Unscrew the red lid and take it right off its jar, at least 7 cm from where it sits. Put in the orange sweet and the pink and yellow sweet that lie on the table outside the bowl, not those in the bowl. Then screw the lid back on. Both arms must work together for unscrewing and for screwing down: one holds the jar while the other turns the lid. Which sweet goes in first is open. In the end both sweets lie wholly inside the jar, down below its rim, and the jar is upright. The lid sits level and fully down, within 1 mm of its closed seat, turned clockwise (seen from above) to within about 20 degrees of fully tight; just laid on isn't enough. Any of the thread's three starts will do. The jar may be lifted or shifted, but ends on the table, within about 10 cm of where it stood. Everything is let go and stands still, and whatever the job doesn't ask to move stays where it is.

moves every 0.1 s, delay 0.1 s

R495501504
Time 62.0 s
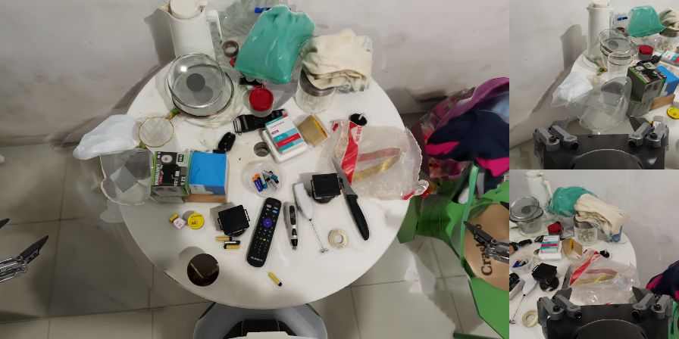C569 R611656288465557574590500543090e616627147 L391657280529560575593500463090e400623139

R489503508
R473506519e514486509
R462508527501498500500e521482515
R449514531500496500500
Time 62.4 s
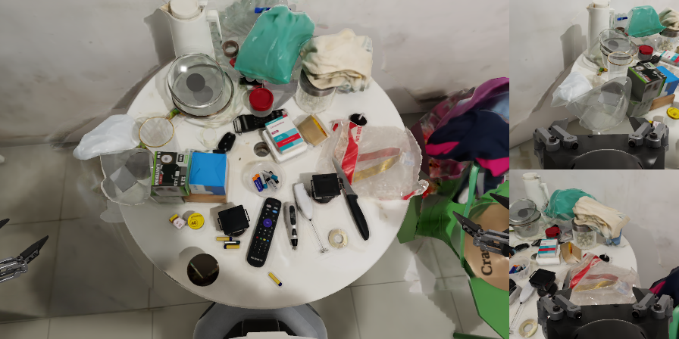C569 R603658295465556575591499542090e621625152 L391657280529560575593500463090e400623139

R444515537500497501500
R439513540500496501500e539486550
R439513539500496501500e542475560
R441517536499496500500
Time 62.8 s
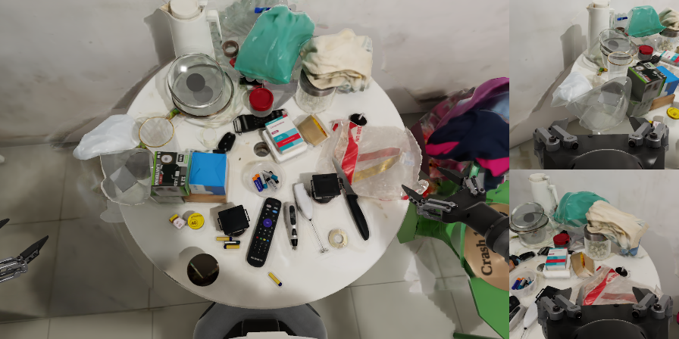C569 R580663312463555575590500544090e634619172 L391657280529560575593500463090e400623139

R442516537500496500500
R442514538500497500500
R445516538499498500500
R446517539500497499500
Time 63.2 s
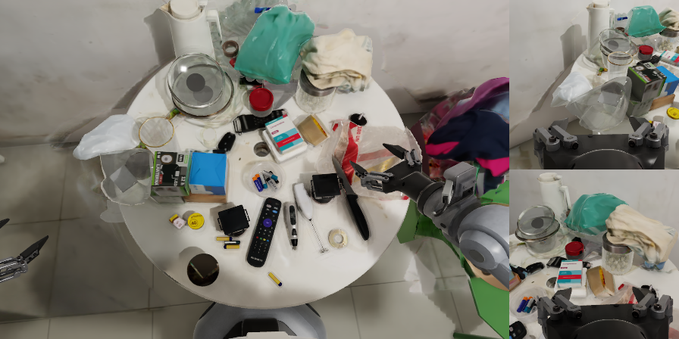C569 R556669328460555574588501547090e643606208 L391657280529560575593500463090e400623139

R448517539500497499500
R449519539
R449517541500498499500
R454519541e464501571
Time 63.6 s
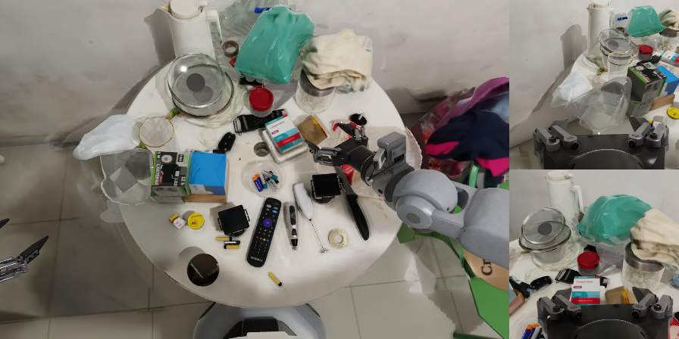C569 R533675344458555572587500550090e634594246 L391657280529560575593500463090e400623139

R460522541501499500500e464510559
R468528541
R475531541
R482530536
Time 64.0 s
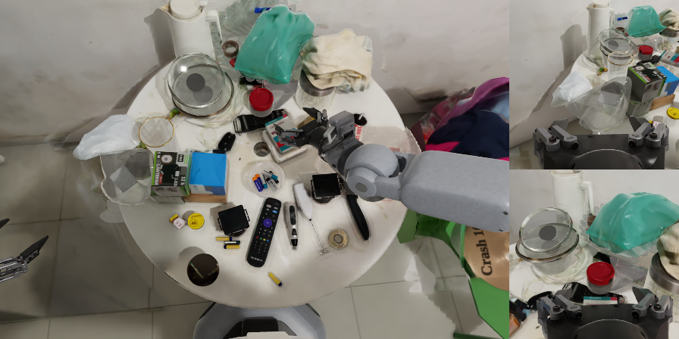C569 R518686360457554572586500551090e620597269 L391657280529560575593500463090e400623139

R485527531
R491519522
R495511514
R498504508
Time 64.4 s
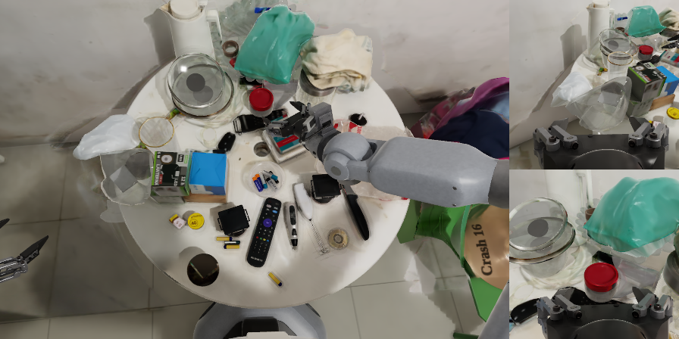C569 R514693368457554572586500551090e611602277 L391657280529560575593500463090e400623139

R498501503
hold
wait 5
R498502502
R496504505
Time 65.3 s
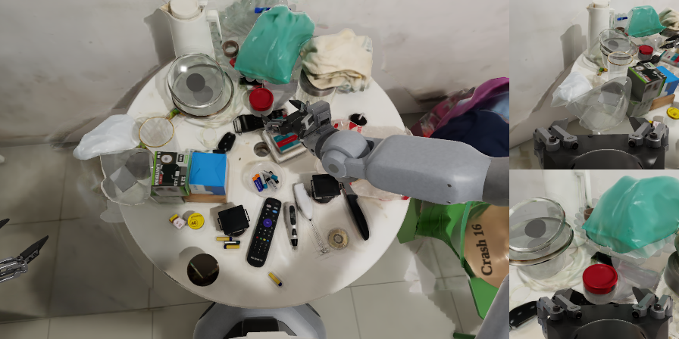C569 R513694370457554572586500551090e609603279 L391657280529560575593500463090e400623139

R493509513
R490513519
R488517525500500500494
R487519528500500500494
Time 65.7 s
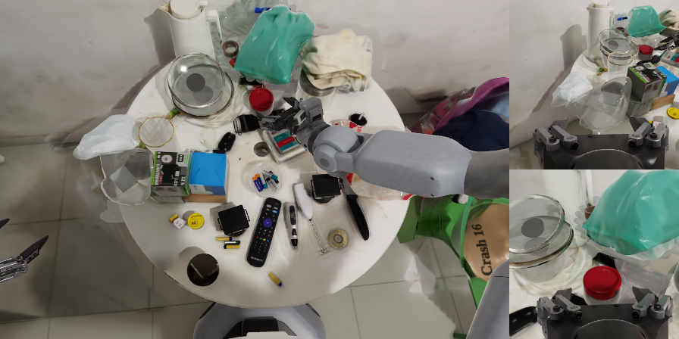C569 R509698375457554572586500551089e604606282 L391657280529560575593500463090e400623139

R490517526500501499495
R493514521
R496509514
R499506509e488498506
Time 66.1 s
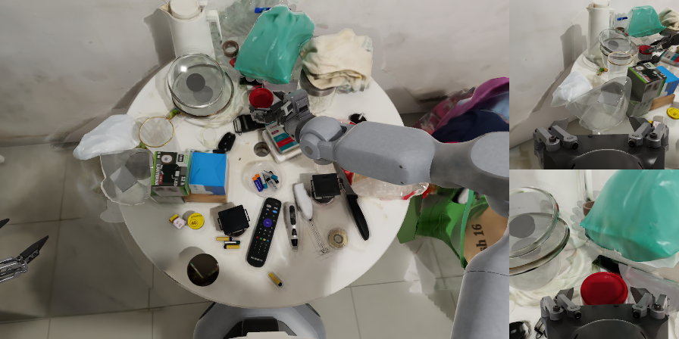C569 R503705385457554572586500551084e595611287 L391657280529560575593500463090e400623139

R500503504e492495504
R501500502
R502500502501500500470
R501500502501500500470
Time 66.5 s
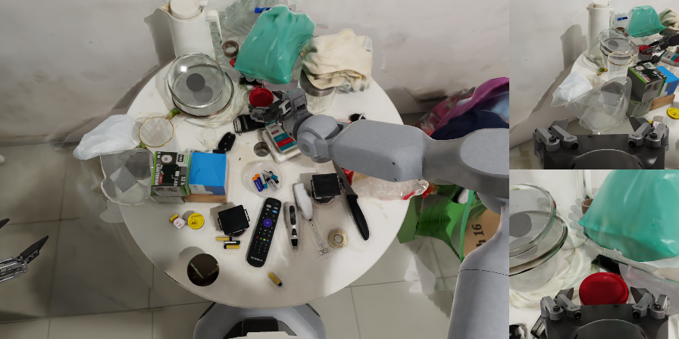C569 R503706386457554572586500551075e593610288 L391657280529560575593500463090e400623139

R501501500500500500480
R500502499500500500487
R500502499500500500487e497497501
R500502499500500500487e497496501
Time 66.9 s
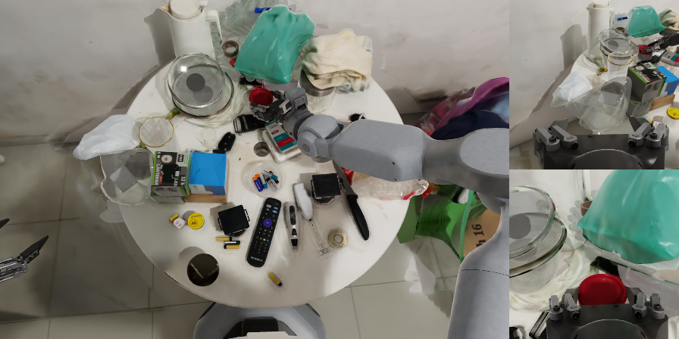C569 R503705386457554573586500551068e593610288 L391657280529560575593500463090e400623139

hold
hold
hold
hold
R500499500 L506502499500502500500
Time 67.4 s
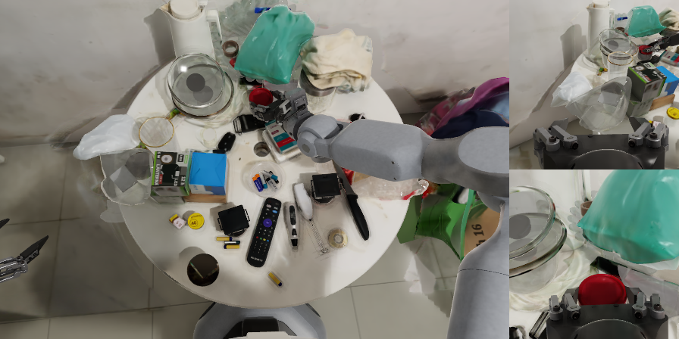C569 R503705386457553573586500551068e592610288 L391657280529560575593500463090e400623139

R500497500 L511503498500503500500
R500492499 L526508496499507500500e498479497
R500487499 L538511494499511500500e496473497
R501483493 L550517490498515500500
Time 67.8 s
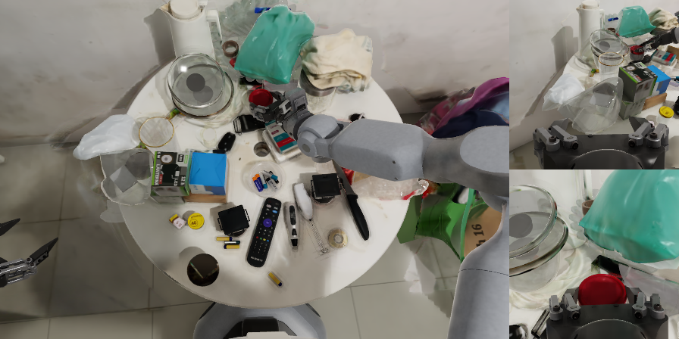C569 R503705385457555572586500551068e593608288 L400659279536560572589501455090e399619138

R501481486e509483496 L557517490498517499500
R499478482e511480494 L561517490498517499500
R500473482 L561517490498517500500e486488511
R498466489 L561517489498517500500e483488515
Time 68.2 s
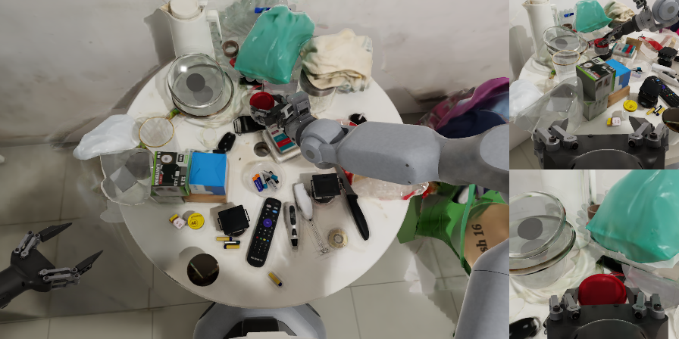C569 R504699379457555572586500551068e597603286 L420665276550561562578500438090e396615140

R495464493 L560517489498517500500
R496465485 L560516489498518499500
R500469474 L560516489499518499500
R502476459501497501490 L559517489499517500500
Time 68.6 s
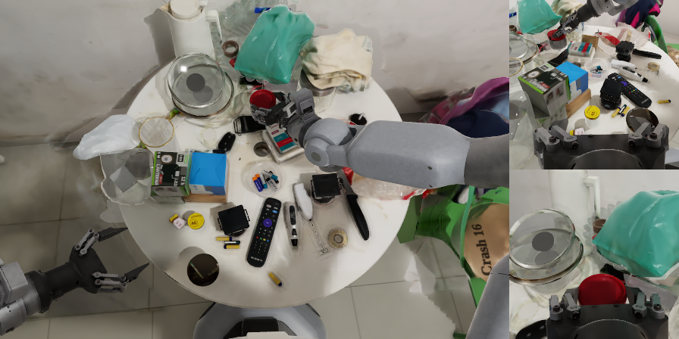C569 R504688372458555572586500551068e602596282 L444672273563562546560498420090e387611149

R504479452501496501490 L560516488498517499500
R508485445500495501490e534494472 L560515488498518499500
R508487440500493501490e537498467 L559516488499518500500
R512490436500492501490 L559516487499518500500
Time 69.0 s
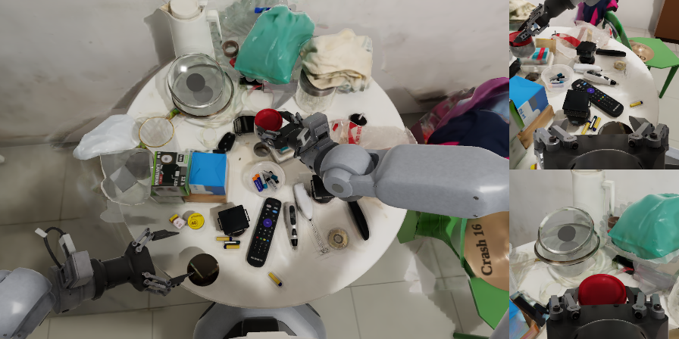C569 R508683351453555569583500556068e614592273 L468679270572563529540497408090e374609170

R513491434501490501490 L559516486498518499500
R515495432500490501490 L556517487498516499500
R516496433500491501490 L550519489499514500500
R517499434500491501490 L545521488499512500500
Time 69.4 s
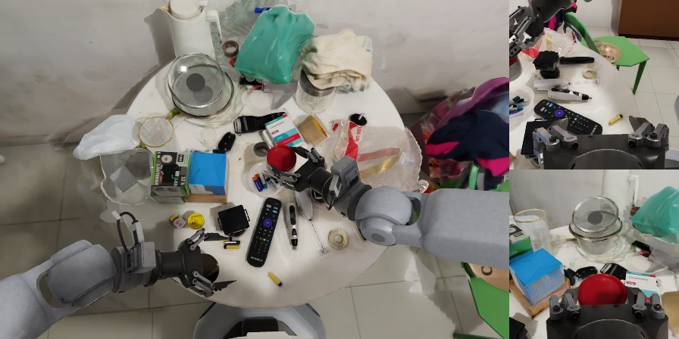C569 R516682321443555561573499569068e632593250 L495686266578562509515495401090e368604212

R518502434500491501490e534520422 L542522489500510499500
R520505436500492501490e530530407 L536523489501506498500
R521507438500492502490 L533523491501504498500
R521508439500492502490 L530523491501502498500
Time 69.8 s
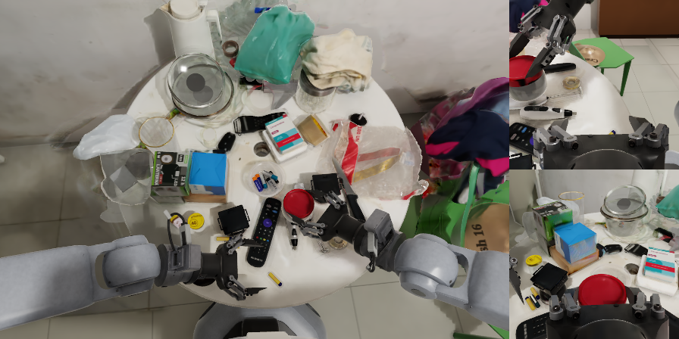C569 R526685292434555551561499579068e642602214 L511695262580560502505497400090e374605241

R522508442500493502490 L528523493502501497500
R518514448500495502490 L524521492502500497500
R516521454500496501490 L521519494502500498500e526509535
R510527462500497500490 L514512495e523500531
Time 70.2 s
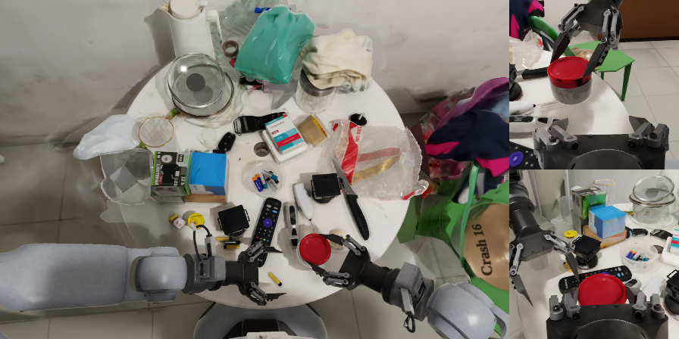C569 R533692269428554544552500586068e639612177 L522703260583556505505500400090e382611255

R507531471500498500490 L506510496500501500500
R502528482 L502505500
R502525492 L501503500e509493511
R500514500e503508508 Le510490512
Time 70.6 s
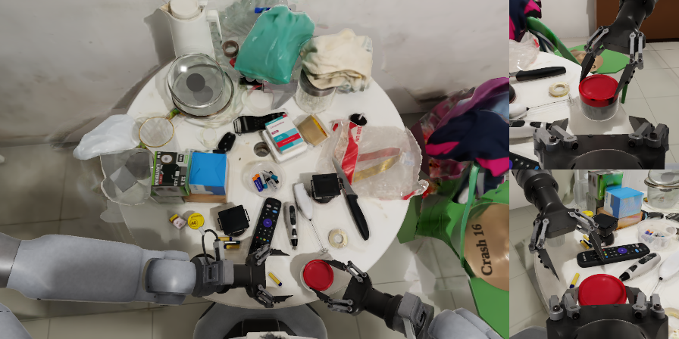C569 R535704260427555542550501586068e638610174 L524705259583556504505500400090e387611262

R500508502e501507504 L499502500
R500502504 L499502501
R502502503
R503502502
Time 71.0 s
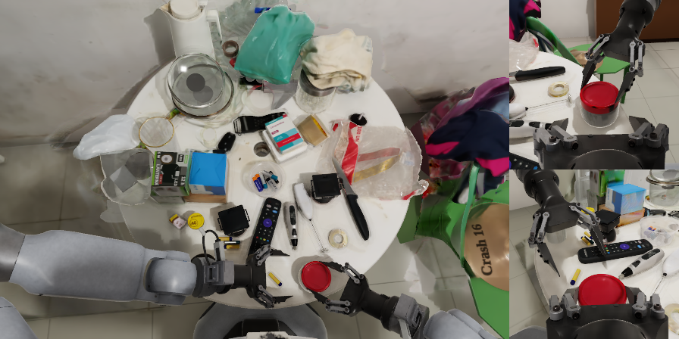C569 R534706260427554542550501587068e639611176 L523705259583556504504500400090e389609264

R503502502
R503502502
R503502502
R502502502
R502502502
R502502501 L504503499
R502501501 L509506499
R501501501 L520513498
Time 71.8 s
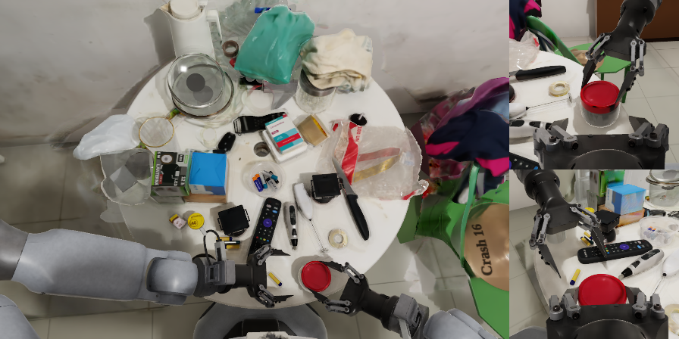C569 R534706260427554542550500587068e639612176 L524706259583556504505500400090e391610266

R501501500 L528519498e538516531
L530521497e544515533
L528521496
L519516498
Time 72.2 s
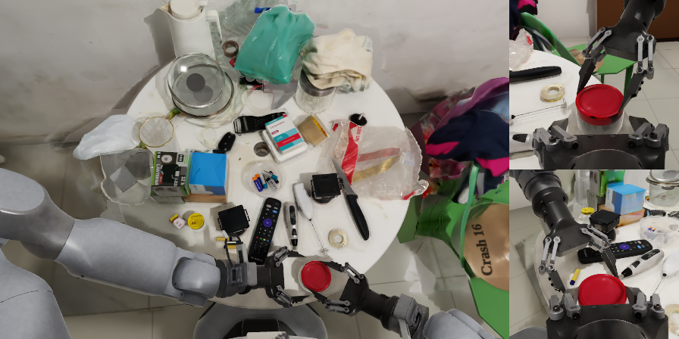C569 R534706260427554542550500587068e639612176 L535713259583556504505500400090e404615276

L513509500e526501515
L506504501e519494511
L501502499
L499501500500500500466
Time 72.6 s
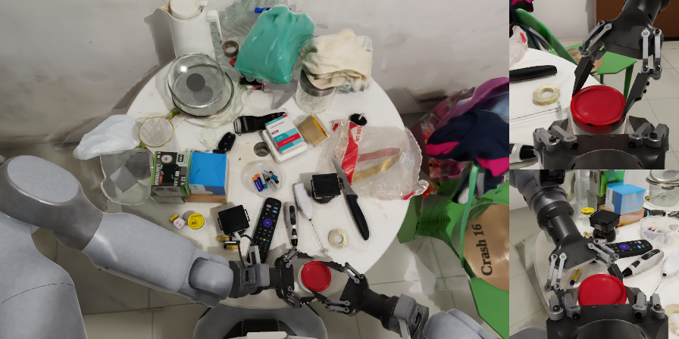C569 R534706260427554542550500587068e639612176 L540716259583556504504500400090e413617281

L501501500500500500466
L501501500500500500476e510494506
L501500499500500500488e509494506
L500501499500500500488
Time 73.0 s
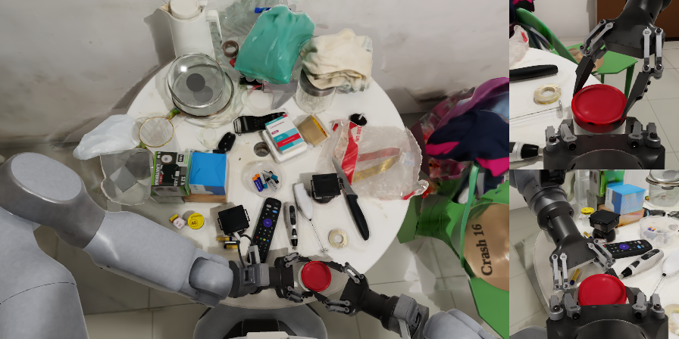C569 R534706260427554542550500587068e639612176 L540717259583556504505500400069e414616282

L500500499500500500488
hold
R500500500500495500490
R500500499500489500490 L499500499
R500499498500480500490 Le511491506
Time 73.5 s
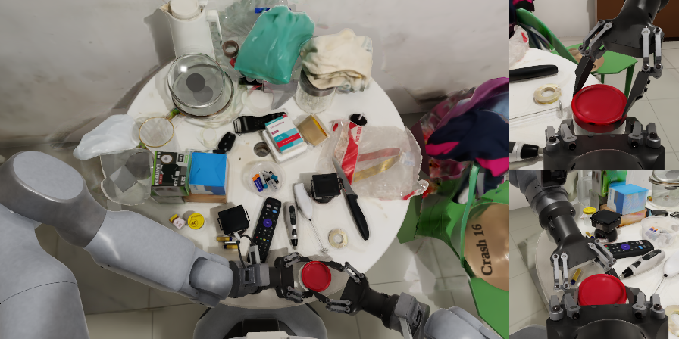C569 R534706260425554539546500589068e640611180 L540717259583556504505500400069e415616283

R500498498500473500490 Le514489508
R500499500501470499490 L499501501
R500499501501471499490 L499501502
R501498501501471500490 L499500502
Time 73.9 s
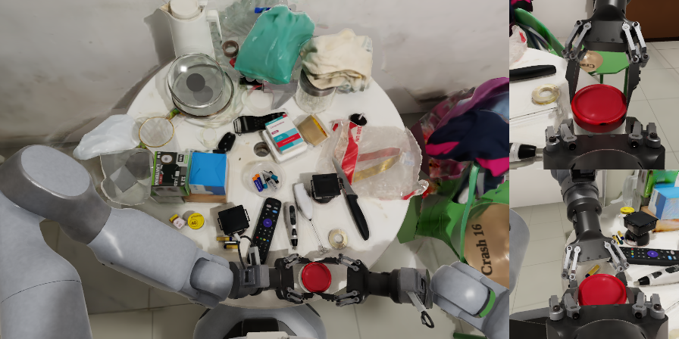C569 R534706258416554503505501600068e643605209 L540716258583556504504500400069e418613285

R501498500501471500490 Le515489507
R501499500501470500490 Le517488508
R501499499500470500490 L498502500
R501499500501471500490 L498502501
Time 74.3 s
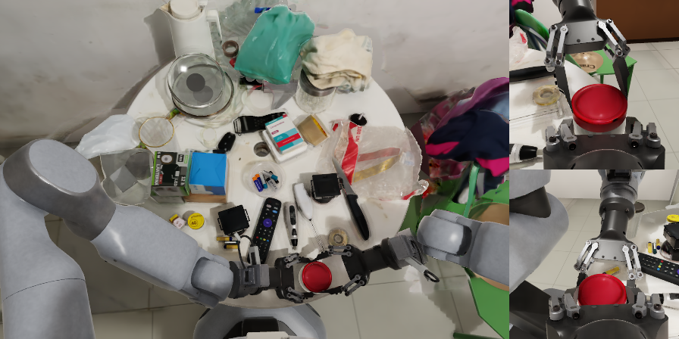C569 R535705257422554468463501593068e636596243 L540716259583556504504500400069e421611286

R501499500501471501490 L498502501
R501498500500471501490e472507545 L498502501e511493504
R501498501501472500490e474512537 L498502501e512492505
R501491501501482500490
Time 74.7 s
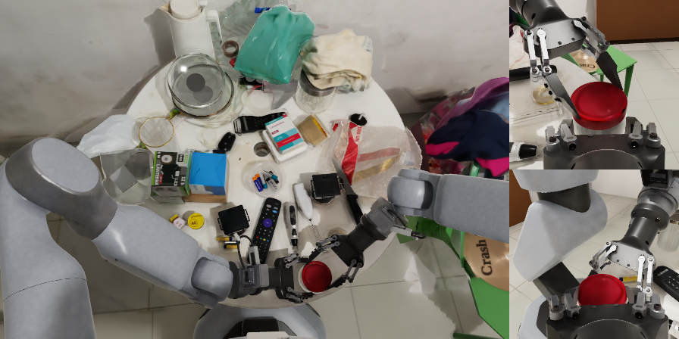C569 R535704257441554439428501570068e626595262 L540717259583556504504500400069e422611286

R500482502501490500490
R501480501500495501490
R498482501e510502489
R498489500e510506489
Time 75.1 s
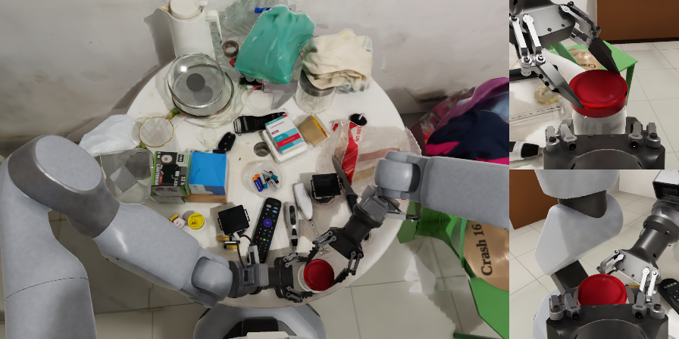C569 R536699257447554435423501564068e623594266 L540716259583556504505500400069e423610287

R496494499
R498497498
R499498499
R498498499
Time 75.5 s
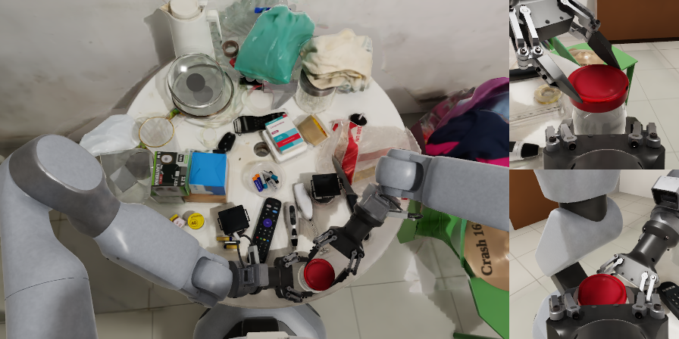C569 R536698257447554435423501563068e625596263 L540717259583556504505500400069e423609287

R498498499
R499498500
hold
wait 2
L500500499500500500518
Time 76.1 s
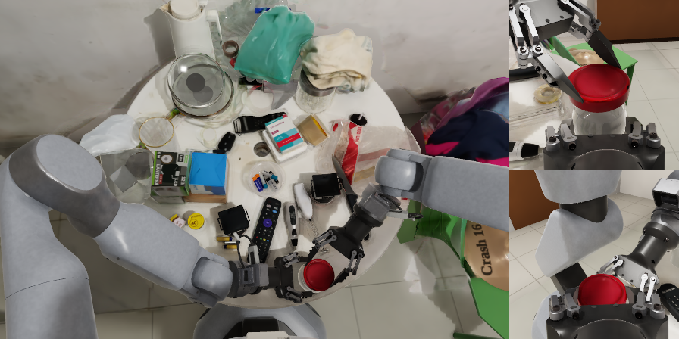C569 R536697257447554434422500563068e625596263 L540717259583556504505500400069e423609287

L499500499500500500518
R505499500501502500490 L500498499500500500514
R510499500501504500490 L502497499
R522499498500508499490e523505466 L497493498
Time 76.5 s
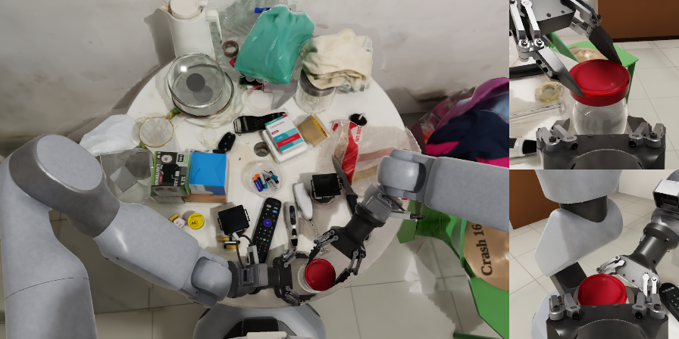C569 R537697257445554436424499565068e628596258 L539717259582556505505501400085e422608287

R532500497499512499490e529507453 L492490498500501500500
R542499497499516500490 L480481499501501502500
R549498497500517500490 L471474499501502503500
R544499498500516500490 L459469501502505507495
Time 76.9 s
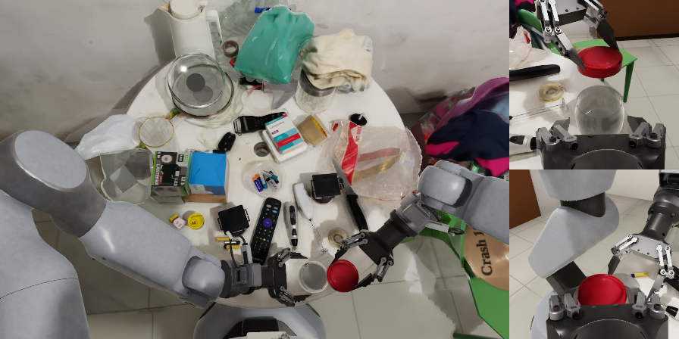C569 R554696256433554448439500579068e639599239 L532710259581558503503501400085e417597283

R538499499500514500490 L450469505504506511495
R526499500501510500490 L441468509506509516488
R516500501501507500490 L435469510507511519491e470420447
R507500500 L434468516508511520486e473428439
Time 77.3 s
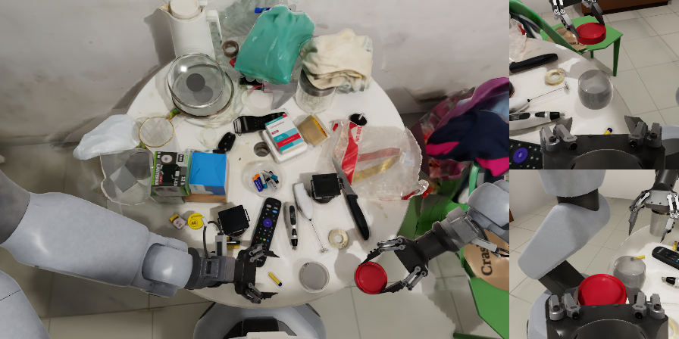C569 R565696256427554459451500587068e644601221 L511700260568573498490506401076e409573273

R503501500 L436469516508511519490
L440477522509510520487
L443485526509509521491
L448494533510509521489e513473479
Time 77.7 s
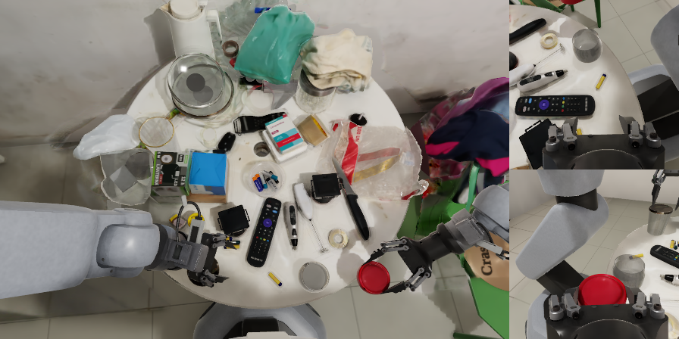C569 R566696256426554460452500588068e644602218 L482690267539592497469510405059e407547251

L450500540511508521492e516483492
L455503540510508520489
L454504540510508521492
L459504535509507519489
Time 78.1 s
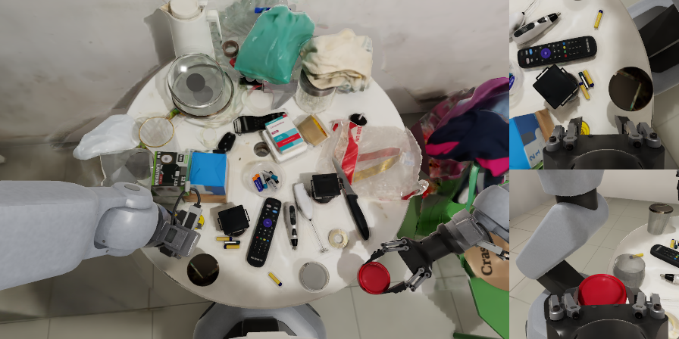C569 R566696256426554460452500588068e644602218 L461691283509599508455512412046e415539249

L464505529508506516493e519498512
L476504519505504511500e509502509
L486502511502502506500
L494501506501501503500
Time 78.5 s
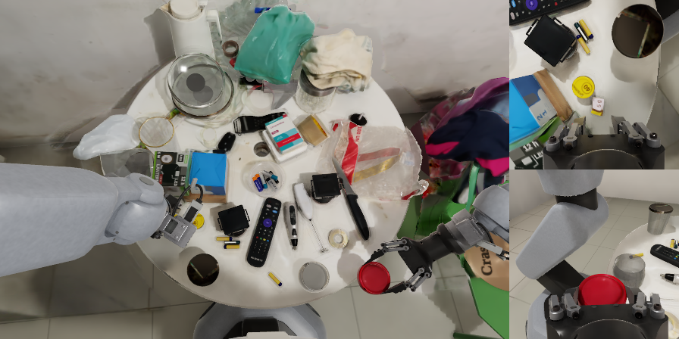C569 R566696256426554460452500588068e644602218 L450692291493599516447510415039e422538253

L497500502
hold
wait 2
L500505500
L499509501
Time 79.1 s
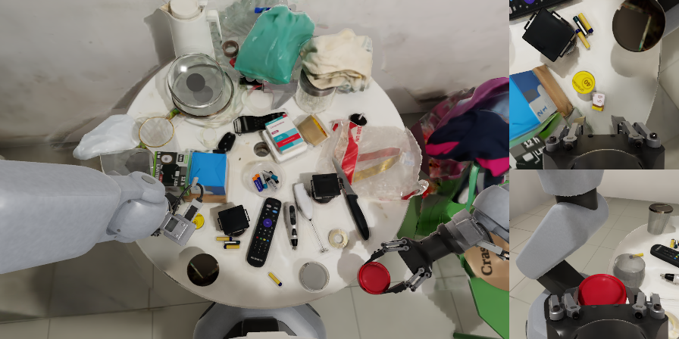C569 R566696256426554460452500588068e644602218 L450693292492598516447509415039e423539255

L499521503
L498530505
L497539504e495533532
L496542505e495538533
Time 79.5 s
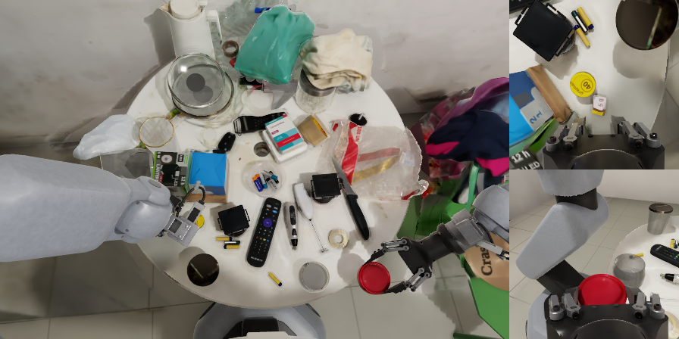C569 R566696256426554460452500588068e644602218 L449702293492598516447510416039e423545262

L499536504
L499528504
L500517503
L501510502
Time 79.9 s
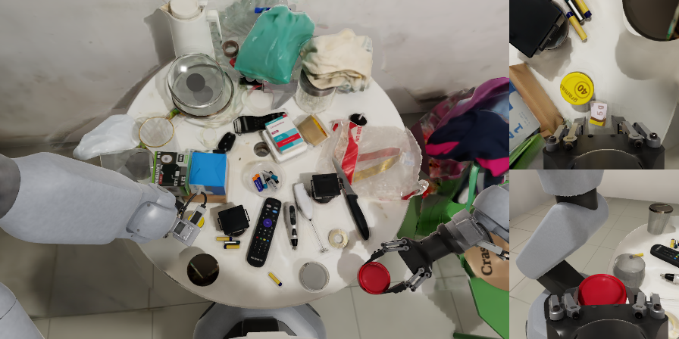C569 R566696256426554460452500588068e644602218 L448715294492598516448509415039e422557271

L501504502
L501501502
L501501502501501500470
L501502502501501500470
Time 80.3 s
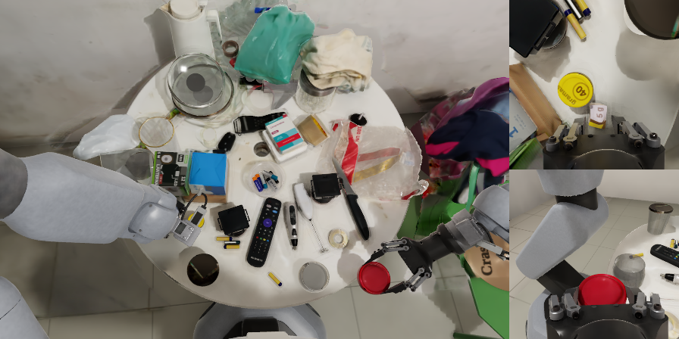C569 R566696256426554460452500588068e644602218 L448717295492598516447509415030e422558273

L501501501500500500480
L501500501500500500493
L501501501500500500493
L501501500500500500493
hold
L499497500501500499490
L498493500
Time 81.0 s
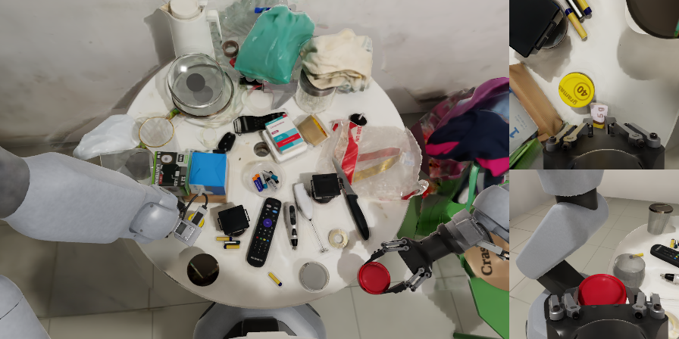C569 R566696256426554460452500588068e644602218 L448717295492598517447510416017e422557272

L494482499503501499490
L492474499505501499490
L496469496505498497490
L502467494504496497490
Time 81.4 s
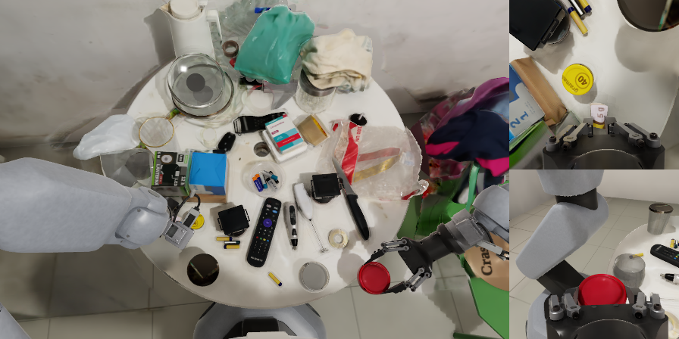C569 R566696256426554460452500588068e644602218 L446708295494597523447516416017e419551265

L521470489501491495490e495480477
L537474485497487494490
L554476483495484492490
L563478482494481491490
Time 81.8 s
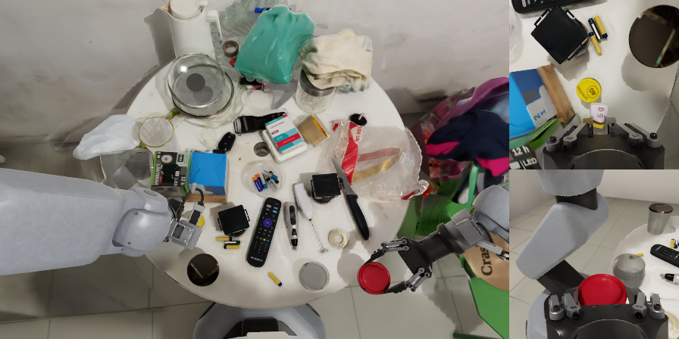C569 R566696256426554460452500588068e644602218 L455698291496598520464517408017e418545259

L567479480493481491490e516497507
L568480481493481491490e524495509
L563484484495483492490
L561490482495483492490
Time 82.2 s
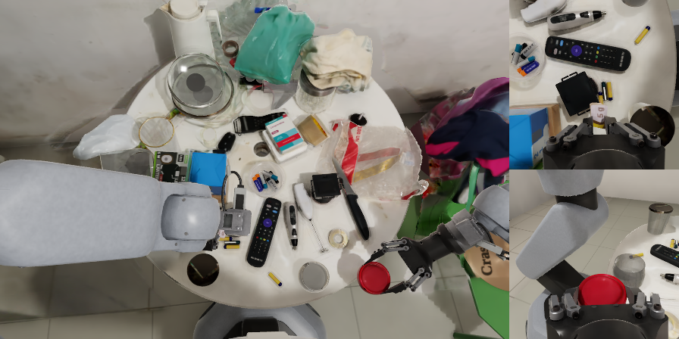C569 R566696256426554460452500588068e644602218 L485689281506599508499509400017e426545263

L558501478496484493490e539501516
L555508477497486493490e547501517
L550513476498487494490
L550514476498486494490
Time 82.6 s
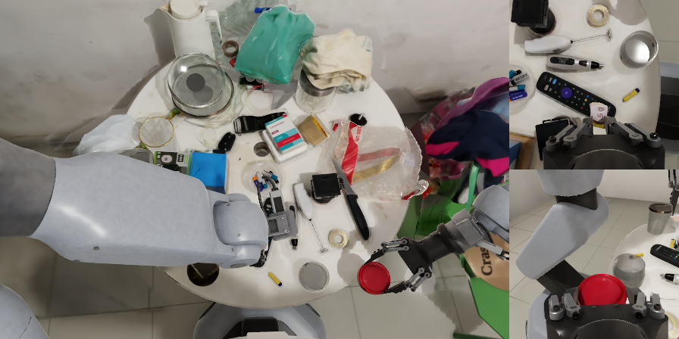C569 R566696256426554460452500588068e644602218 L507692272514599506525502403017e439548270

L550515473497486494490
L551516473497486494490e524544532
L545514476498488495490e515551533
L543512475497490494490
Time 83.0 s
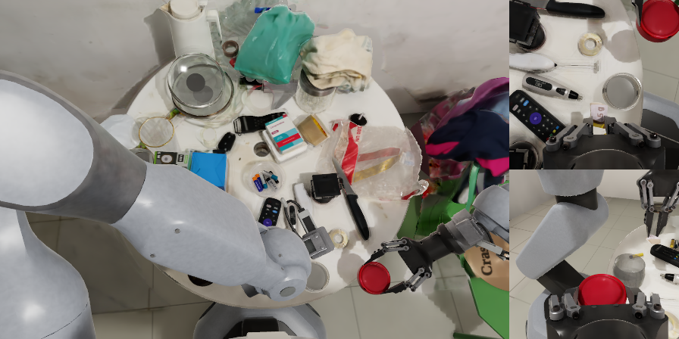C569 R566696256426554460452500588068e644602218 L527698263520598507545497411017e451560280

L529508484498494496490
L518505490498496497490e499533514
L509501497499497498490e495522509
L504499498
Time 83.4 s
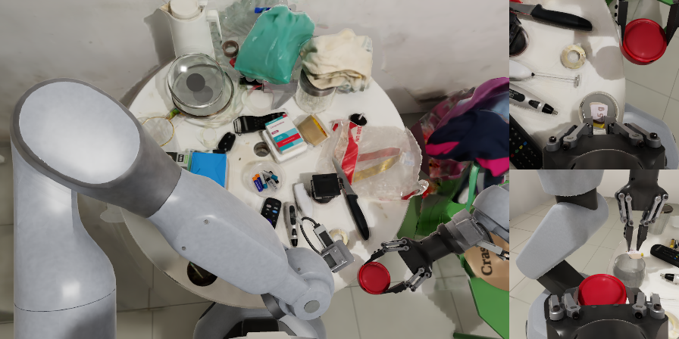C569 R566696256426554460452500588068e644602218 L535700258524597507550494414017e454572286

L501499502
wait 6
L501502500
L502504500
L502510499e494529509
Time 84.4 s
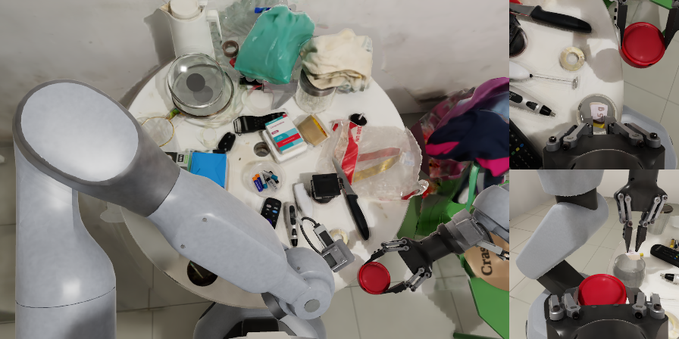C569 R566696256426554460452500588068e644602218 L536701259525597507551493414017e453575288

L503515499e492540512
L506518496
L506519498
L503516498e496536506
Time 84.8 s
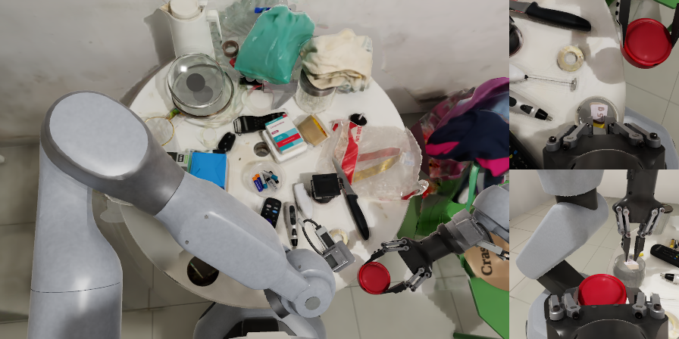C569 R566696256426554460452500588068e644602218 L538707259525597507551493414017e452588291

L502512497e490540506
L503506496499500500514
L502502498499500500508
L501500499500500500505e492517501
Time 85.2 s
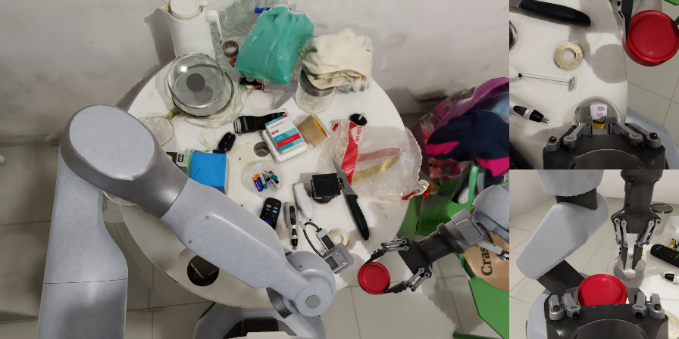C569 R566696256426554460452500588068e644602218 L538711259524597507551494414025e450597292

Le493517501
L501500496
hold
L500501498
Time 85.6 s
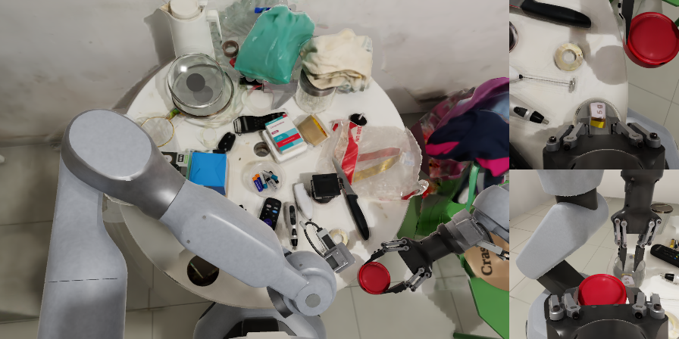C569 R566696256426554460452500588068e644602218 L539710259524597507551494414025e449600292

hold
L497491499
L495482500
L488469511501501499500e470489497
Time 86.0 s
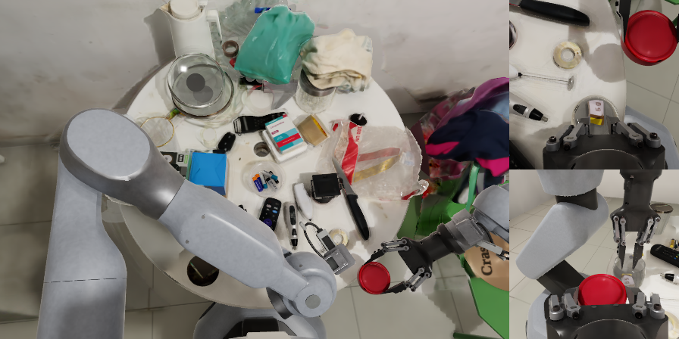C569 R566696256426554460452500588068e644602218 L537707258524597507551493414025e444598291

L480462520501502499500e456481493
L471464537502502498500
L464468549504504498500
L459471556505504498500e437464471
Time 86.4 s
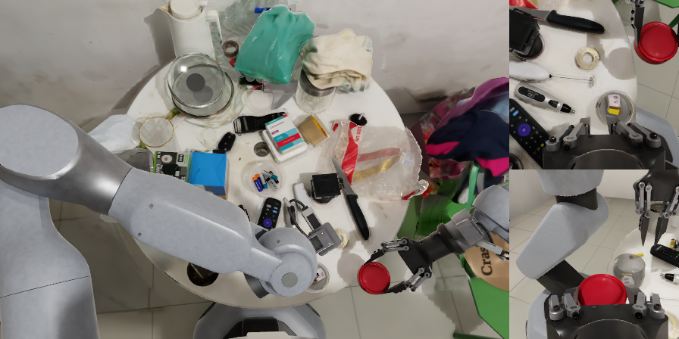C569 R566696256426554460452500588068e644602218 L527695268525597507547495412025e429590287

L460473555505504497500e451448465
L455478558506504498500
L451482561506505499500
L451484561506505499500e469468463
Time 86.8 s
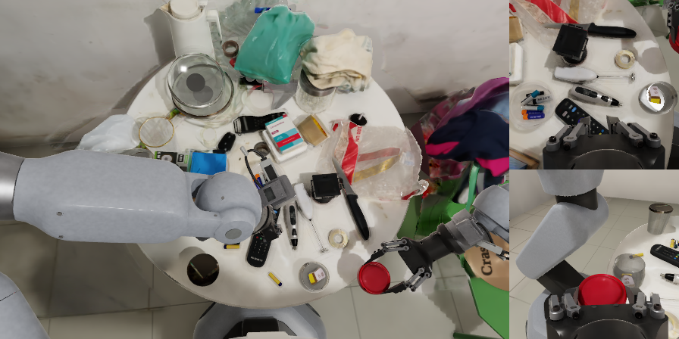C569 R566696256426554460452500588068e644602218 L509684292531594511536499407025e407573272

L450485562507505499500e471482467
L451485561507505498500
L451485561506505497500
L452485560506505497500e488489481
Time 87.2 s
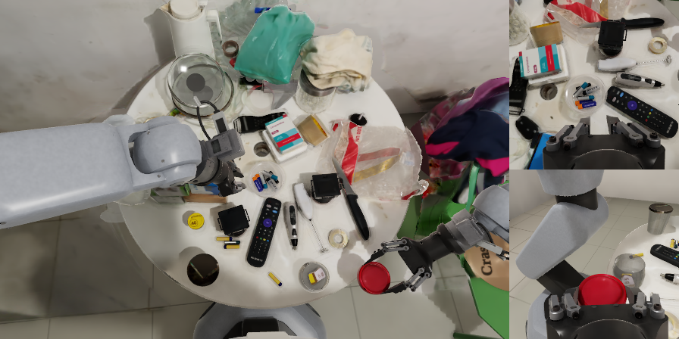C569 R566696256426554460452500588068e644602218 L492679312535592516526506404025e398566260

L450486561507505497500e494489486
L445488558507505498500
L442490555506505498500
L439492552506505498500
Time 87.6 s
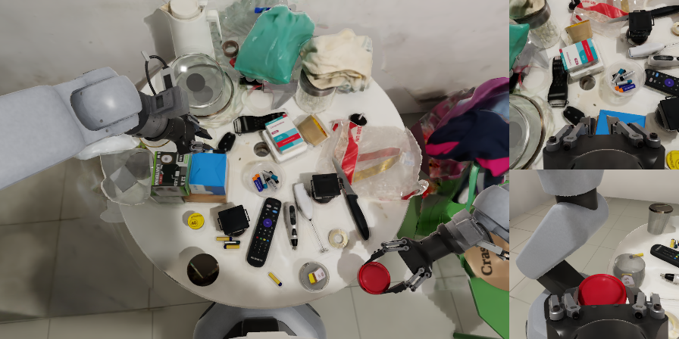C569 R566696256426554460452500588068e644602218 L472673334541589519515514402025e393565255

L437494550506505498500
L435496548506504497500
L436496548506504497500e493524508
L441506545505503499500
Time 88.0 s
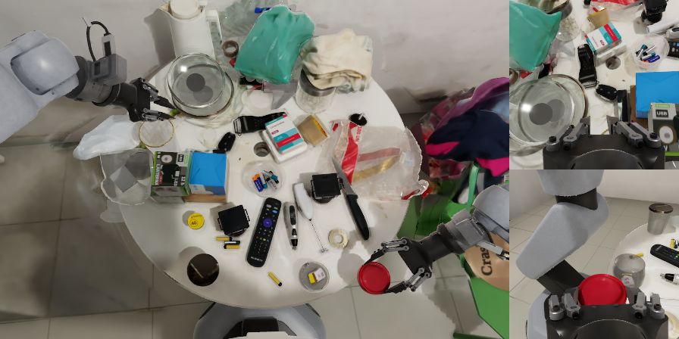C569 R566696256426554460452500588068e644602218 L446670354548585522504523403025e391571257

L450513542504502499500
L464530533
L474542529
L492548520
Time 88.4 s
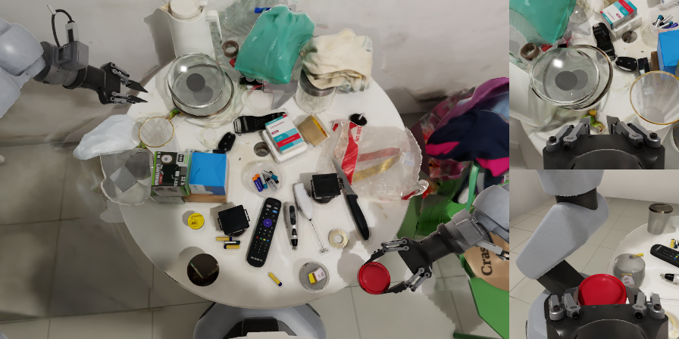C569 R566696256426554460452500588068e644602218 L431678366549584524502526404025e393581264

L502546517
L513540512
L516536509e511526513
L513524506e507519508
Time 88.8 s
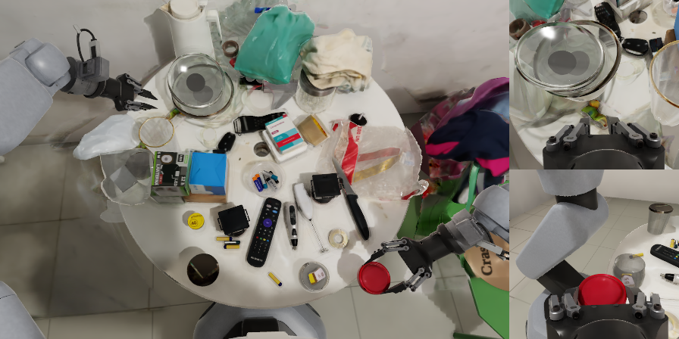C569 R566696256426554460452500588068e644602218 L434697372549584524502526403025e399592273

L509515505
L502506505
L500502502
L499500502
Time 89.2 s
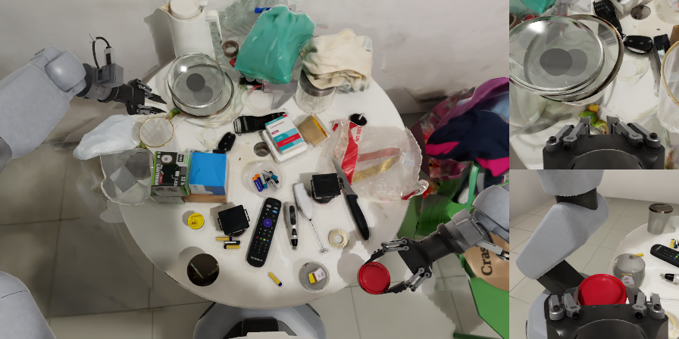C569 R566696256426554460452500588068e644602218 L437701373549584523502526403025e401596275

hold
L499499502
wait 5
L502504501
L504508503500501500500
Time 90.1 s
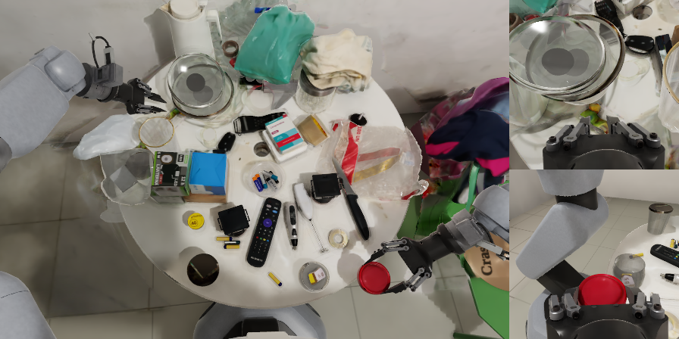C569 R566696256426554460452500588068e644602218 L437702374549584524503526404025e402598275

L511518505
L516524508500502500500
L517526507
L514523508
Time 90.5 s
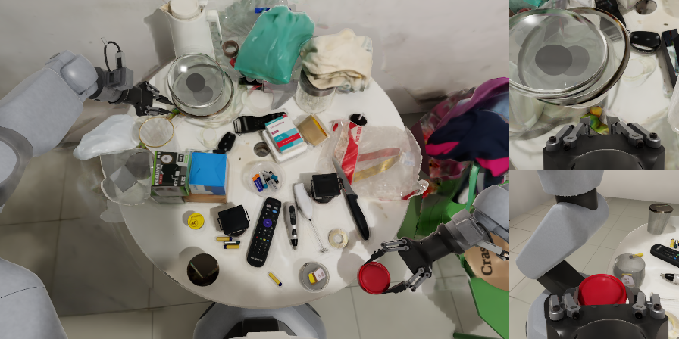C569 R566696256426554460452500588068e644602218 L442710377549584523501526403025e406603279

L510517506
L508513504
L506508503
L505505502
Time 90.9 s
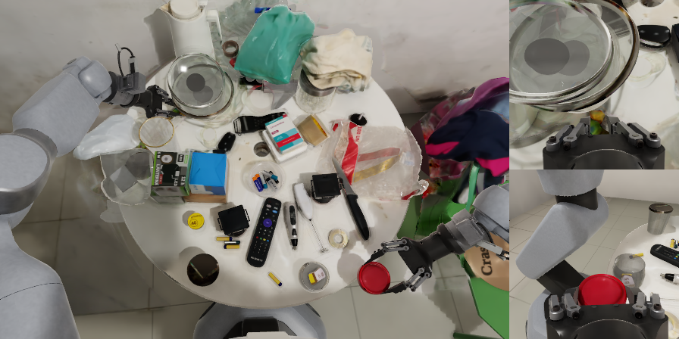C569 R566696256426554460452500588068e644602218 L445716379549584523501526403025e411608281

L504502501
L502501500
L502500500
L502500500
L503500500
L503500499
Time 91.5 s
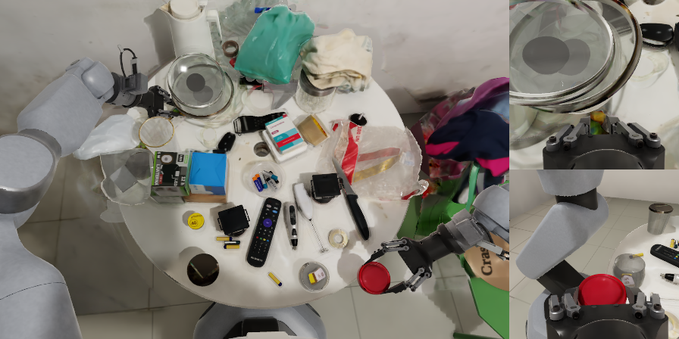C569 R566696256426554460452500588068e644602218 L445717379549584524502526403025e412609282

hold
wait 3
L501501500
L501502501
L501502501
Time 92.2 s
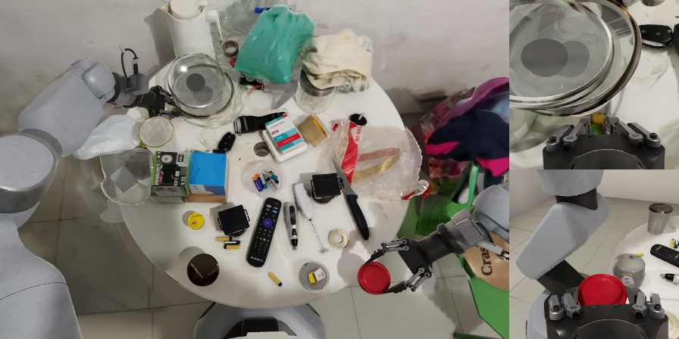C569 R566696256426554460452500588068e644602218 L446717379549584523501526403025e412610282

L500502501
L500501501500500500492
L500501500500500500492
L500501500500500500488
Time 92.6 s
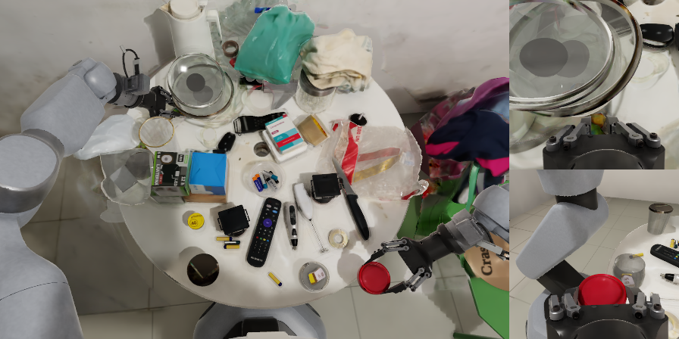C569 R566696256426554460452500588068e644602218 L446717379549584523501526403020e412610282

L500501500500500500492
L500501500500500500491
L500501500500500500492
L500501500500500500492
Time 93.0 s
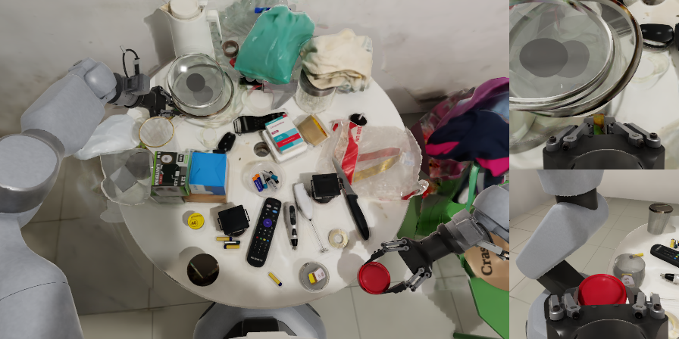C569 R566696256426554460452500588068e644602218 L446717379549584523501526404015e412610282

hold
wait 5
L499499498
L498497497
L495493494
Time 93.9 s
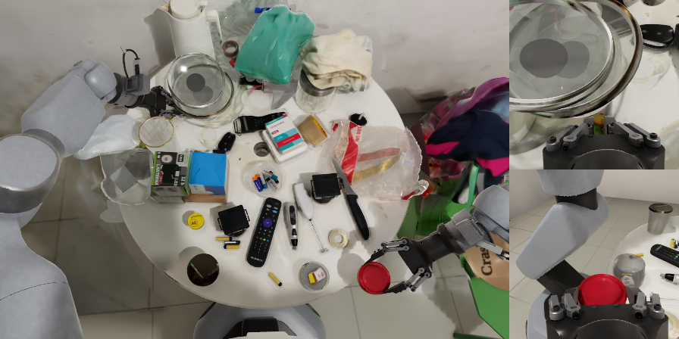C569 R566696256426554460452500588068e644602218 L446717379550584523501526404015e412610282

L492488493
L488480493
L485475493
L475467489498498503490
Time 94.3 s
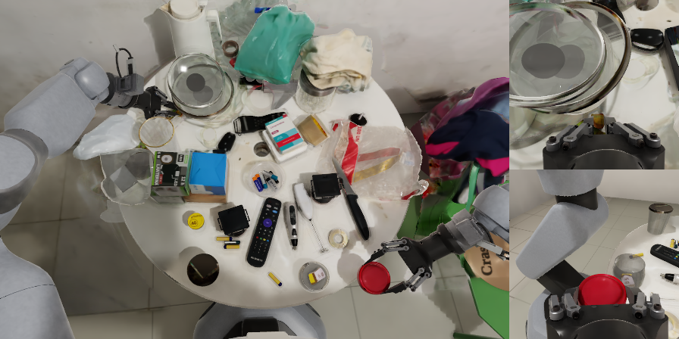C569 R566696256426554460452500588068e644602218 L442711376549584523501526404015e406602278

L467463484497497506490
L463456482497497507490
L462456478496496508490
L478451482498498504490
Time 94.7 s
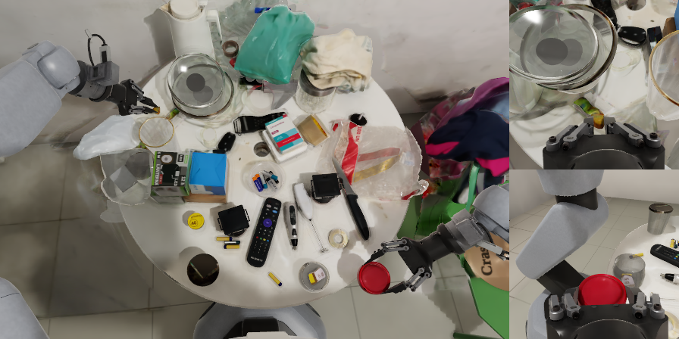C569 R566696256426554460452500588068e644602218 L427695368539590521504521402015e398589271

L495447485
L522445490503502495490
L542444492505504490490
L554462481503502492490
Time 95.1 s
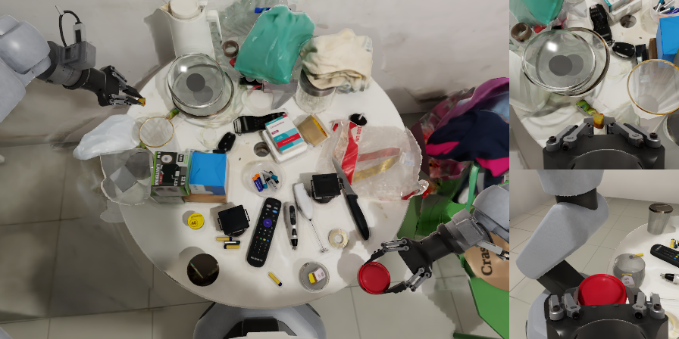C569 R566696256426554460452500588068e644602218 L434674363545587522503523403015e392578262

L553480471500498496490
L556496458496497499490e489492482
L554503454495495501490e491494486
L555505452495495502490
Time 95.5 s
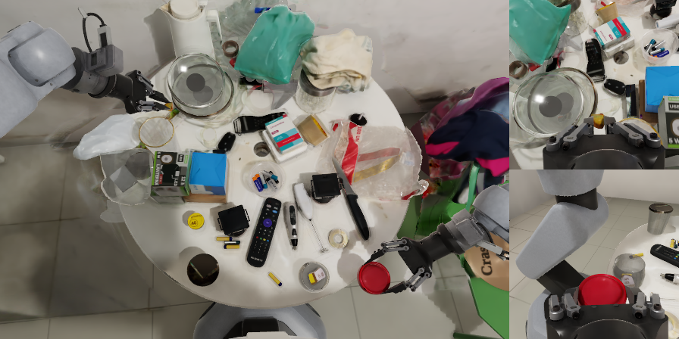C569 R566696256426554460452500588068e644602218 L452671353544587523510521403015e389573256

L555505450494495502490
L553507449494495502490
L551509448495495502490
L549511444495494502490
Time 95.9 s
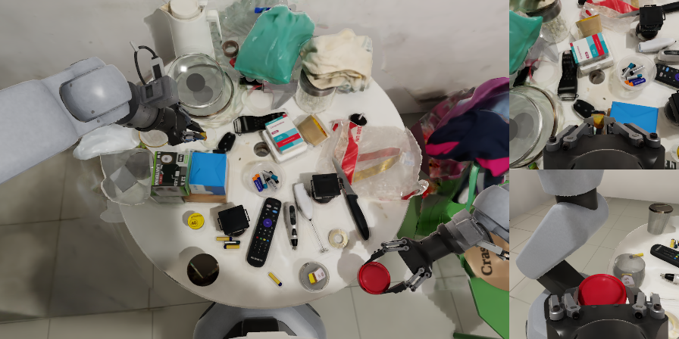C569 R566696256426554460452500588068e644602218 L475675332539590520522513403015e391570256

L548512441494494503490
L547513439493495503490e523487517
L547513440494495502490e530484520
L542515442495494504490
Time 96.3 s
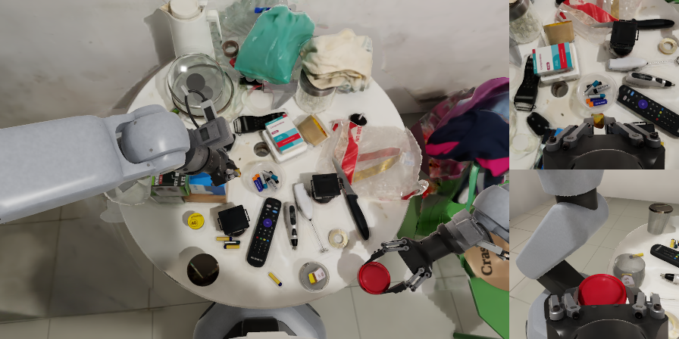C569 R566696256426554460452500588068e644602218 L495680310534593516533505406015e399568263

L543515440494495503490
L543515441494496503490e552483526
L542515444495495503490e564477524
L536517451496496503490
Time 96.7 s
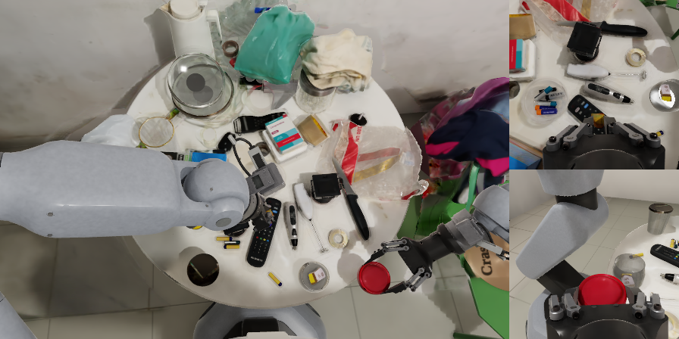C569 R566696256426554460452500588068e644602218 L513687287528595511543498410015e418565273

L534518453497497502490
L534519455497497502490e553512521
L533520454497498501490
L530518461497498501490
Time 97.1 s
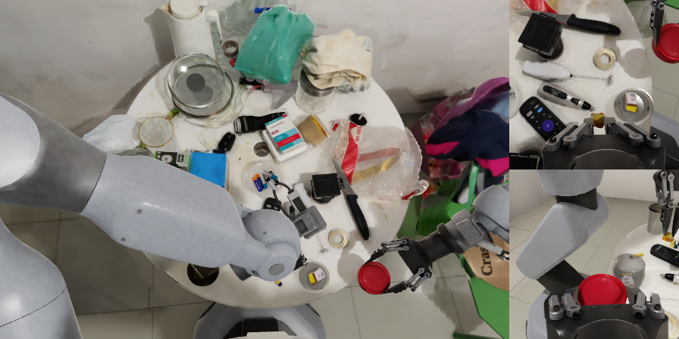C569 R566696256426554460452500588068e644602218 L525694271525596509548496412015e437566282

L526516466497498501490e530538518
L520510480e512541516
L514506484
L507502494
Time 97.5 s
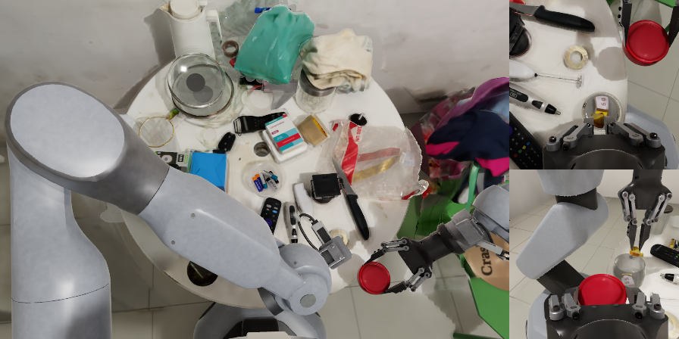C569 R566696256426554460452500588068e644602218 L535700259524597506550493414015e449578289

L502500499e498509503
L500499502e495508502
L501498502
L501498502
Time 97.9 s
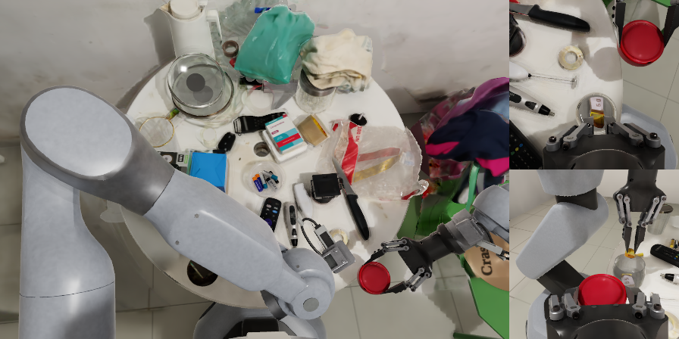C569 R566696256426554460452500588068e644602218 L536701258524597506550493414015e449581289

L500499503
L500499502
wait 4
L501502500
L501504500
L502510500e494531507
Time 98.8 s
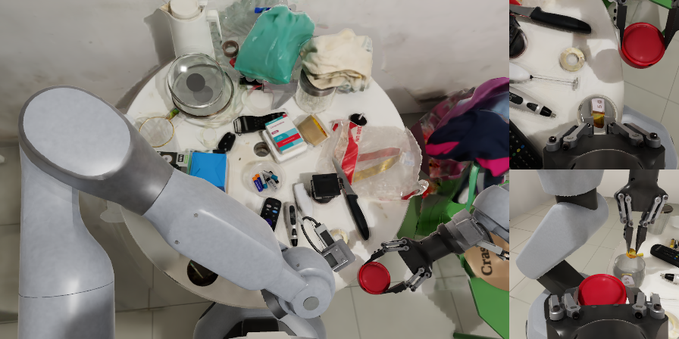C569 R566696256426554460452500588068e644602218 L536701259525597507550493414015e449584290

L503516499e493543508
L506519496
L507521497
L504518498e499534503
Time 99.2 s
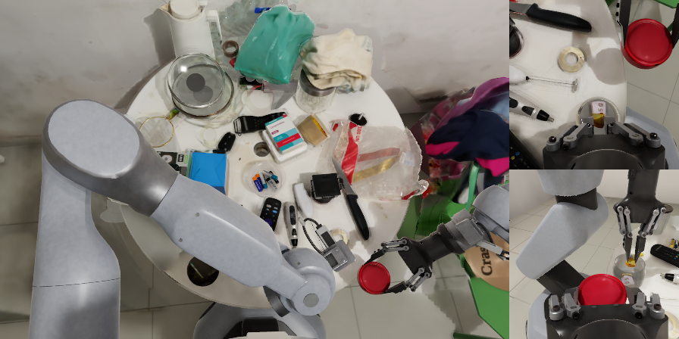C569 R566696256426554460452500588068e644602218 L538707260525597507550494414015e447595292

L502513497e494535502
L503506496498499500514
L502502498499499500508
L501501499500500500505e497510500
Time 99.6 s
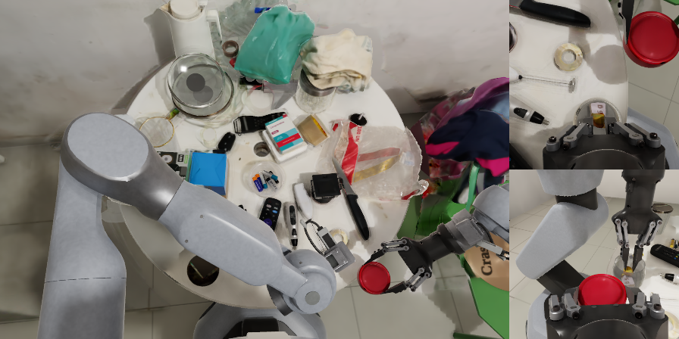C569 R566696256426554460452500588068e644602218 L538711259524597507551493414023e447603292

L500501498e497510500
L500501497
hold
hold
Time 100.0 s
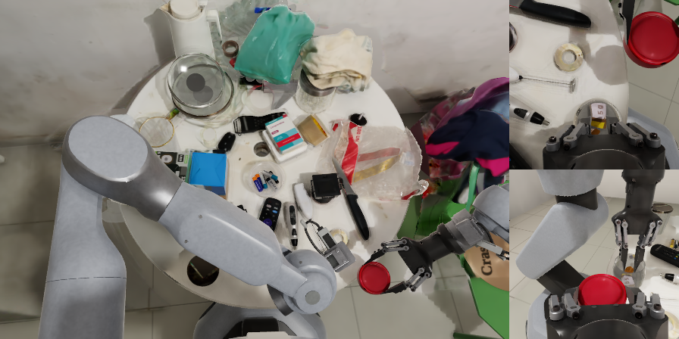C569 R566696256426554460452500588068e644602218 L539711259524597507551493414023e446604292

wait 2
L497490499
L494479499
L491474502502504494515
L488476501502509488515e448495492
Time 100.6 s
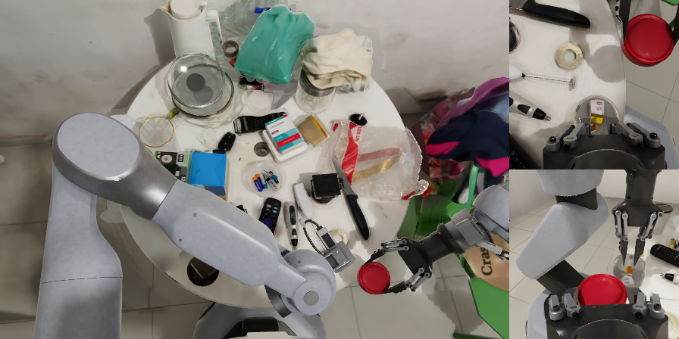C569 R566696256426554460452500588068e644602218 L537706259526596507549493413025e442603291

L484485498502512484535e431500484
L484491498503514481527
L480499495503514481540
L481503495503513481528e438500467
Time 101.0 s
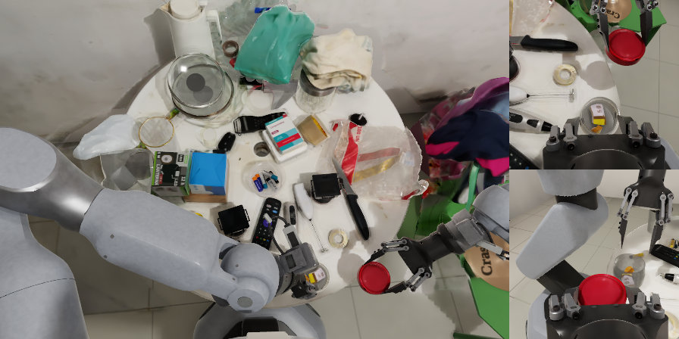C569 R566696256426554460452500588068e644602218 L533699260555583505525489404069e414603282

L484512495505511482518e453503471
L486518499508509482505
L488523497506506484500
L489526500506503487500
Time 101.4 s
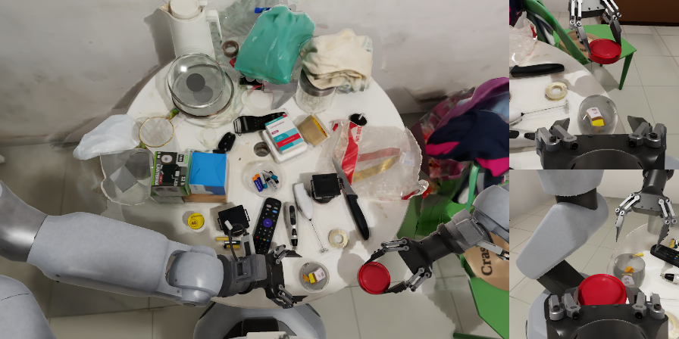C569 R566696256426554460452500588068e644602218 L530702258575566503508495400086e397606272

L492520500504502491500
L493515500502501495500e504502504
L497507502e507496507
L497505502
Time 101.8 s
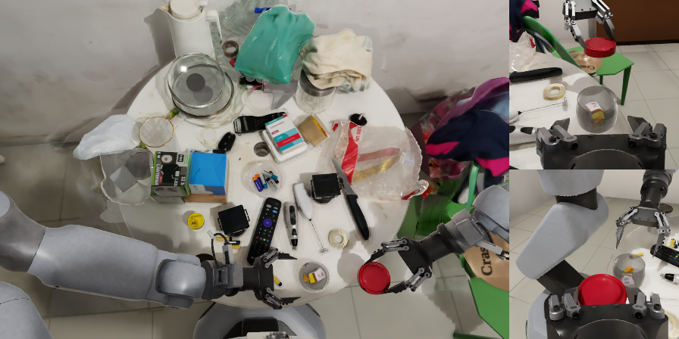C569 R566696256426554460452500588068e644602218 L528708258583556504504500400086e395611269

L499501503
L499501502
L499501502
L499501502
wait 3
R495500500500498499490 L508505501
R490500500500496499490 L515510501
R476500500502491498490 L525515500
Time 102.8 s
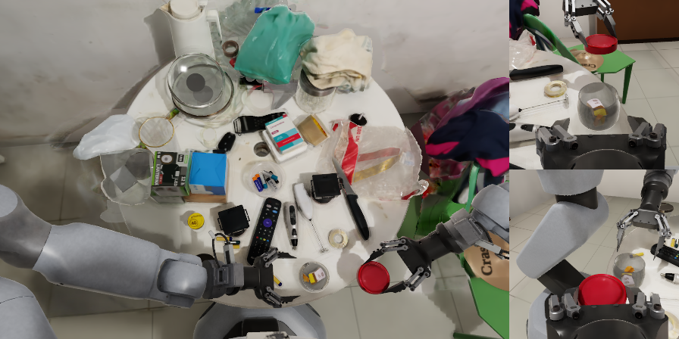C569 R565696256428555458450500587068e643601223 L530710259583556504504501400086e400612273

R466501499503488497490 L530520501e542515526
R453499498503484496490 L524515500e539506524
R447500497503482495490 L513511499
R451499497503482496490 L505506501
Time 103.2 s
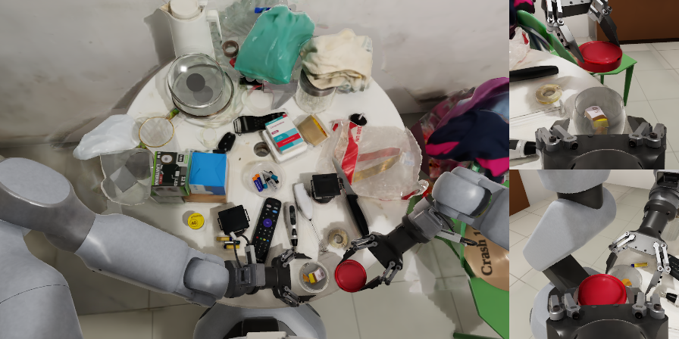C569 R547697257441562448434500575068e638597240 L539716259583556504504501400086e411616281

R459500497503485497490 L502502500e515492509
R472501498502490498490 L502499500500500500469e517488510
R483500497501494499490 L500501498500501501469
R492500498 L500501498500500500479
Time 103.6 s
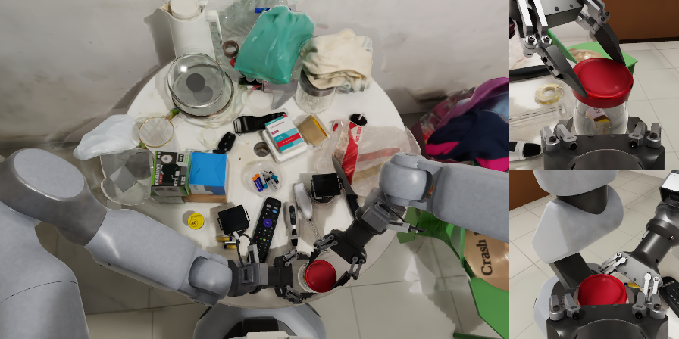C569 R535697256451565442423500564068e629594257 L540717260583556504504501400069e415614283

R497500499 L500501498500500500488e505498503
L500501499500500500488e506497503
L500501499500500501488
hold
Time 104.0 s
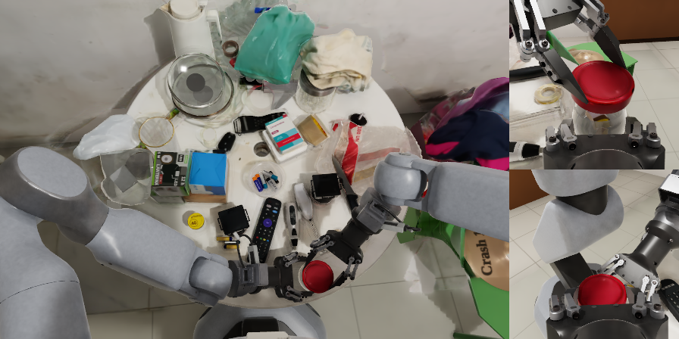C569 R535697256452565442423500564068e628594258 L540717259583556504505501400069e416614284

hold
hold
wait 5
R500505500
R500510500
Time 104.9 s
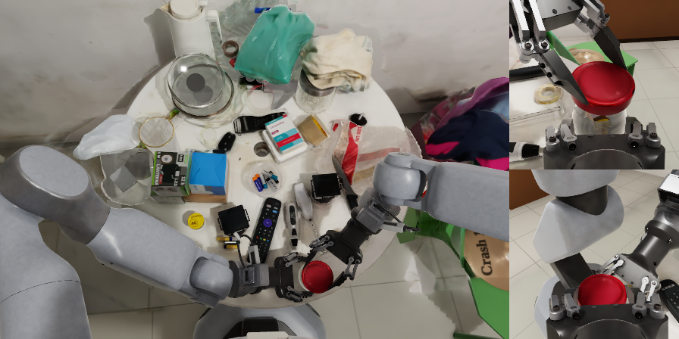C569 R534698256452565442423500564068e628594259 L540717259583556504505501400069e417614284

R500513500
R501515500
R504510503
R507504505499500500490
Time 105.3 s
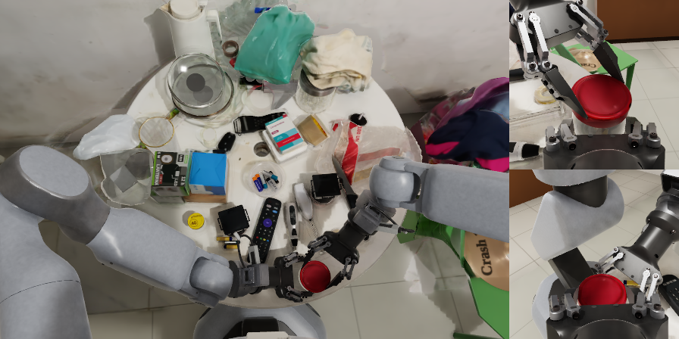C569 R534702257452565442423500563068e626597262 L540717259583556504505501400069e417614284

R506503504493500505490
R503505503488500509490
R502510501492501505490
R500511500e502516499
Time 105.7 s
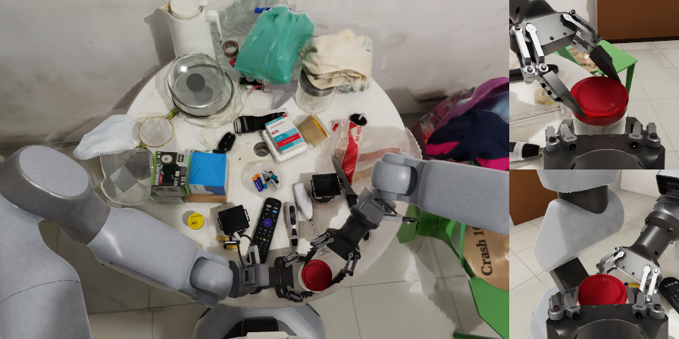C569 R535703257447554435422500563068e625600263 L540717259583556504505501400069e417614284

R499505500500508500490e515511481
R498501501500517500490
R498499502500524500490
R498498502500528501490
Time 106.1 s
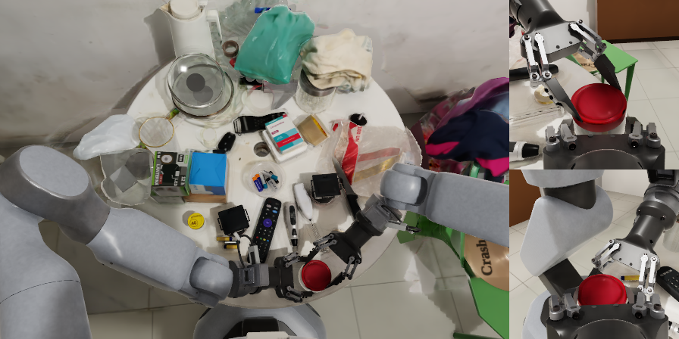C569 R535706258435554447437501578068e632604252 L540717259583556504505501400069e417614284

R499499502500529501490
R499499502500529500490
R499499502500530500490
R499499502500530500490
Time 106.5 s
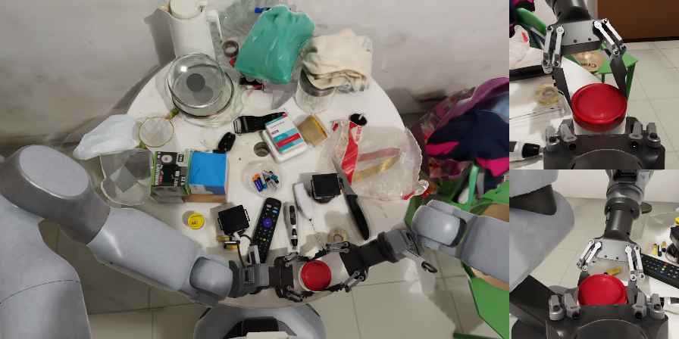C569 R535706259418554480476500597068e642604228 L540717259583556505505501400069e417614284

R500499502500529500490
R500500501500529500490
R500500501500530500490
R500500501499530500490
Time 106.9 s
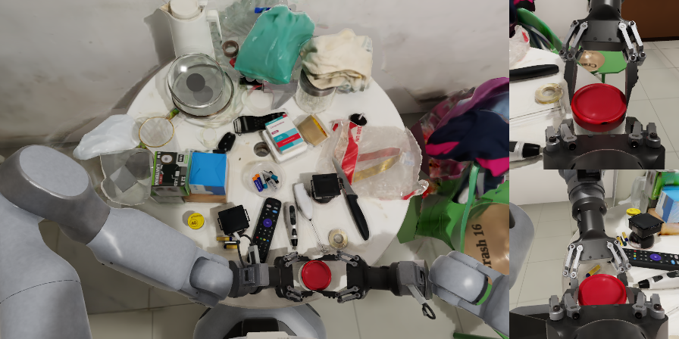C569 R534706260417554512513499599068e645604207 L540717259583556505505501400069e417614284

R500500501499526500490
R500500500499522500490
R500501500499515500490e496503478
R500501499500509500490e496506482
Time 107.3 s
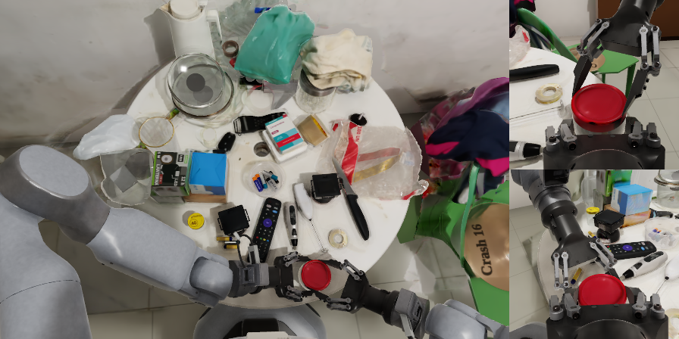C569 R534706261427554541549500587068e644603193 L540717260583556505505501400069e417613284

R500500499500505500490
hold
hold
hold
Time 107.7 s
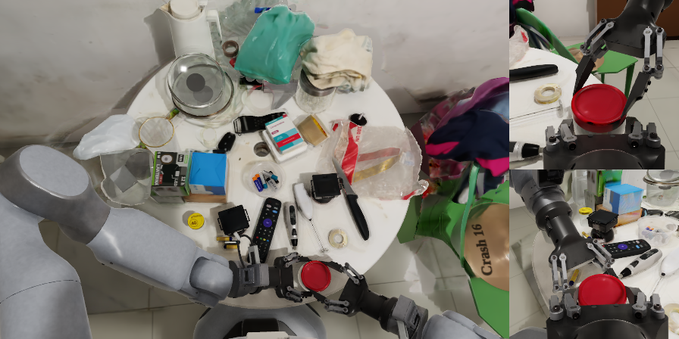C569 R534706260428554544552500585068e643604189 L540717259583556504505501400069e417614284

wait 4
L499500500500500500518
L499500500500500500518
L500498501500500499514
L501497502e505495503
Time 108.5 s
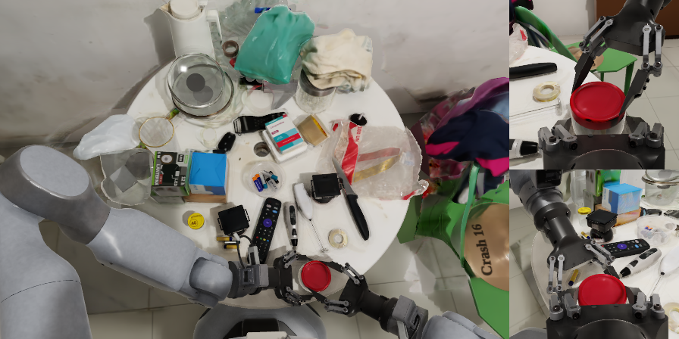C569 R534706260429554544553500585068e643604188 L539717259582556504504500400085e417613284

R500497500 L497495501e504490503
R500494500 L492494501
R499485502 L482486499
R497478503 L473480499
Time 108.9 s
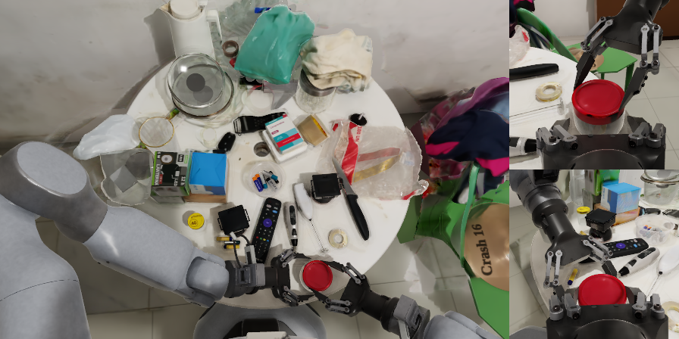C569 R535704260429555544553500585068e642605184 L536715259583556504504501400085e414608283

R496470516e491504474 L470478499
R495465526501501501490e494508483 L471477498
R491462543503504501490 L479483499
R486466549502504501490 L487488499
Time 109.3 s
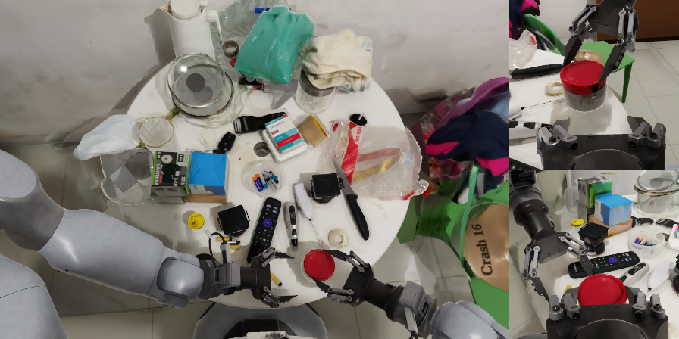C569 R534693271431555546557501582068e641605184 L524707259583556504505501400085e405600278

R479473556502505501490 L495494499
R475479561502506500490 L499496499
R473485559501505499490 L501497499
R475486561502506499490 L501498499
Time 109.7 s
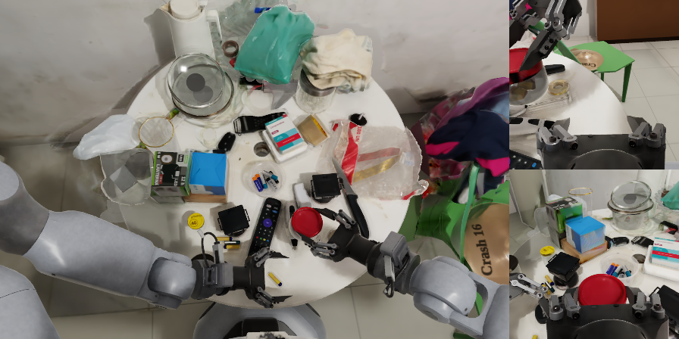C569 R525684295436555554565502576068e643603215 L523706259582556504505501400085e403597276

R476487564502507500490 L501498499
R476489565502507500490 L501498499
R478494567501508500490
R479496568501509500490
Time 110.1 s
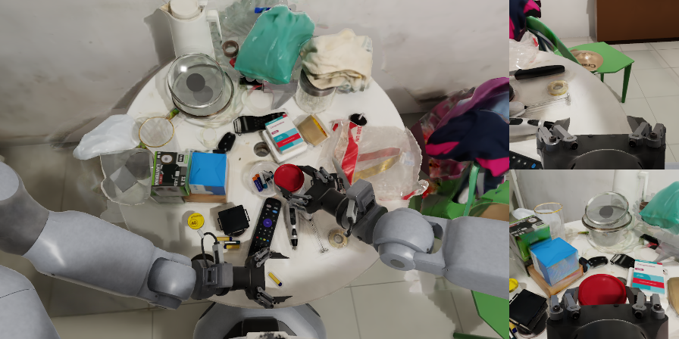C569 R517681318443555561573501568068e635596247 L523706258583556504505501400085e403597276

R480497569502509500490
R480497569502509501490
R483501567501508501490
R484502565501507500490
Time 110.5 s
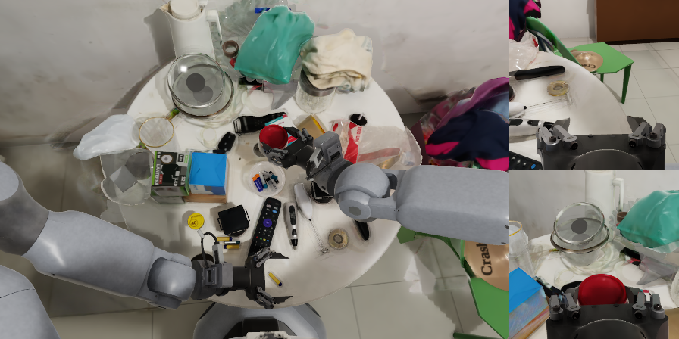C569 R508682348452555569582500557068e619596270 L523705258583556504505501400085e403597276

R488507561501506500490
R490509557501505501490e473518524
R494515547501503501490e478520518
R494516539
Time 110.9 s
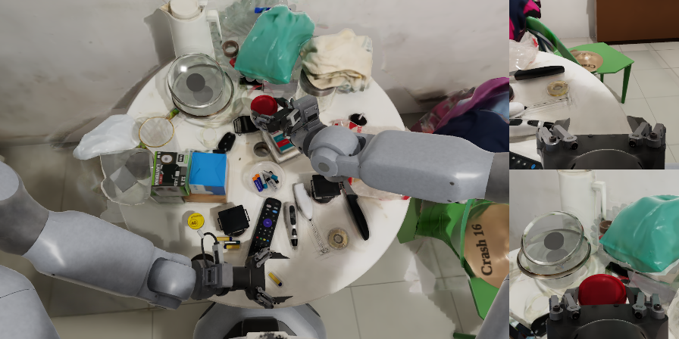C569 R504686368457555572586500552068e608600279 L523705258583556504505501400085e403597276

R499523525
R502526515
R501528513
R497524517
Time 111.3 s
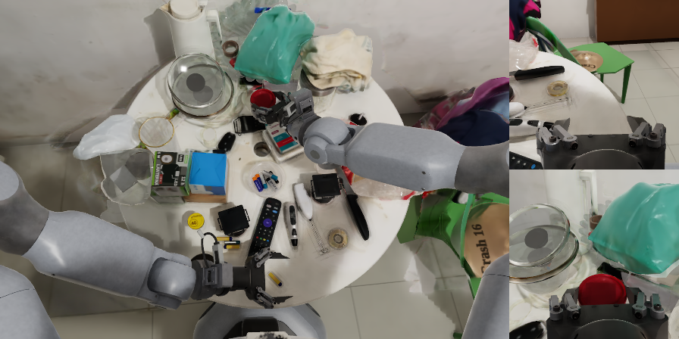C569 R504697378457555572586500551068e601607284 L523705258583556504505501400085e403597276

R496516521
R498512522
R498510515e485502508
R498511507e488499506
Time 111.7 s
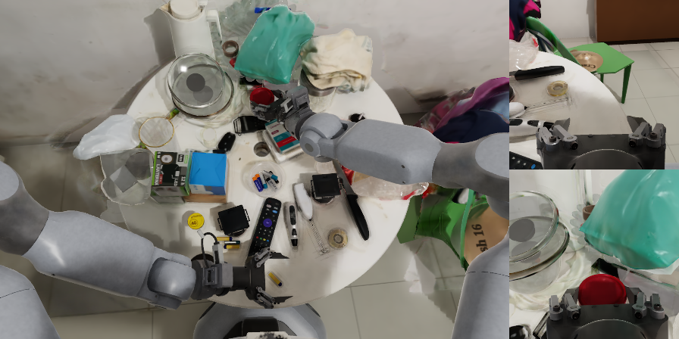C569 R504703386457554572586500551068e596611286 L523705258583556504505501400085e403597276

R497508501
R498505501
R497503499
R496502498
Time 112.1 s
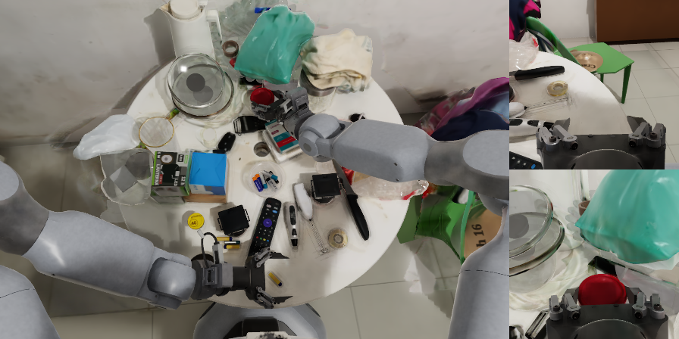C569 R504705386457554573586500551068e594611287 L523705258583556504505501400085e403597276

R497502498
R497502498
R497502498
R497502498
R497502498
R498502498
R498502498
R499502498
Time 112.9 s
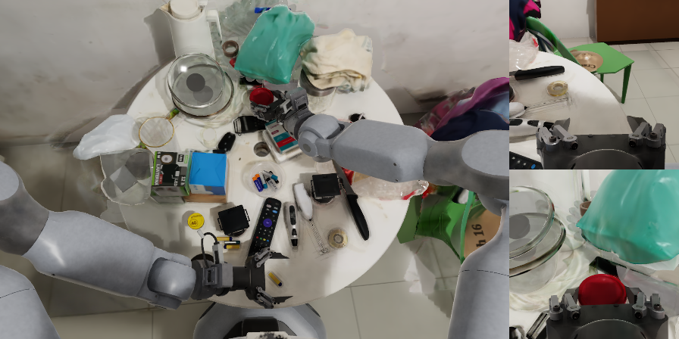C569 R503705386457553573586500551068e594611287 L523705258583556504505501400085e403597276

R499502499
R500502499
R500501498499500500516
R500501498499500500516
R500501498500500500513
R501498501
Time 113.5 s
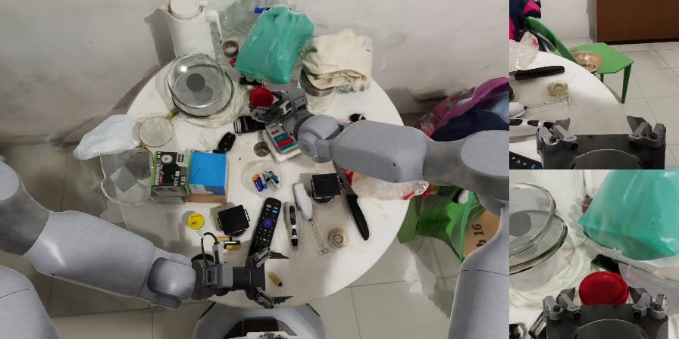C569 R503706386457554572586500551081e594611288 L523705258583556504505501400085e403597276

R503496498e500492500
R505493495e503488500
R508486489
R512483483
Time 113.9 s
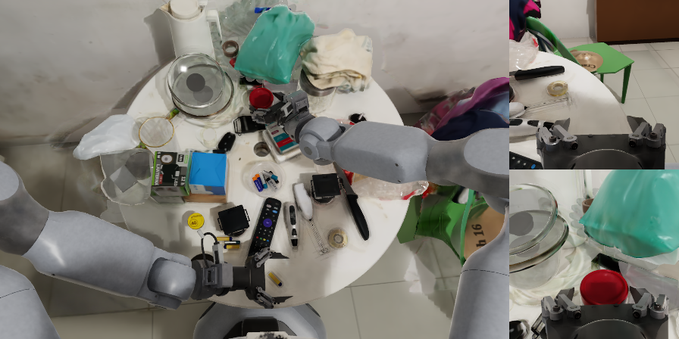C569 R504705383457554572586500551083e595609287 L523705258583556504505501400085e403597276

R514478476
R515475470
R513476473
R511480476
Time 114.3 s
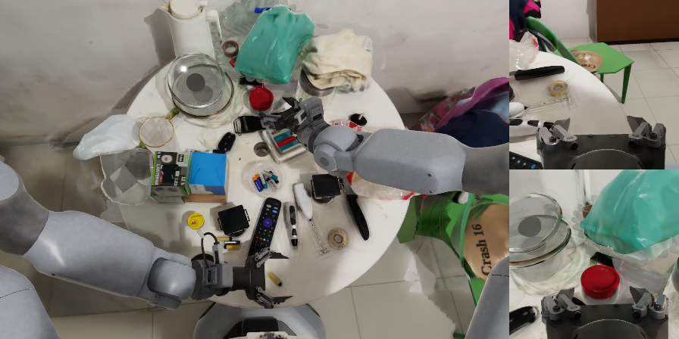C569 R512696372457554572586500551083e605602281 L523705258583556504505501400085e403597276

R507485484
R505490491
R502494497
R502497500
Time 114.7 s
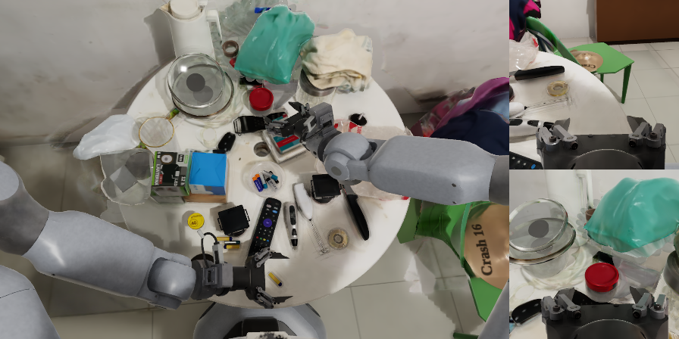C569 R514693367457554572586500551083e610598278 L523705258583556504505501400085e403597276

R501498501
R501497501
R501497501
R501497502
R501498501
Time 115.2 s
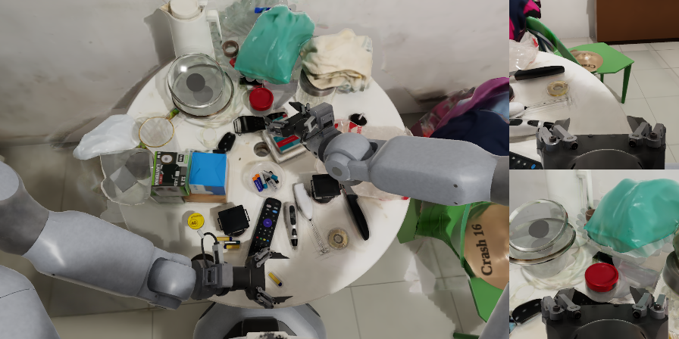C569 R514692367457554572586500551083e610598278 L523705258583556504505501400085e403597276

hold
hold
hold
hold
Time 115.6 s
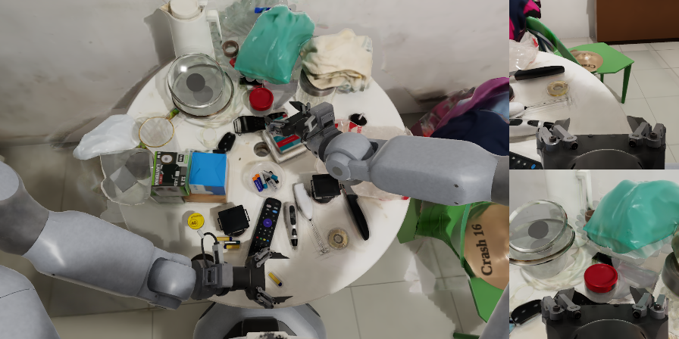C569 R514692368457554572586500551083e610598277 L523705258583556504505501400085e403597276

hold
hold
hold
hold
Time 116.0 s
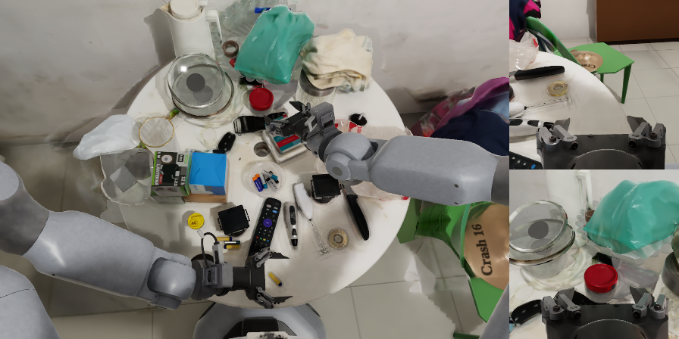C569 R514692368457554572586500551083e610598277 L523705258583556504505501400085e403597276

hold
hold
hold
hold
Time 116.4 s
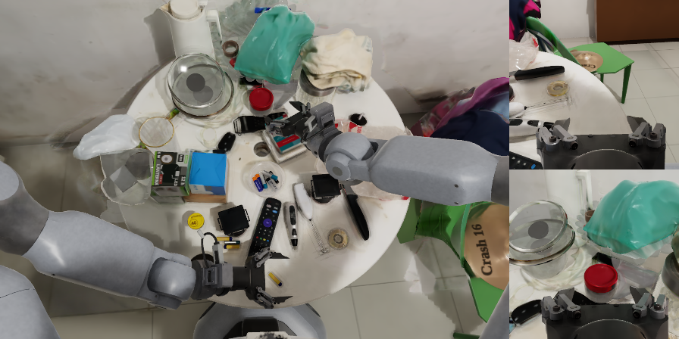C569 R514692368457554572586500551083e610598277 L523705258583556504505501400085e403597276

hold
hold
hold
hold
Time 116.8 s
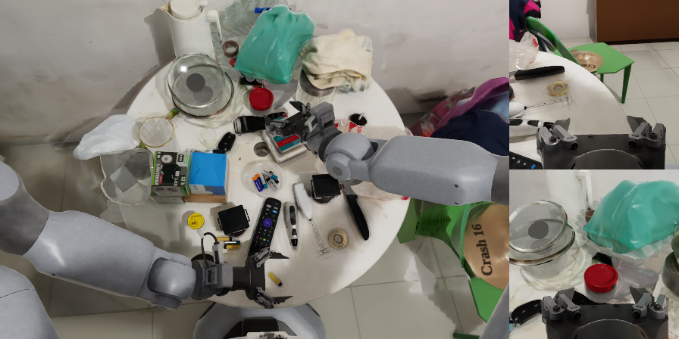C569 R514692368457554572586500551083e610598277 L523705258583556504505501400085e403597276

done
